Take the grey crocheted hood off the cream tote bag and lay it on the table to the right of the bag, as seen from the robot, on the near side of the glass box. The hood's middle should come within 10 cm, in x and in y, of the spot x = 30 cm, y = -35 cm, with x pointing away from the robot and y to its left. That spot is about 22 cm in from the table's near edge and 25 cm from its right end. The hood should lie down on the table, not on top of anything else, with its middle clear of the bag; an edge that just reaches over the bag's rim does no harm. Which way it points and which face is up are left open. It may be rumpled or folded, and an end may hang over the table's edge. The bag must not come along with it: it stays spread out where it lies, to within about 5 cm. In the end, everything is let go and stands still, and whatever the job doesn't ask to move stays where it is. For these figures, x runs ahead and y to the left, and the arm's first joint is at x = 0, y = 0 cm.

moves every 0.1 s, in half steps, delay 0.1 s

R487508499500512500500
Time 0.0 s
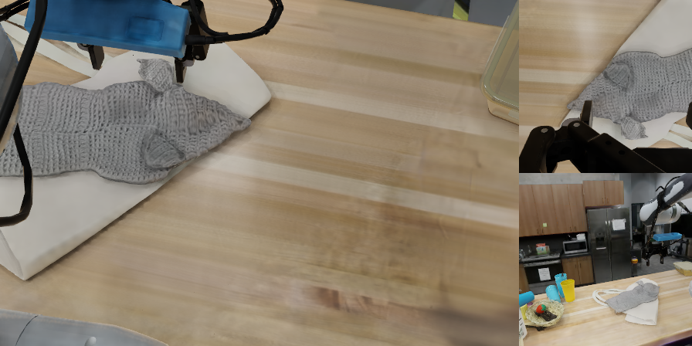C560 R469671379498600496402498518088e449584265

R473514497500526500500
R448530495501550498495
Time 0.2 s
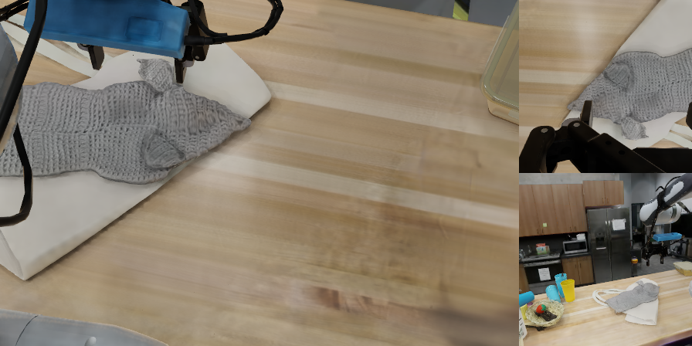C560 R468671379498600496402499520088e449584265

R427542492502568496495
R419552491504580495491
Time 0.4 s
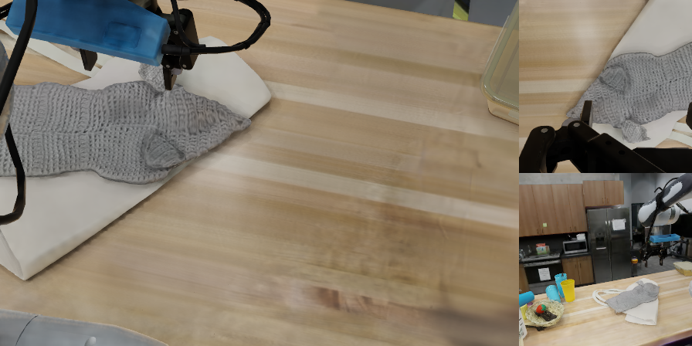C560 R464673379497600495405499532086e448584265

R420558487504586495500
R428560486506588496493
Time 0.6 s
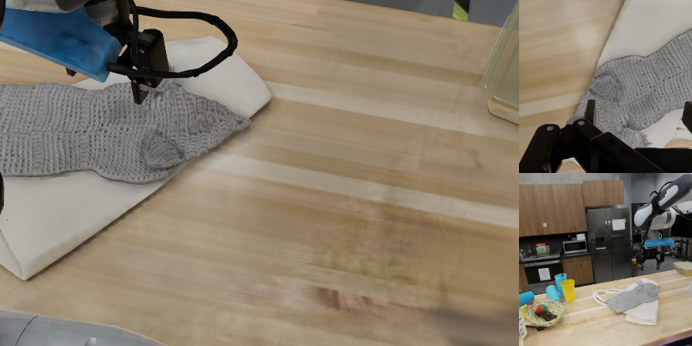C560 R457677379497600495413500549081e446584265

R435562485506590496500
R441568485507590494494
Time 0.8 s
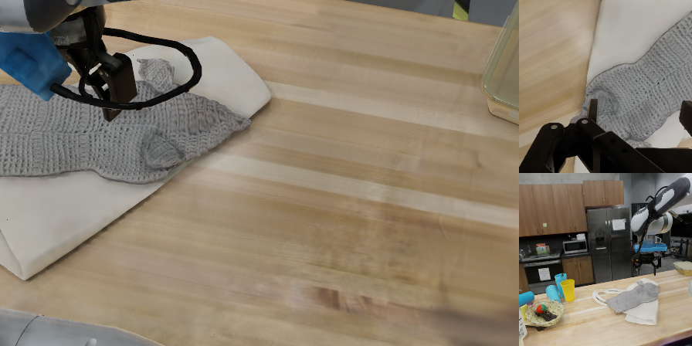C560 R453681378497600496422501563079e444585265

R446572488505592493500
R455578489505592493494
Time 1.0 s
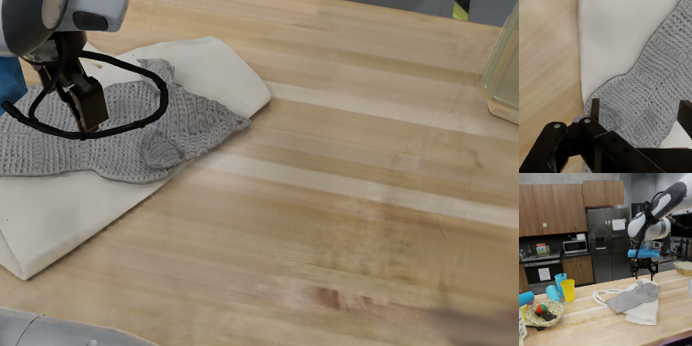C560 R446687377498600497442501582074e441585265

R461584490504592495500
R475576493504578495500
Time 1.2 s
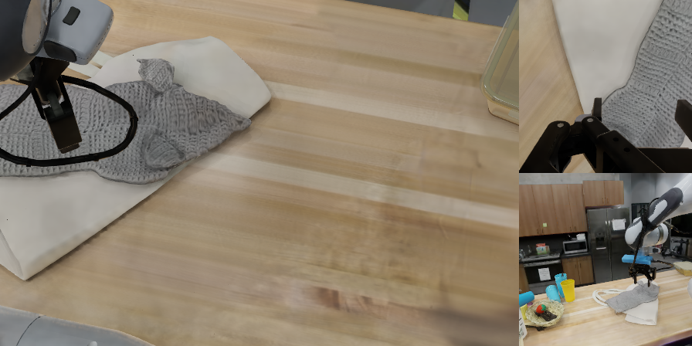C560 R442693376499600498462501593071e439585265

R484566497503564497500
R493542501503542499500
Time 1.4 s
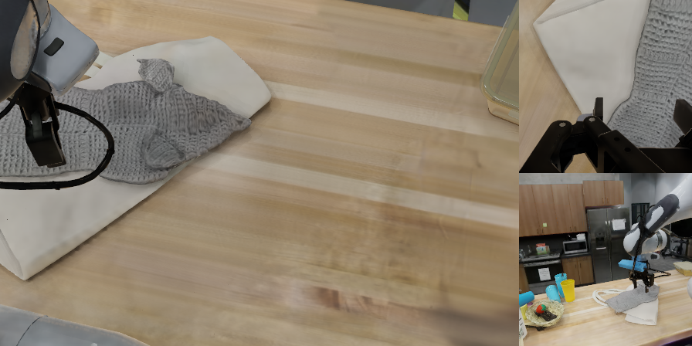C560 R439699375500600499480501598070e437585266

R498522504502526501500
R500508504502514501500
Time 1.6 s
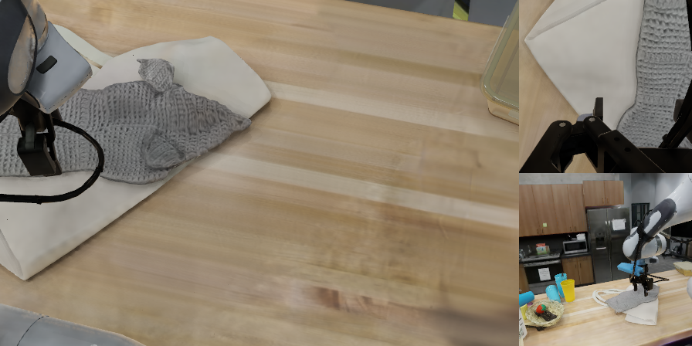C560 R439702375501600499490501599070e436585268

R500504504502510501500
R500502504502506501500
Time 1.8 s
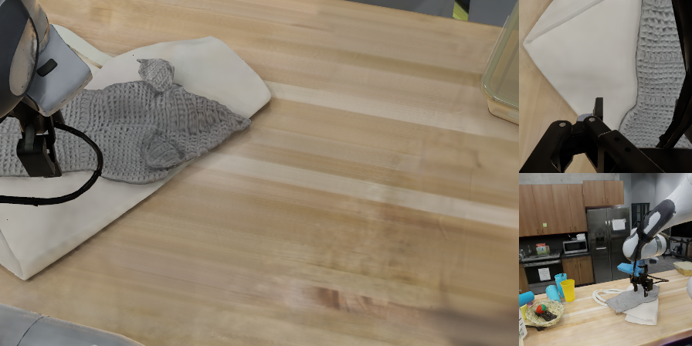C560 R439703375501600499492501600070e436585268

R498502504502506501500
R500502504
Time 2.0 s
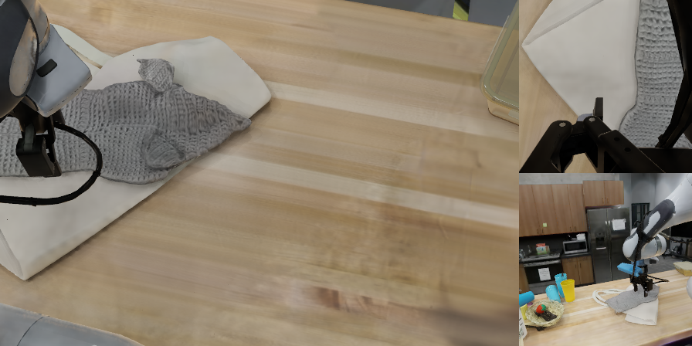C560 R439703375500600499494501600070e436585268

hold
hold
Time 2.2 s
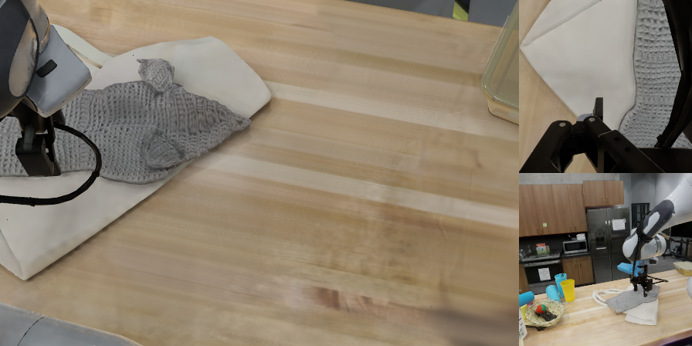C560 R439703376500600500495500600070e435585268

hold
hold
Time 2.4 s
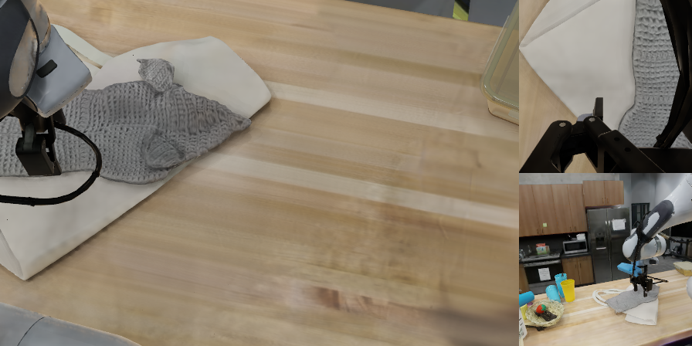C560 R439703376500600500495500600070e435585269

hold
R496526500
R493552501
R493576501
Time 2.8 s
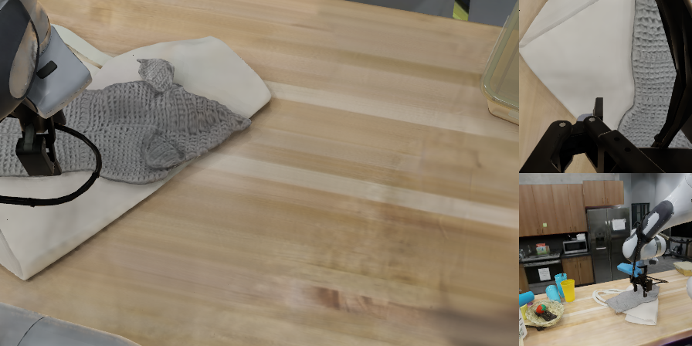C560 R439704376500600501495499600070e435585270

R496590500
R496580500
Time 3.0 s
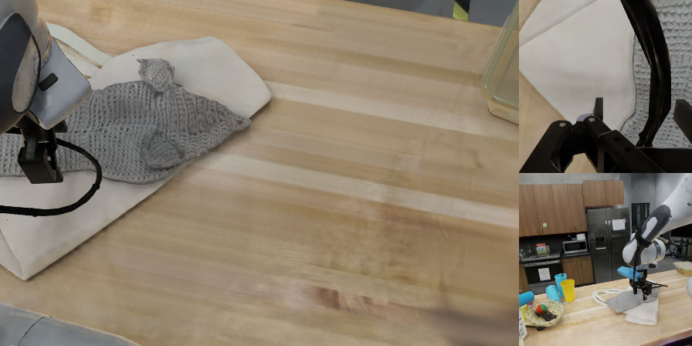C560 R438709376501600501495499600070e436584273

R496566500
R495540502497500503460
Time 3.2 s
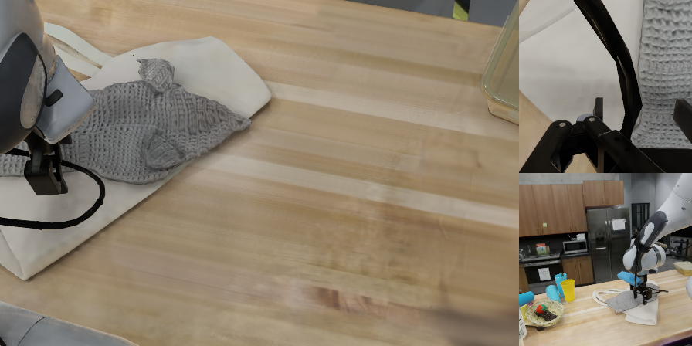C560 R438715376501600501495499600070e437582279

R497520503499500502460
R498506504499498502460
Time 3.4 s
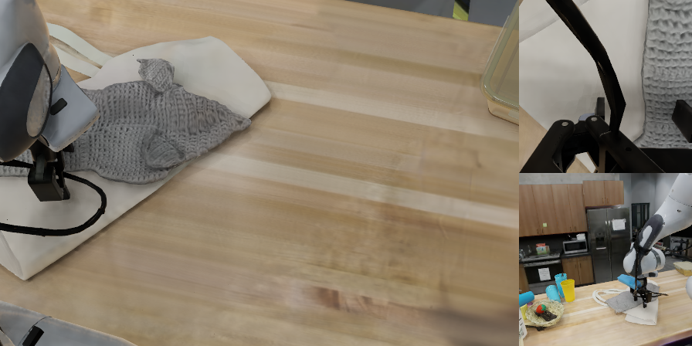C560 R438719376500600500496500600062e437581283

R498502499497498501460
R497504492496498500460
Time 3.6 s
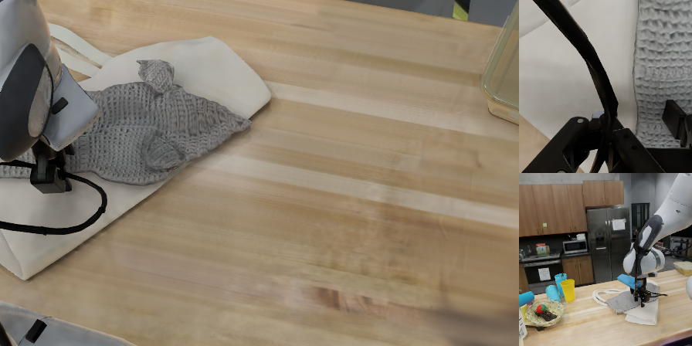C560 R438719377500600502496498600048e438581284

R498506488496498500461
R499506487496498500470
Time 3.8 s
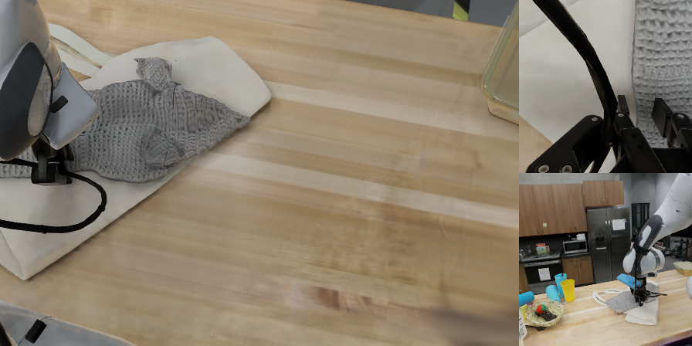C560 R438718378500600502496498600025e438581284

R499506487496498500479
R498506488496498500489
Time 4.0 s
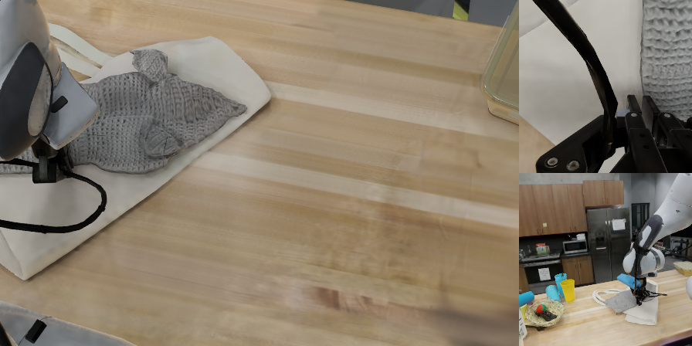C560 R438718378500600502496498600010e438581284

R498506488496498500491
R498506488496498500491
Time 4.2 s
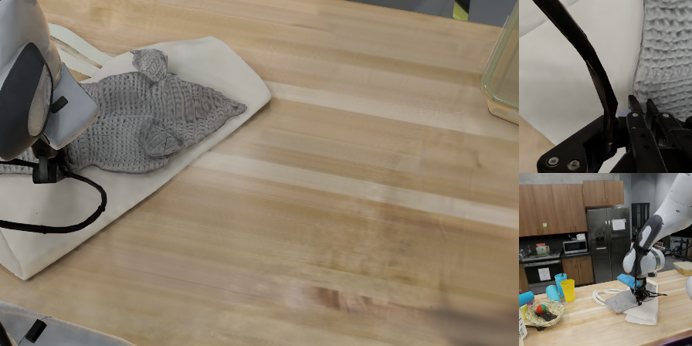C560 R438719378500600502496498600009e438581284

R498506488496498500491
R498504488
R500504489
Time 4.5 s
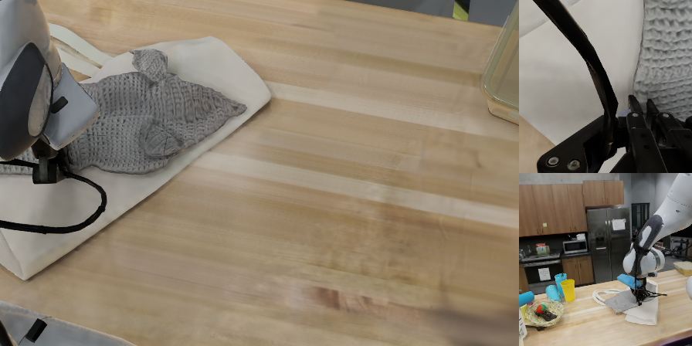C560 R438719377500600502496498600009e438581284

R500504491
R500504491
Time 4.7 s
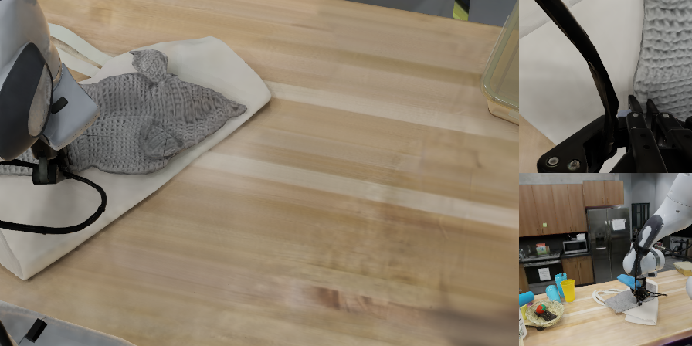C560 R438719377500600501496499600009e438581284

R498474488
R500444485
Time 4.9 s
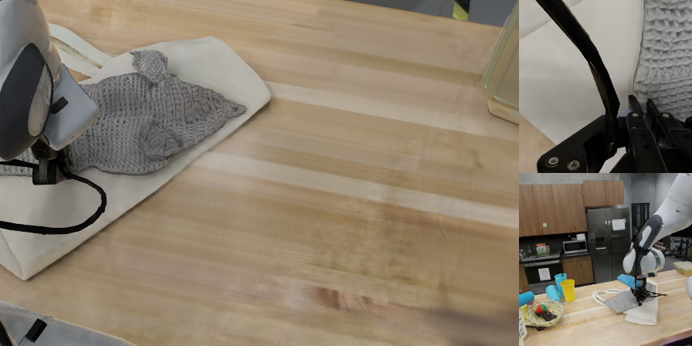C560 R438719377500600501496499600009e438581284

R501400472
R502358470
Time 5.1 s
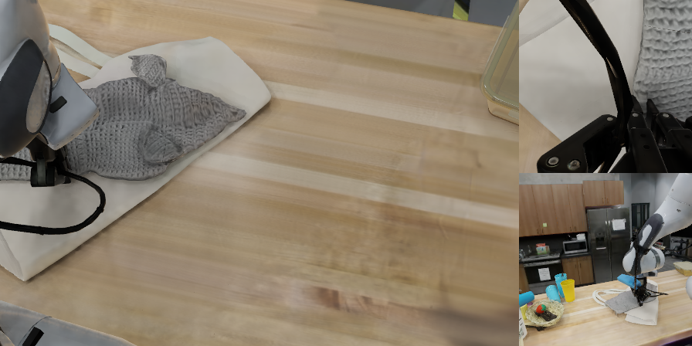C560 R438717374500600497496503600009e437582281

R501370487511498500491
R500398500513498499491
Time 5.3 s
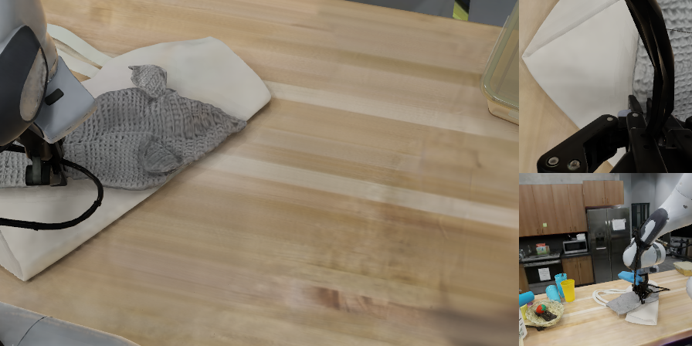C560 R438711371499600494496506600009e436583274

R501436507513498499491
R500462511511500500491
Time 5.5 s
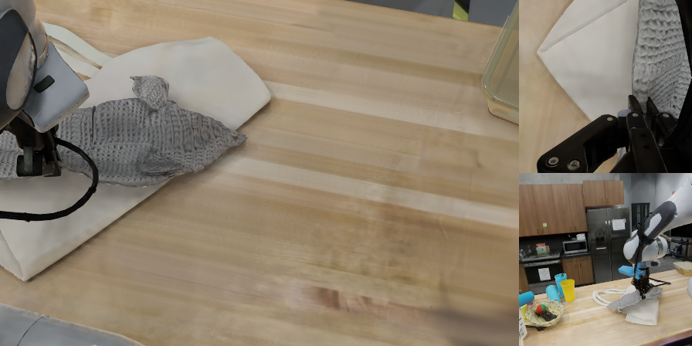C560 R438704370500600496495504600009e435586266

R502476512508500501491
R502480512508500501491
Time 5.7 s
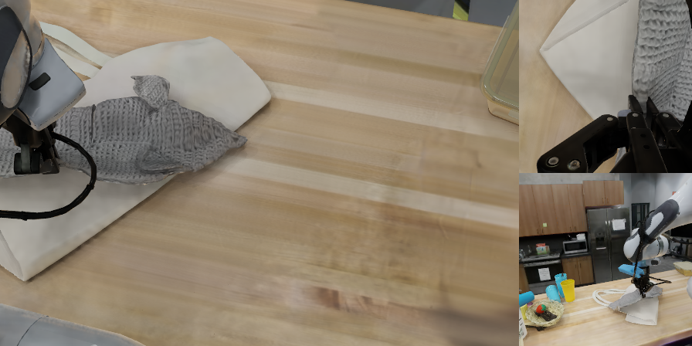C560 R438703370501600496495504600009e434587264

R500480511508500501491
R498482510506500501491
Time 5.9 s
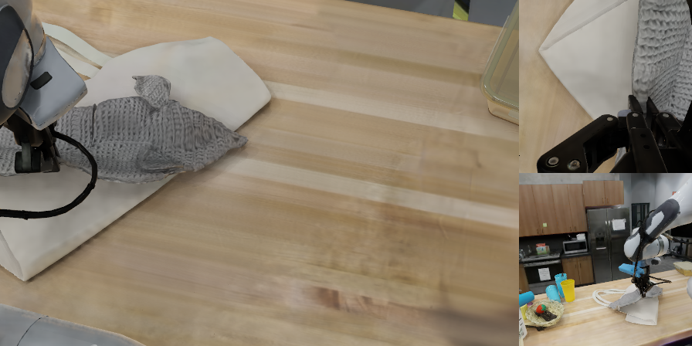C560 R438703370500600497495503600009e434587264

R499488506
R498494504
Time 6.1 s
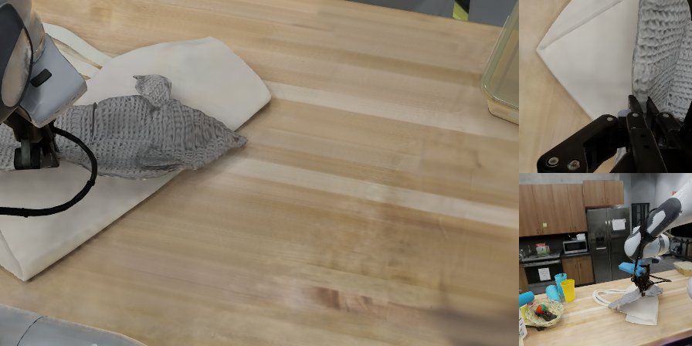C560 R438701371500600499495501600009e435588262

hold
hold
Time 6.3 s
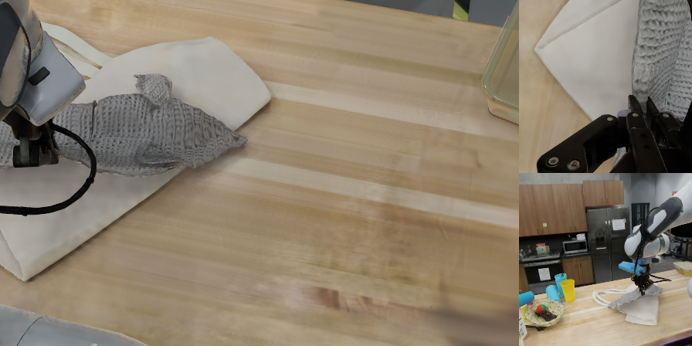C560 R438700372500600500495500600009e434588261

R500504500
R500504500
R500504500
R500504500
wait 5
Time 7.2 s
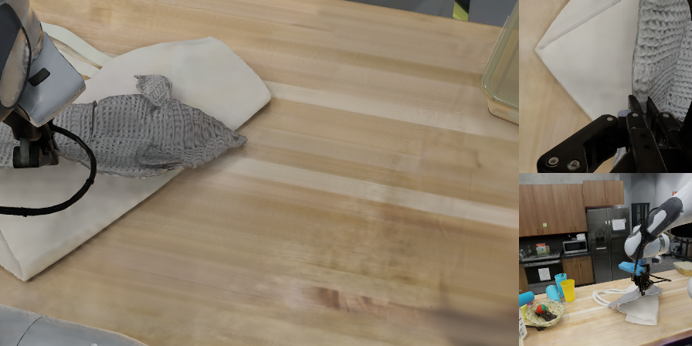C560 R438700371500600500495500600009e435588261

hold
hold
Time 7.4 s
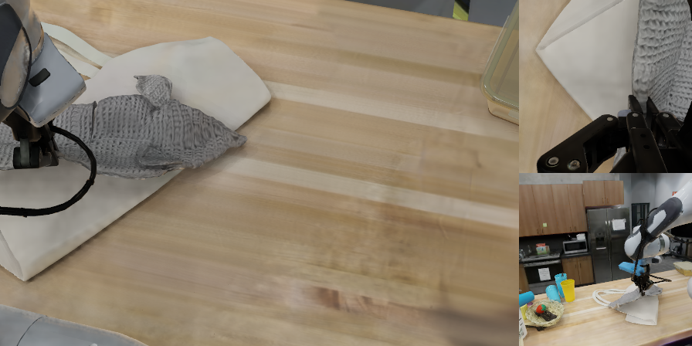C560 R438701371500600499495501600009e435588262

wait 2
R517496496
R534494491
R567492477
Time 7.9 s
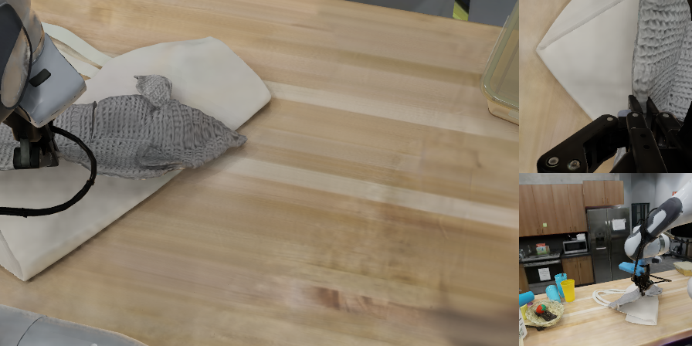C560 R438701371500600499496501600009e435588262

R597490463
R631488446502492496491
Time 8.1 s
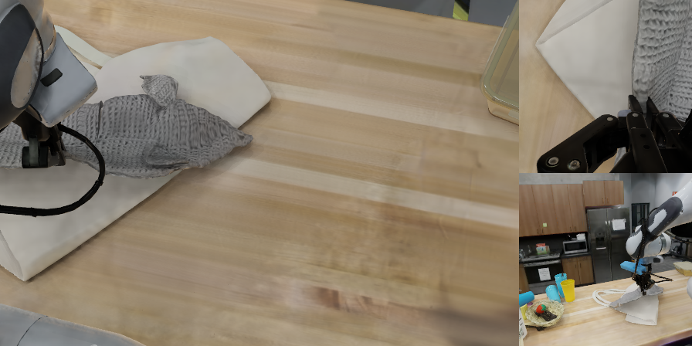C560 R442700371498600499496501600009e435588261

R651488435502486494491
R659488425502476494491
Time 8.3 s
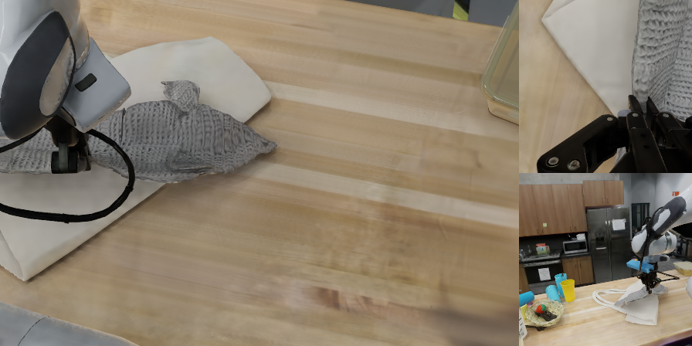C560 R451700368497600499495501600009e434589260

R661490422502470494491
R658494423502462494491
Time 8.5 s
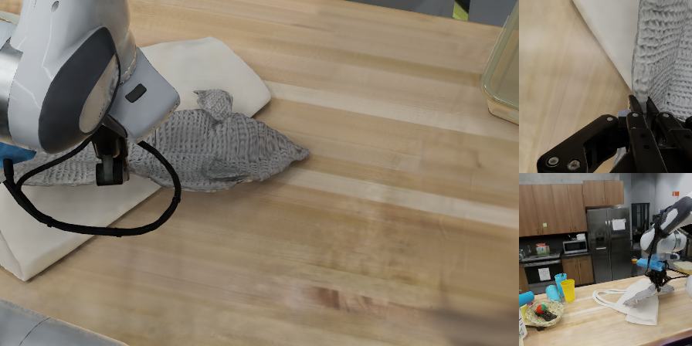C560 R463699364498600499489500599009e432590257

R655498424502456494491
R653502425502452496491
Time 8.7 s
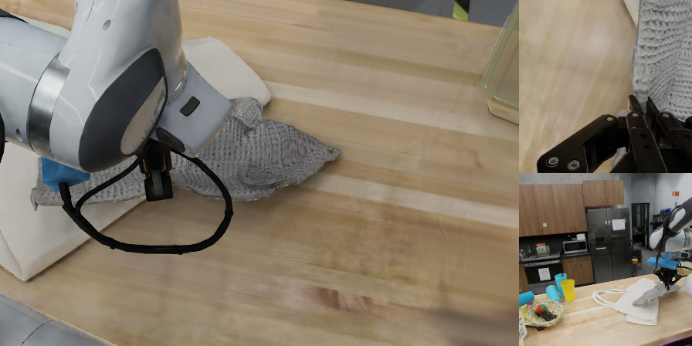C560 R475699359498600500481500598009e431592256

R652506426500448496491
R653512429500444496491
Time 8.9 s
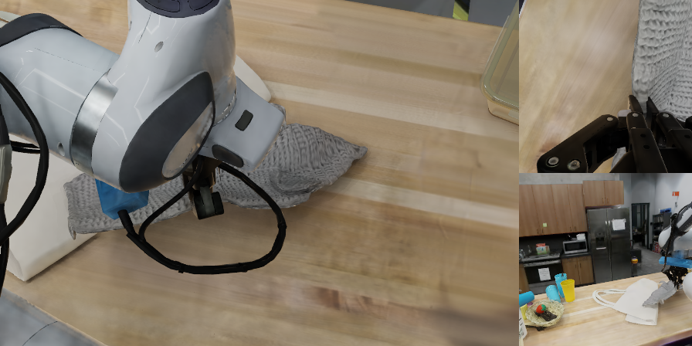C560 R486699354498600500469499595008e430592256

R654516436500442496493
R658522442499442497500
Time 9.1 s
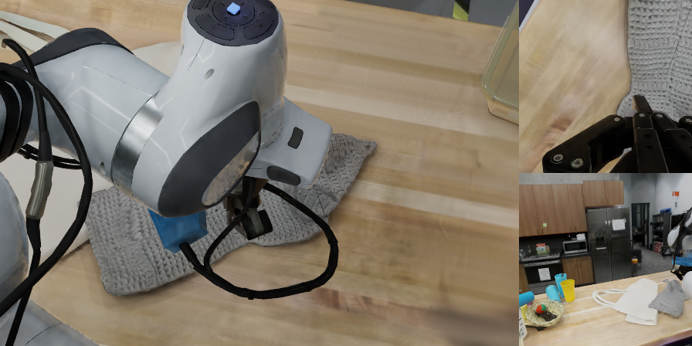C560 R497699348499600501457499590000e430591258

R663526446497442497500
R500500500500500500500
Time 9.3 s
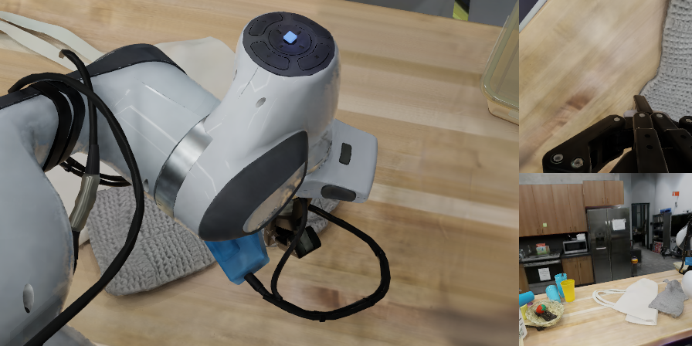C560 R505700344499600502447498585000e432589260

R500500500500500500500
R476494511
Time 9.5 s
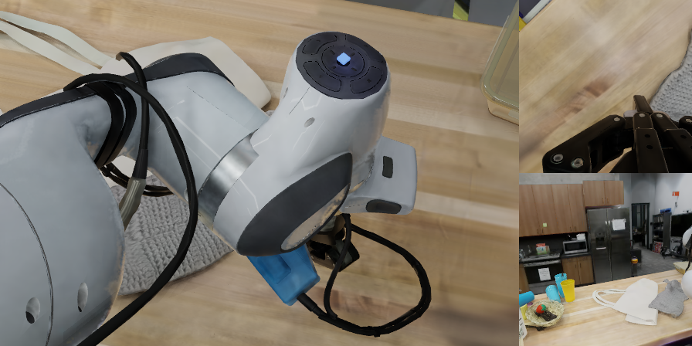C560 R513701341497600502440497580000e436587264

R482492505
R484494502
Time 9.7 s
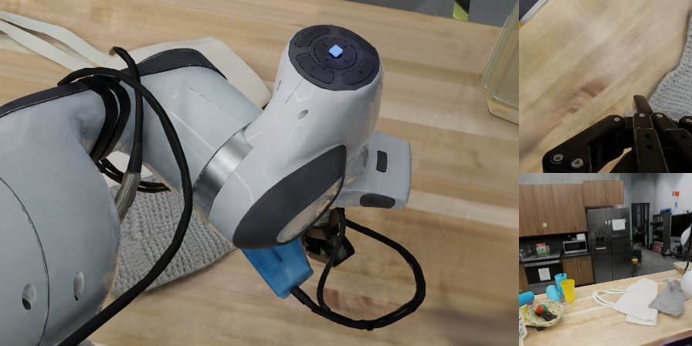C560 R512701342498600502441497581000e436586264

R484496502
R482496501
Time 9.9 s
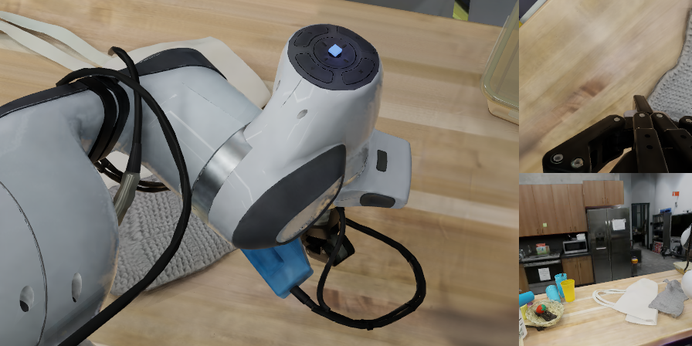C560 R512701342498600502441497581000e436587264

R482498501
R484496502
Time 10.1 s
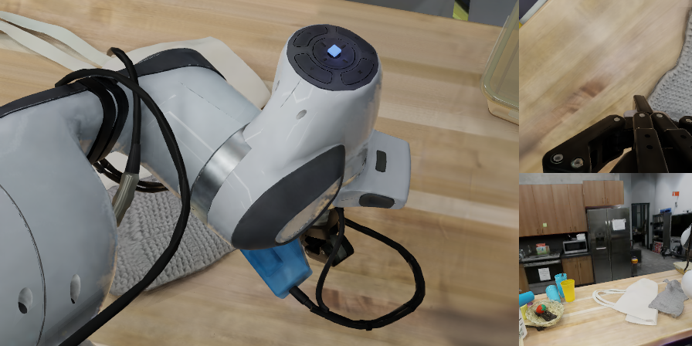C560 R512701342498600502441497581000e435587264

R488496502
R496498500
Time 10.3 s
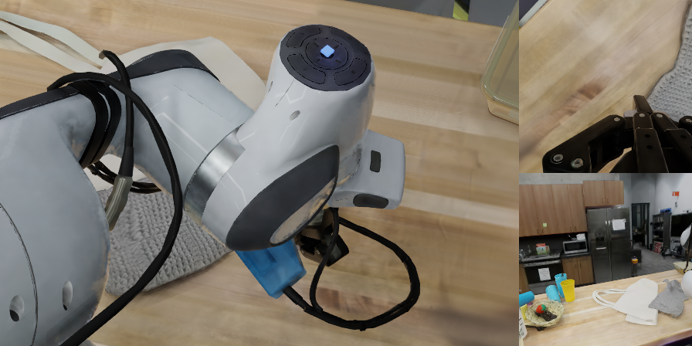C560 R510701342498600502441497581000e435587262

hold
hold
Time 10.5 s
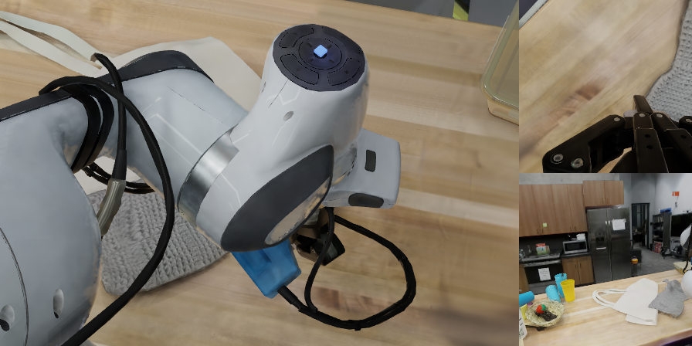C560 R510700342498600503442497581000e434588261

hold
R503502499
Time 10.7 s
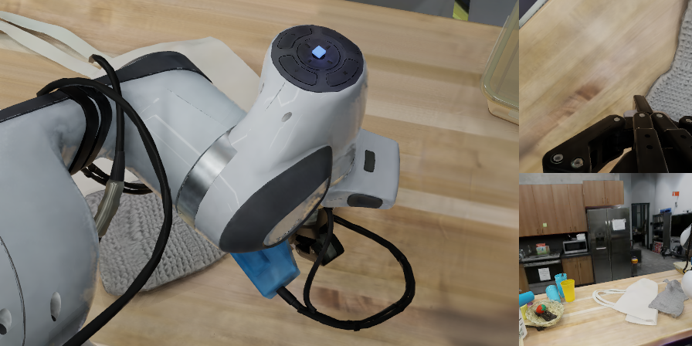C560 R510700342498600503442497581000e434588261

R503502499
R486500507498506499517
R471500516498512499517
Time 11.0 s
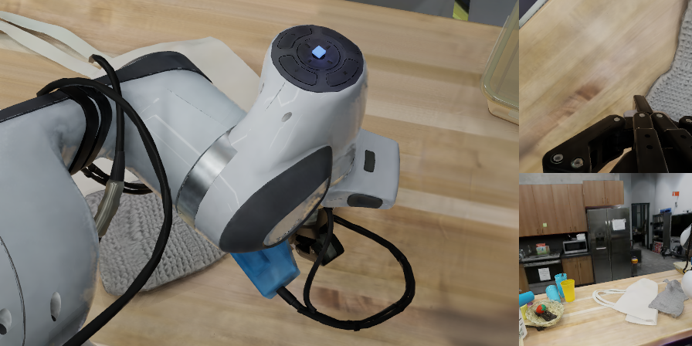C560 R510700342499600503442497581001e434588261

R438502532496522498540
R411504544497532497539
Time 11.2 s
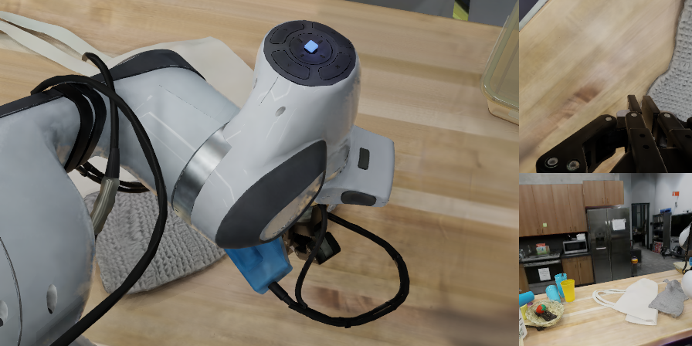C560 R509700343499600502443498582011e434588261

R414514541499530497540
R427522532501528498539
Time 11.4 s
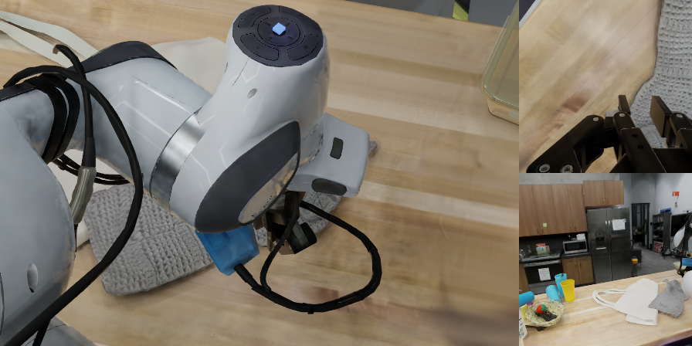C560 R502701347500600500451500587033e433589261

R457518518503518499530
R480512511504510500521
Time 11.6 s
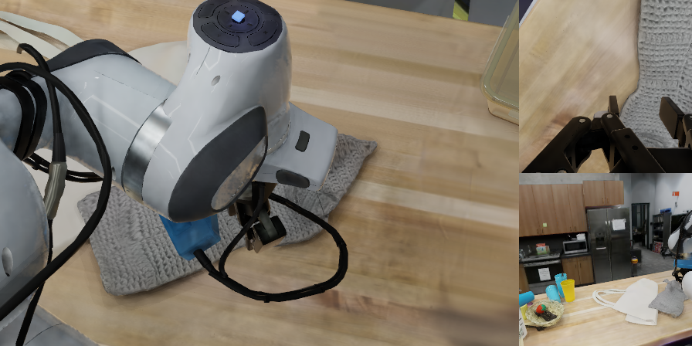C560 R496703349500600499457502590050e432589260

R495506511505506498513
R500502511507504499500
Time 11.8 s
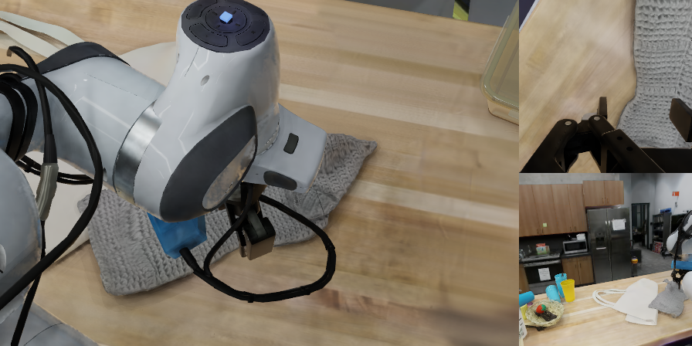C560 R494703349500600498459502591065e432589260

R500502511507502499500
R500502511507500499500
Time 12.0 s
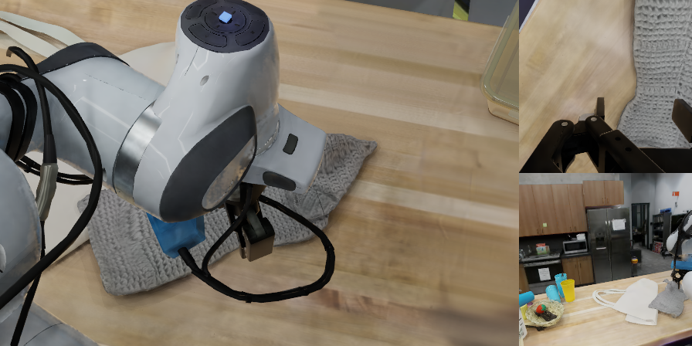C560 R494703349501600498460502591067e432589260

R500502509
R500500504
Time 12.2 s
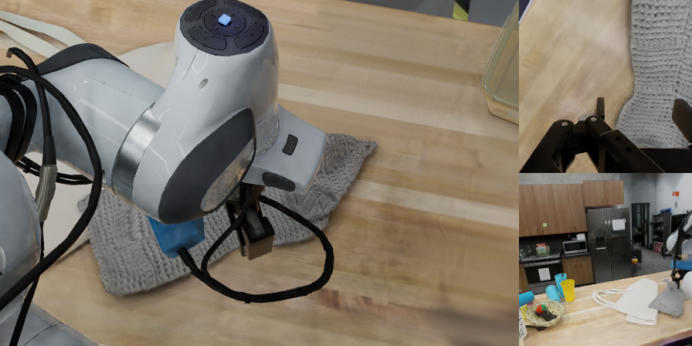C560 R494704349501600500460501592067e432589260

hold
hold
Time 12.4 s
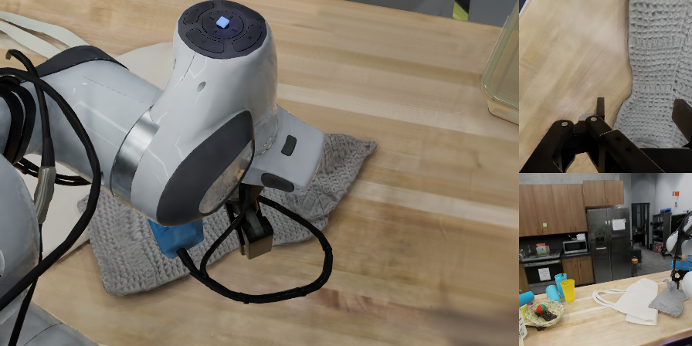C560 R494704350501600501460500592067e431590260

hold
hold
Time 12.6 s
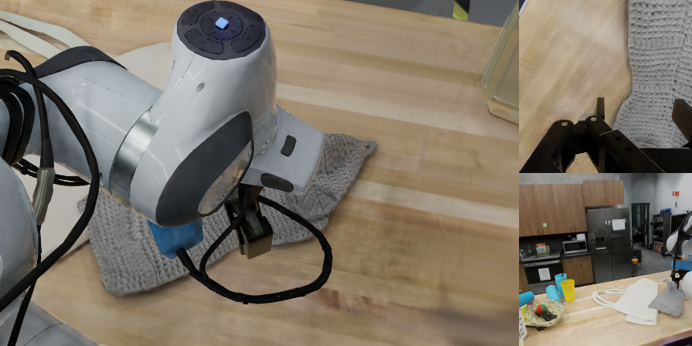C560 R494704350501600501460500592067e431590259

hold
hold
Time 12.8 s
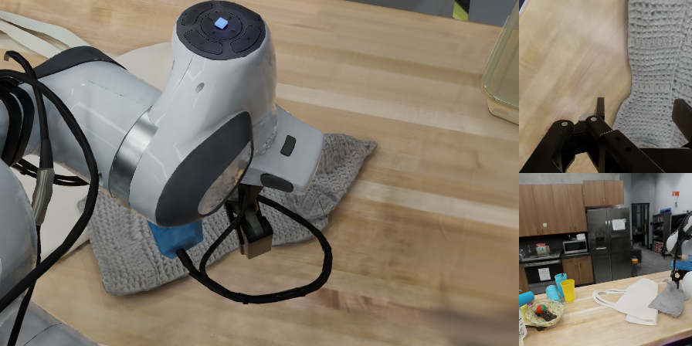C560 R494703350501600501460500592067e431590259

R505530498
R508556497
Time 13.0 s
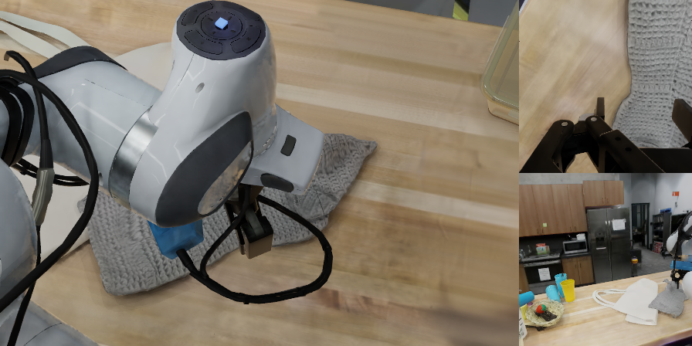C560 R494704350501600501460499592067e431590259

R509582495
R511598494491502505500
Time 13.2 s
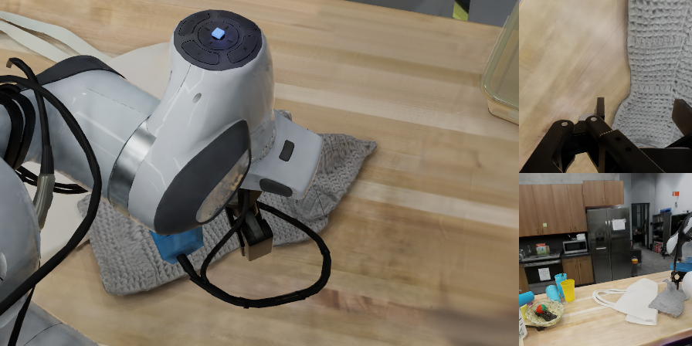C560 R494705350502600503459499591067e432589260

R508580491494502504500
R506572487494500504500e666484494
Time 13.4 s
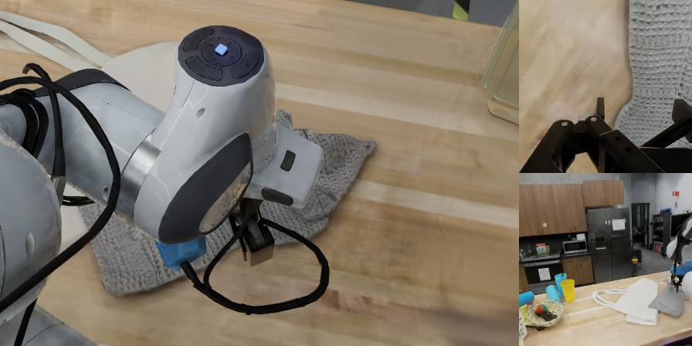C560 R495711351502600503460498592067e436586265

R504562486e699514438
R500544491500500500460e680524421
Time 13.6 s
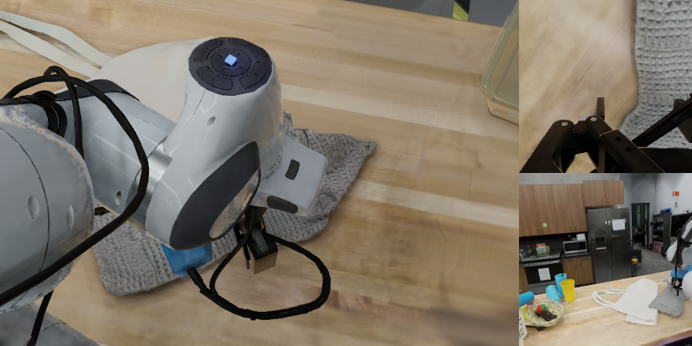C560 R496715351501600501460499591067e439584269

R494536498500502500460e648526431
R494528499500504500460e607522455
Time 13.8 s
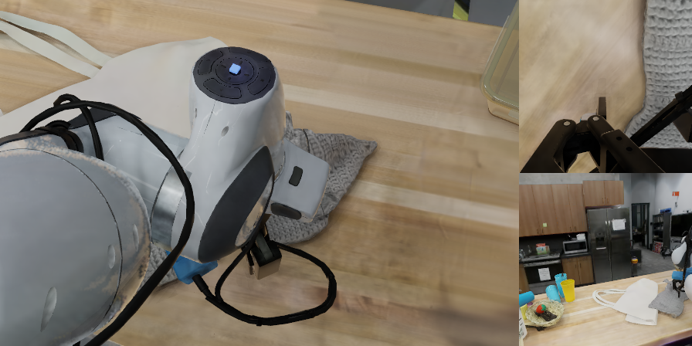C560 R496718349501600501458500591060e451585264

R496516500499504502460
R503506499498504499460
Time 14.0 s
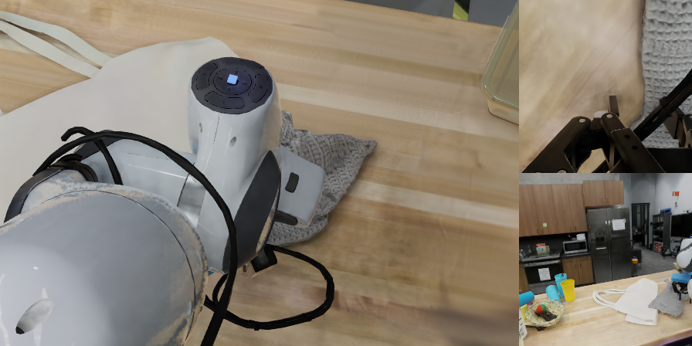C560 R495720350500600502458498591041e459586260

R506506492496504498463
R507508488494504498472
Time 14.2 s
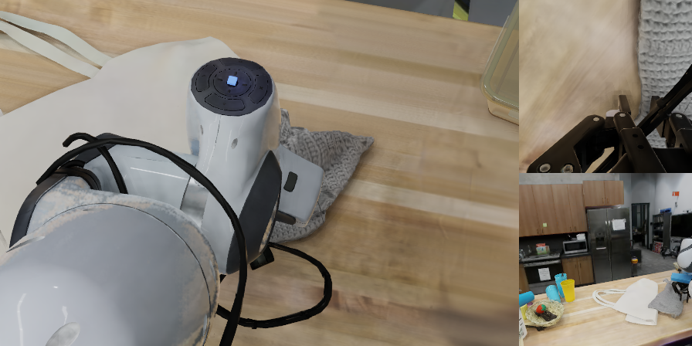C560 R495720351500600504458497591023e461587258

R507508488494504499482e508496508
R505506489494504499490e502494512
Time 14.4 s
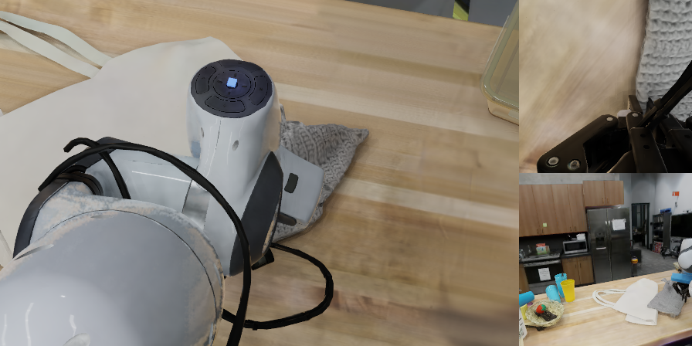C560 R495720351501600504459497591009e461588258

R505506489494502499491
R505506489494502499491
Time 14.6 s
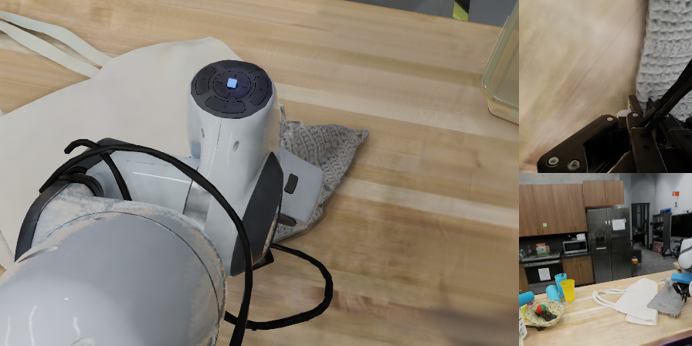C560 R495720351501600504459497591009e462588258

R505506489494502499491
R505506489
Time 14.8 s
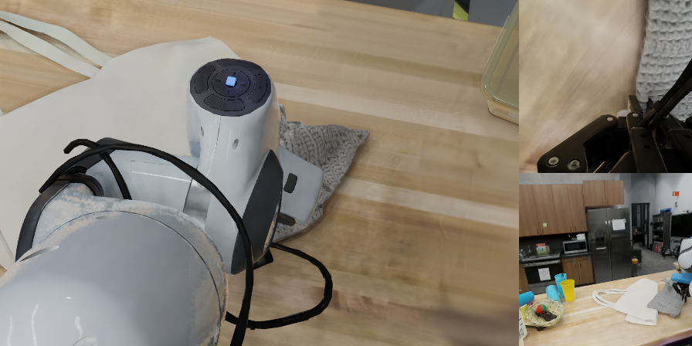C560 R495720351501600503460497591009e462588258

R504506491
R504506491
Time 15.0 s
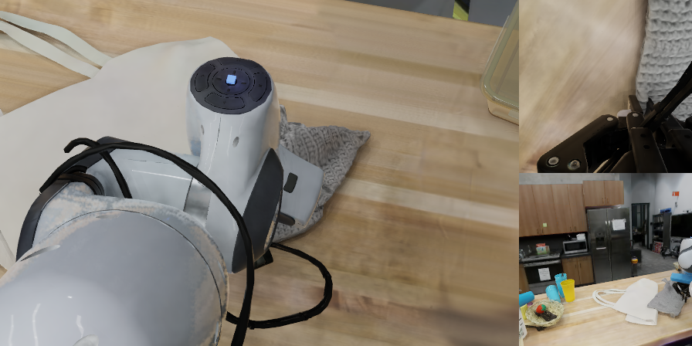C560 R495720350501600502460498592009e462588258

R503482493
R503458493
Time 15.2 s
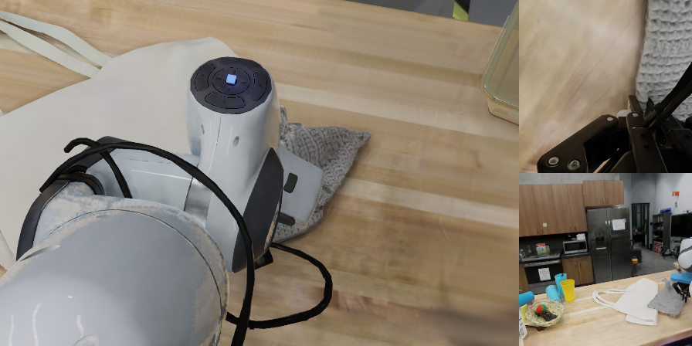C560 R495720350501600502460498592009e462588258

R504422495
R502390505
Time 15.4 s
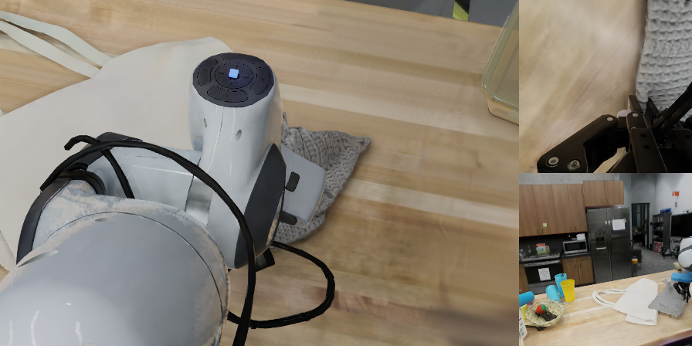C560 R496719348501600498460502592009e462589256

R499400517509500500491
R497424523513500501491
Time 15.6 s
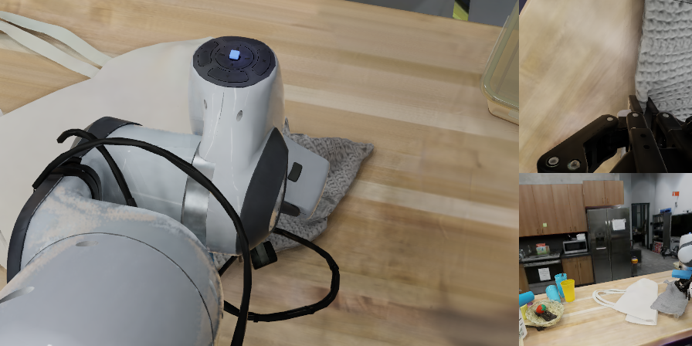C560 R496713347501600495461505592009e461591251

R494452519513498501491
R493470517510498502491
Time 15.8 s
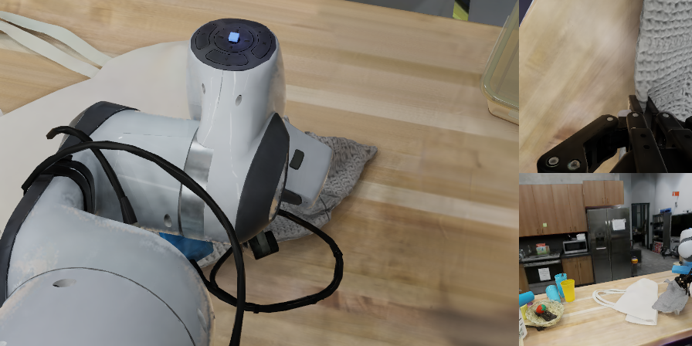C560 R497709347502600496461504592009e460594247

R493476517510498502491
R493478517508498501491
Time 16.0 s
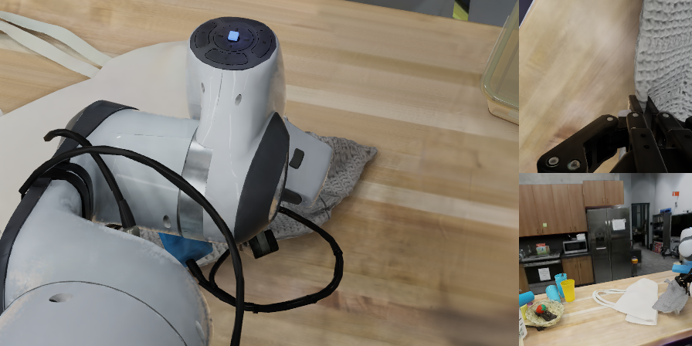C560 R496708347501600497461503592009e460595245

R495480515508498501491
R500486511506498501491
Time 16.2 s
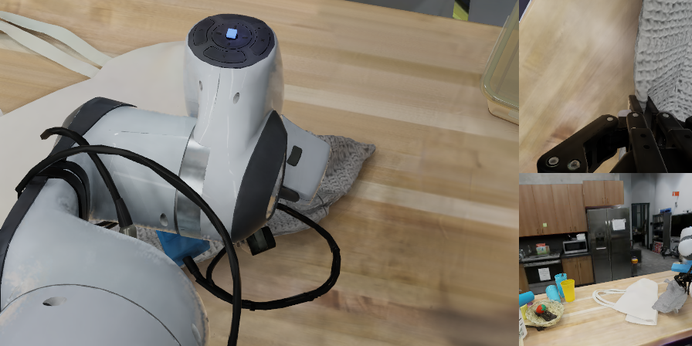C560 R496707349501600499461502592009e459595245

R503492503
R504496500
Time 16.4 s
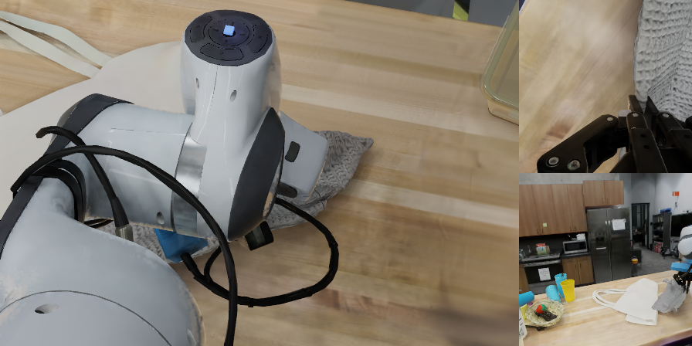C560 R495706350501600500460500592009e459596244

R505500498
R503502497
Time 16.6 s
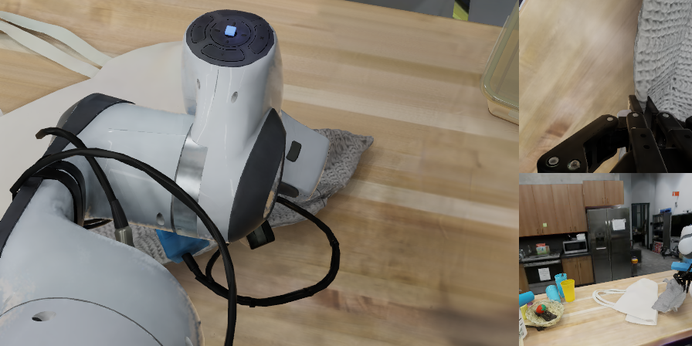C560 R495705350501600501460499592009e459596243

R501502498
R501502498
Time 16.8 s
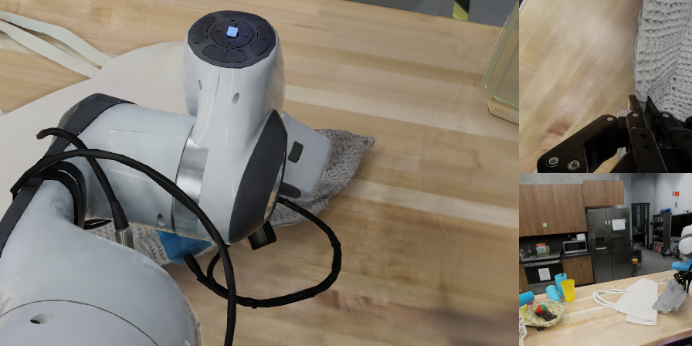C560 R496705350501600501460499592009e458596243

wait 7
R518500495
R534496491
R566490483498496499491
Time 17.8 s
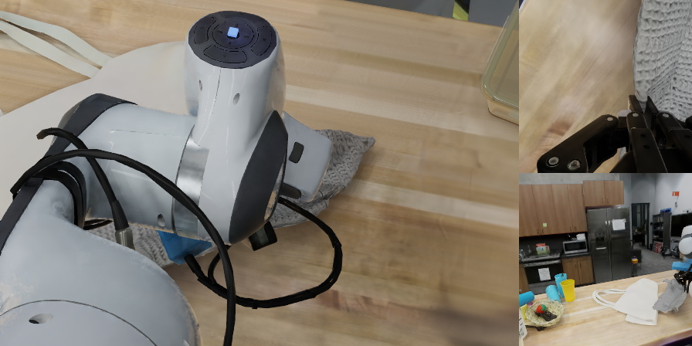C560 R496705349501600501460499592009e458596243

R597484477500492500491
R622484470498484499491
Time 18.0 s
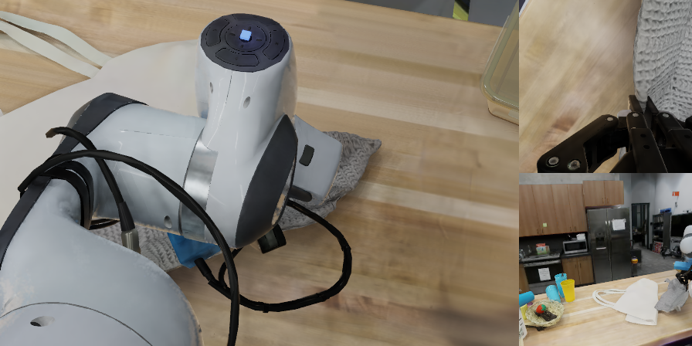C560 R500705348500600501460499591009e457596244

R637488466498476499491
R642496464496466498491
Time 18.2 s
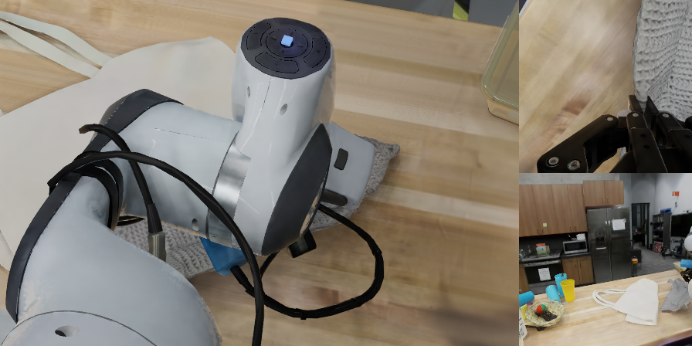C560 R507703346499600502456498590009e457596244

R644502464494458498491
R643512466495452496491
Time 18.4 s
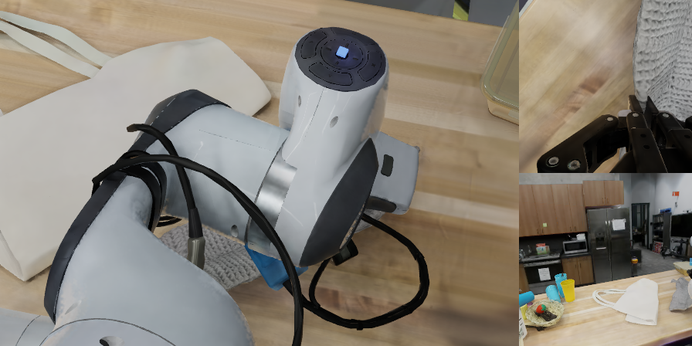C560 R517703343499600503449497586009e459595246

R644518471495450496491
R642530474495450496491
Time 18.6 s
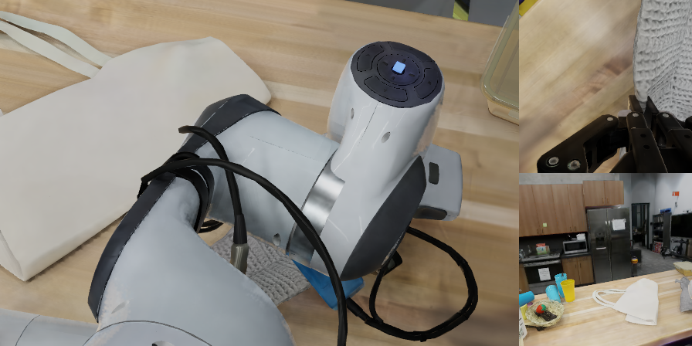C560 R526703339498600503439497579009e462594247

R644538480496450494491
R638550484494456493491
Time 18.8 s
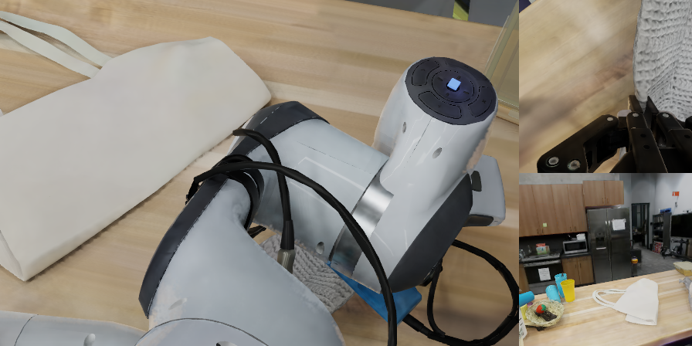C560 R535705337497600503430496571009e467593250

R633558486495462491491
R616558489495472491491
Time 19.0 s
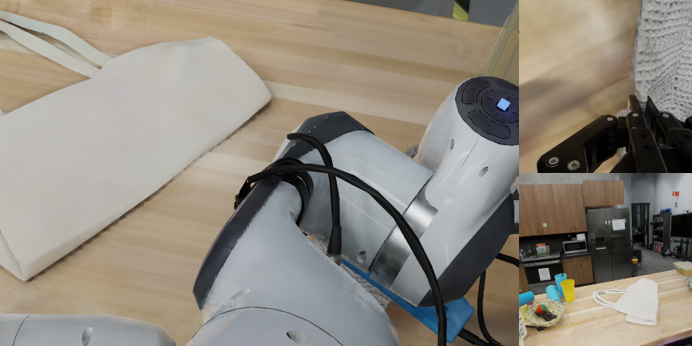C560 R543708335496600503422495563009e473592254

R600556491493478491491
R579544495493486491491
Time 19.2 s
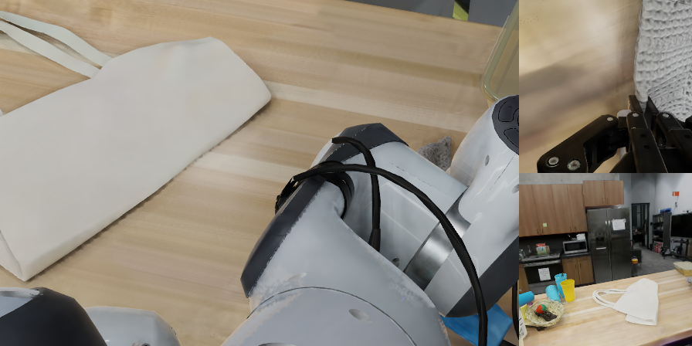C560 R549712334495600503419495559009e477592257

R562534498496492489491
R545520502496496489491
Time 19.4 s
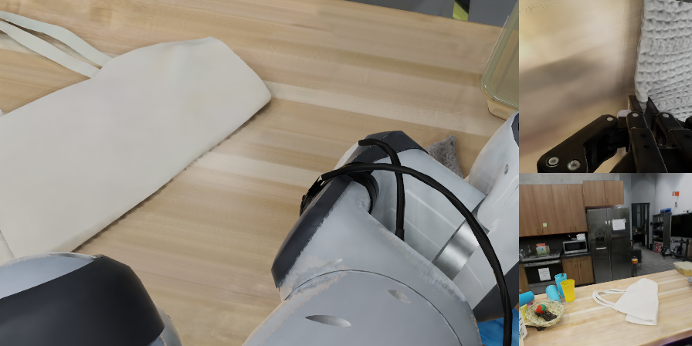C560 R554716333495600501417495555009e482591261

R534510502498496490491
R527504503498496490491
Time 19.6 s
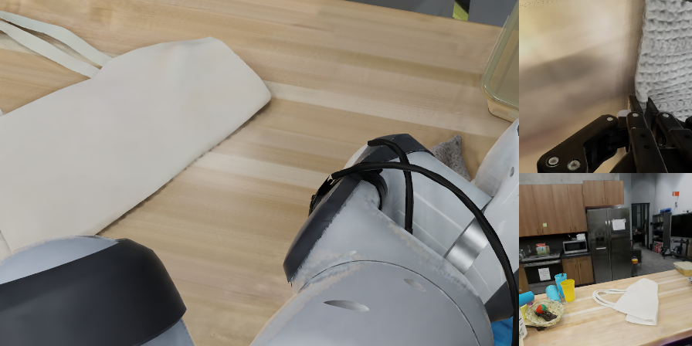C560 R556718333496600501416496555009e484591263

R527504503500498491491
R524504504500498491491
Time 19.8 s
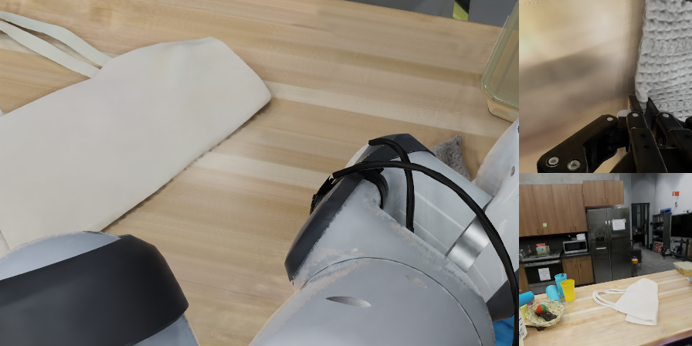C560 R556718333496600501416496555009e484591263

R524504504499498493491
R518502504499498493491
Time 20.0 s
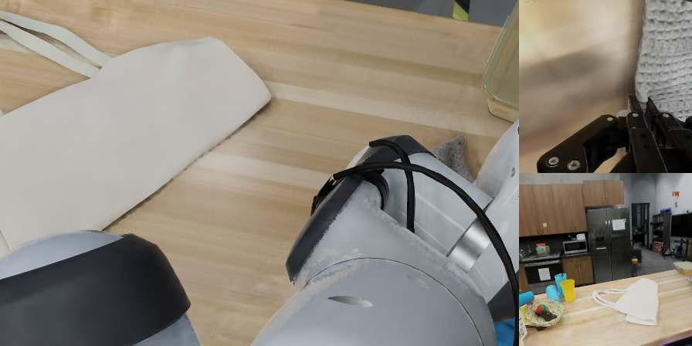C560 R557718333497600501416497554009e484591263

R512502503
R506500501
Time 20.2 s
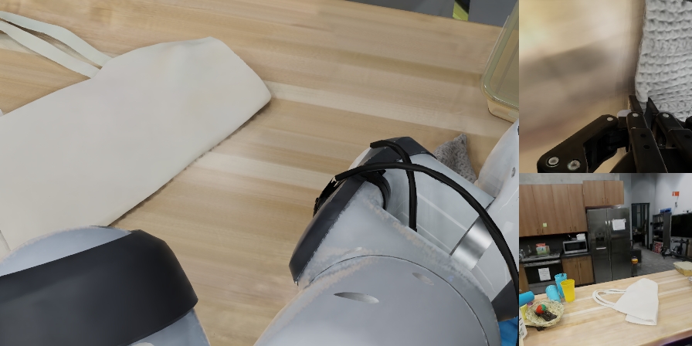C560 R559718333499600501415499553009e485591264

hold
hold
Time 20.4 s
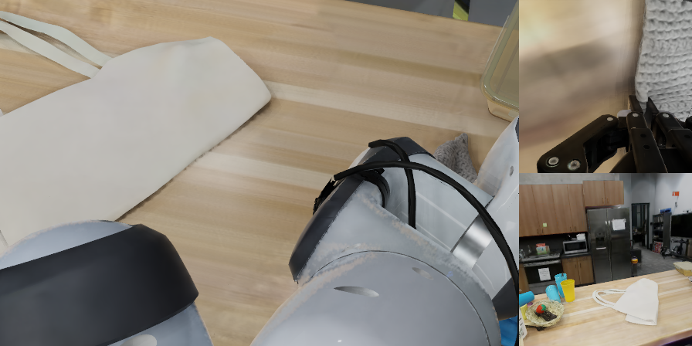C560 R559718333500600500415500553009e485591265

hold
R497500501499502502526
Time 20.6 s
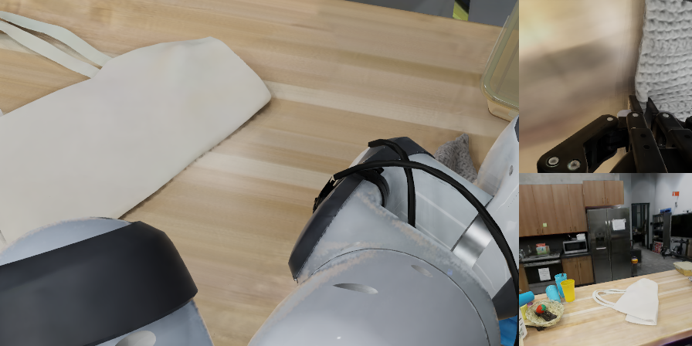C560 R559718333500600500415500553009e485591265

R497500501499502502526
R497500501499502502524
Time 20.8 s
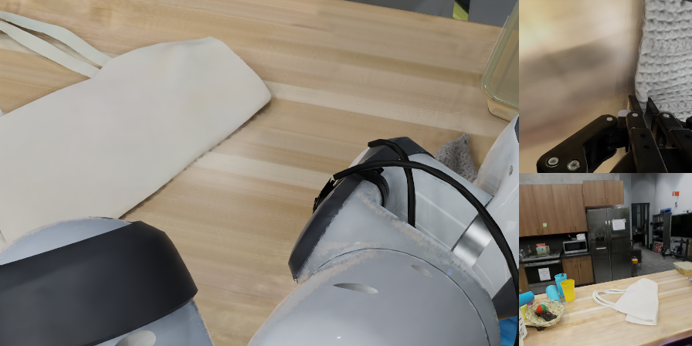C560 R559718333500600500415500553014e485591265

R497500501500500500516
R498500499500500500507
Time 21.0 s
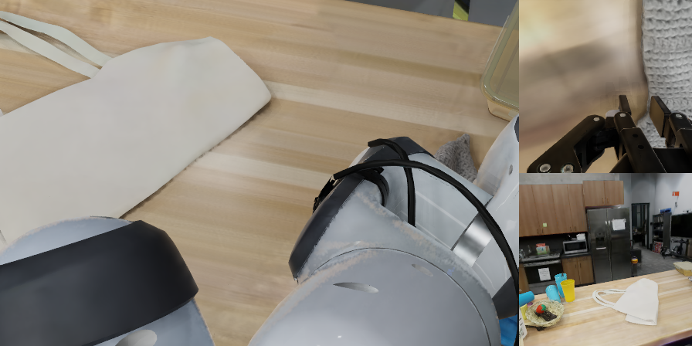C560 R559718333500600500416500554031e485591265

hold
hold
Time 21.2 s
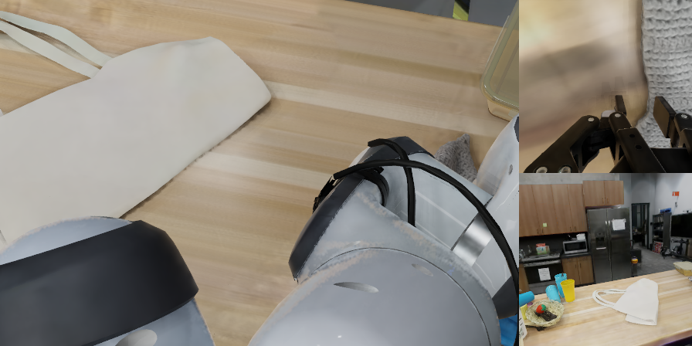C560 R559718333500600500416500554034e485591265

hold
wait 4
R499454502499500502518
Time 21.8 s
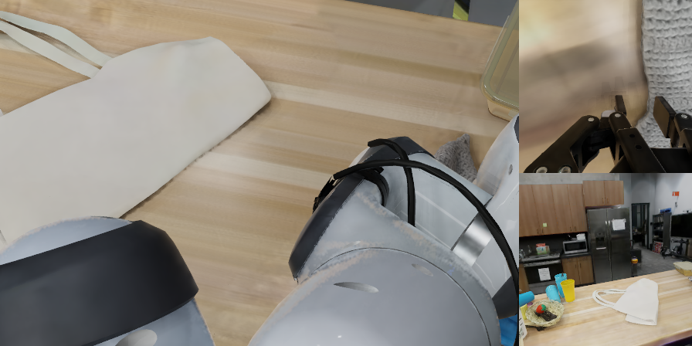C560 R559718333500600500416500554034e485591265

R499406506499500502518
R502366516501500503533
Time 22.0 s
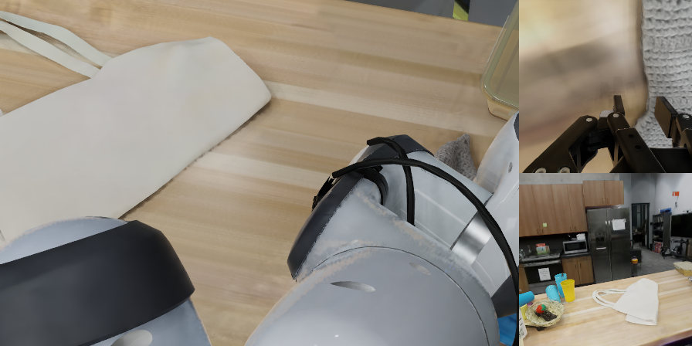C560 R559716333501600499415501553041e483591265

R503344528503502503524
R502342545507500505533
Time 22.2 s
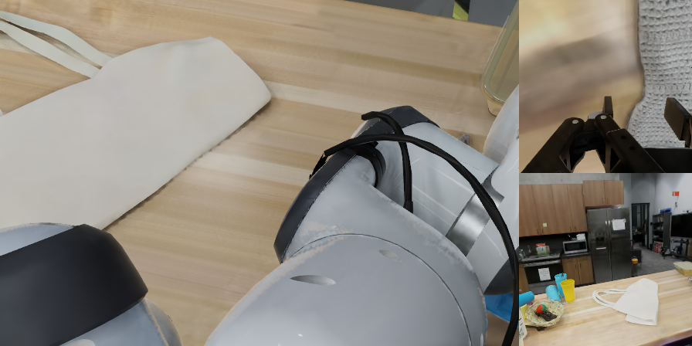C560 R560707334502600497416503554059e480590263

R499346556507500505525
R494392543508500508516
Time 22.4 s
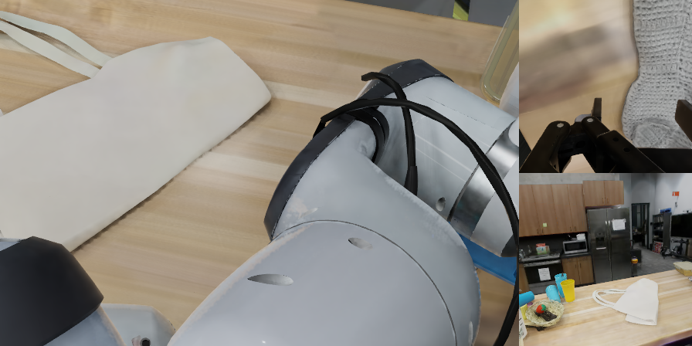C560 R562695337503600497416504554076e478589262

R491436526506500507507
R487474510505500509500e497500497
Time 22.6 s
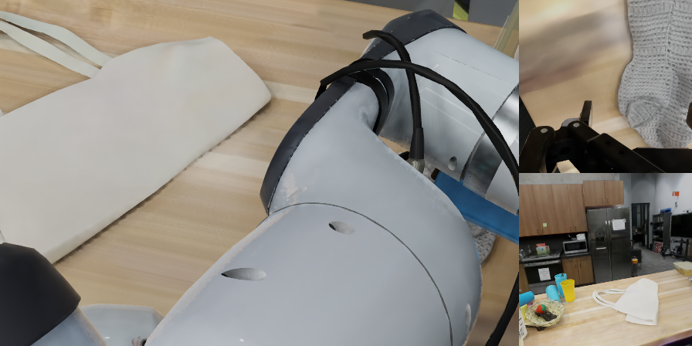C560 R563687341504600498416504554088e477589262

R483490504505500509500
R483494504505500509500
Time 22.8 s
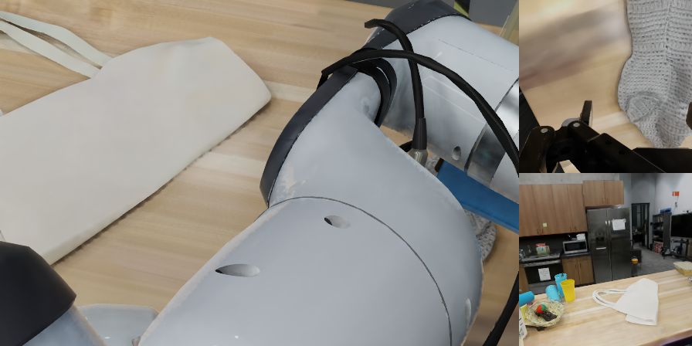C560 R563685341504600498416504554088e477589262

R484494502503500508500
R488494502504498506500
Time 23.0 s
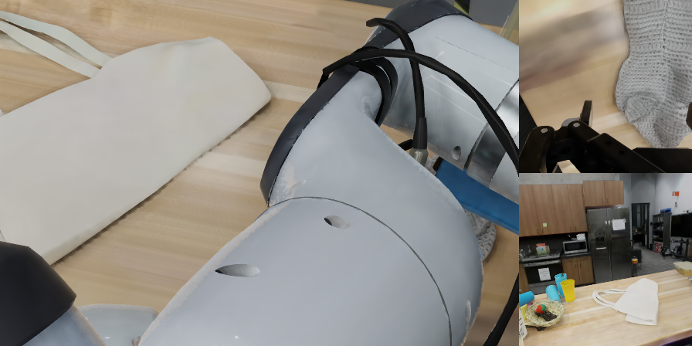C560 R562685342502600499416502555088e477589262

R493492501
R496494500
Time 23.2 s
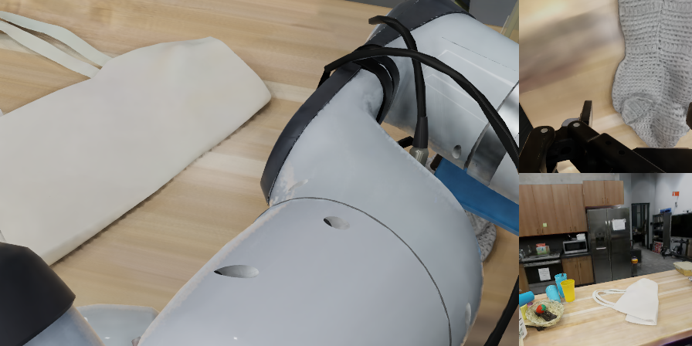C560 R561685342500600499416501555088e477589262

R498496499
hold
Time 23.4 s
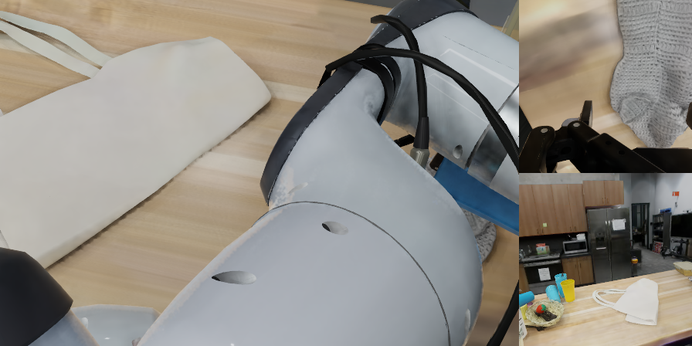C560 R561685342500600500416500554088e477589261

hold
hold
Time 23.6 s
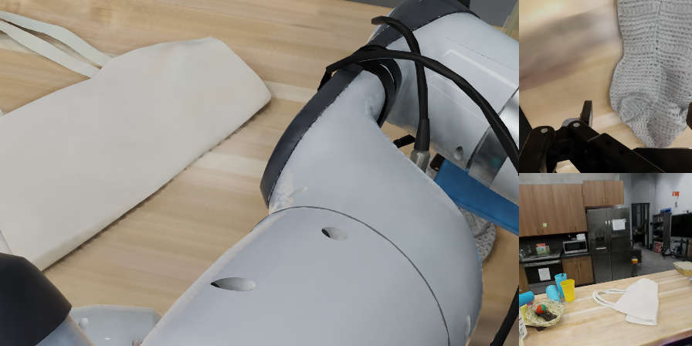C560 R561684342500600501416499554088e477590261

hold
hold
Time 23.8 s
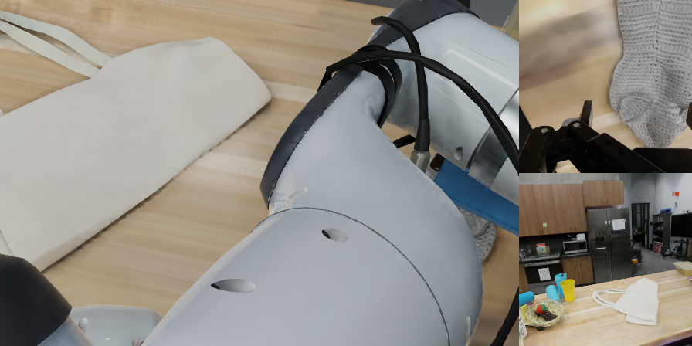C560 R561684342500600501416499554088e477590261

hold
hold
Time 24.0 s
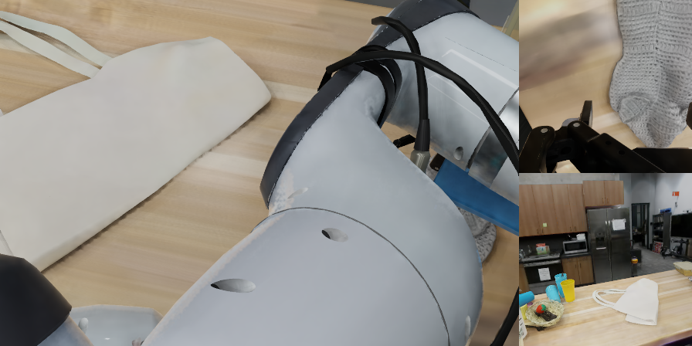C560 R561684342500600501416499554088e477590261

hold
hold
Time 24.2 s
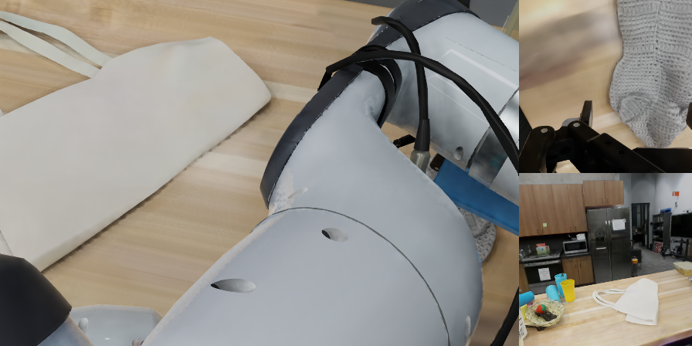C560 R561684342500600501416499554088e477590261

hold
hold
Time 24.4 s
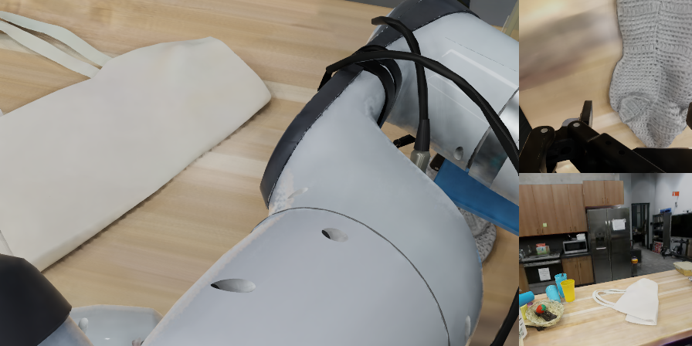C560 R561684342500600501416499554088e477590261

hold
hold
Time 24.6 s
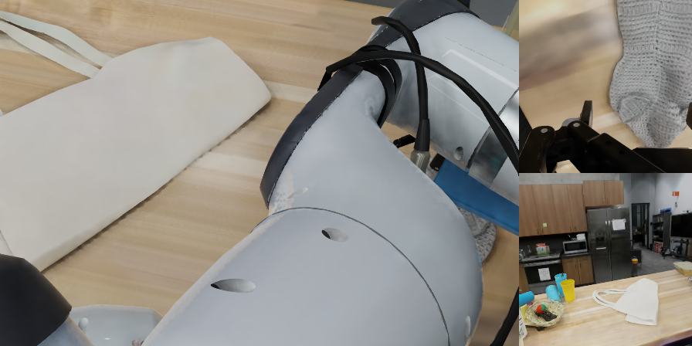C560 R561684342500600501416499554088e477590261

hold
hold
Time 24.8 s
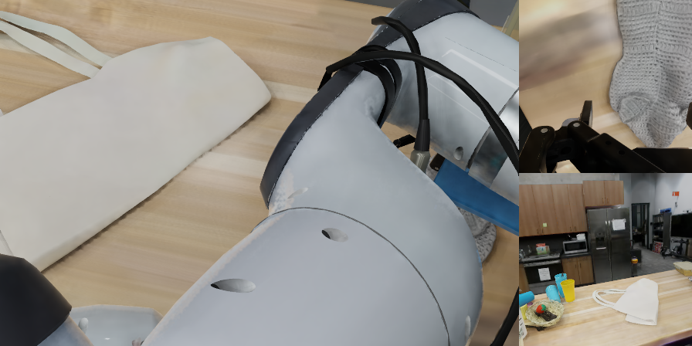C560 R561684342500600501416499554088e477590261

done
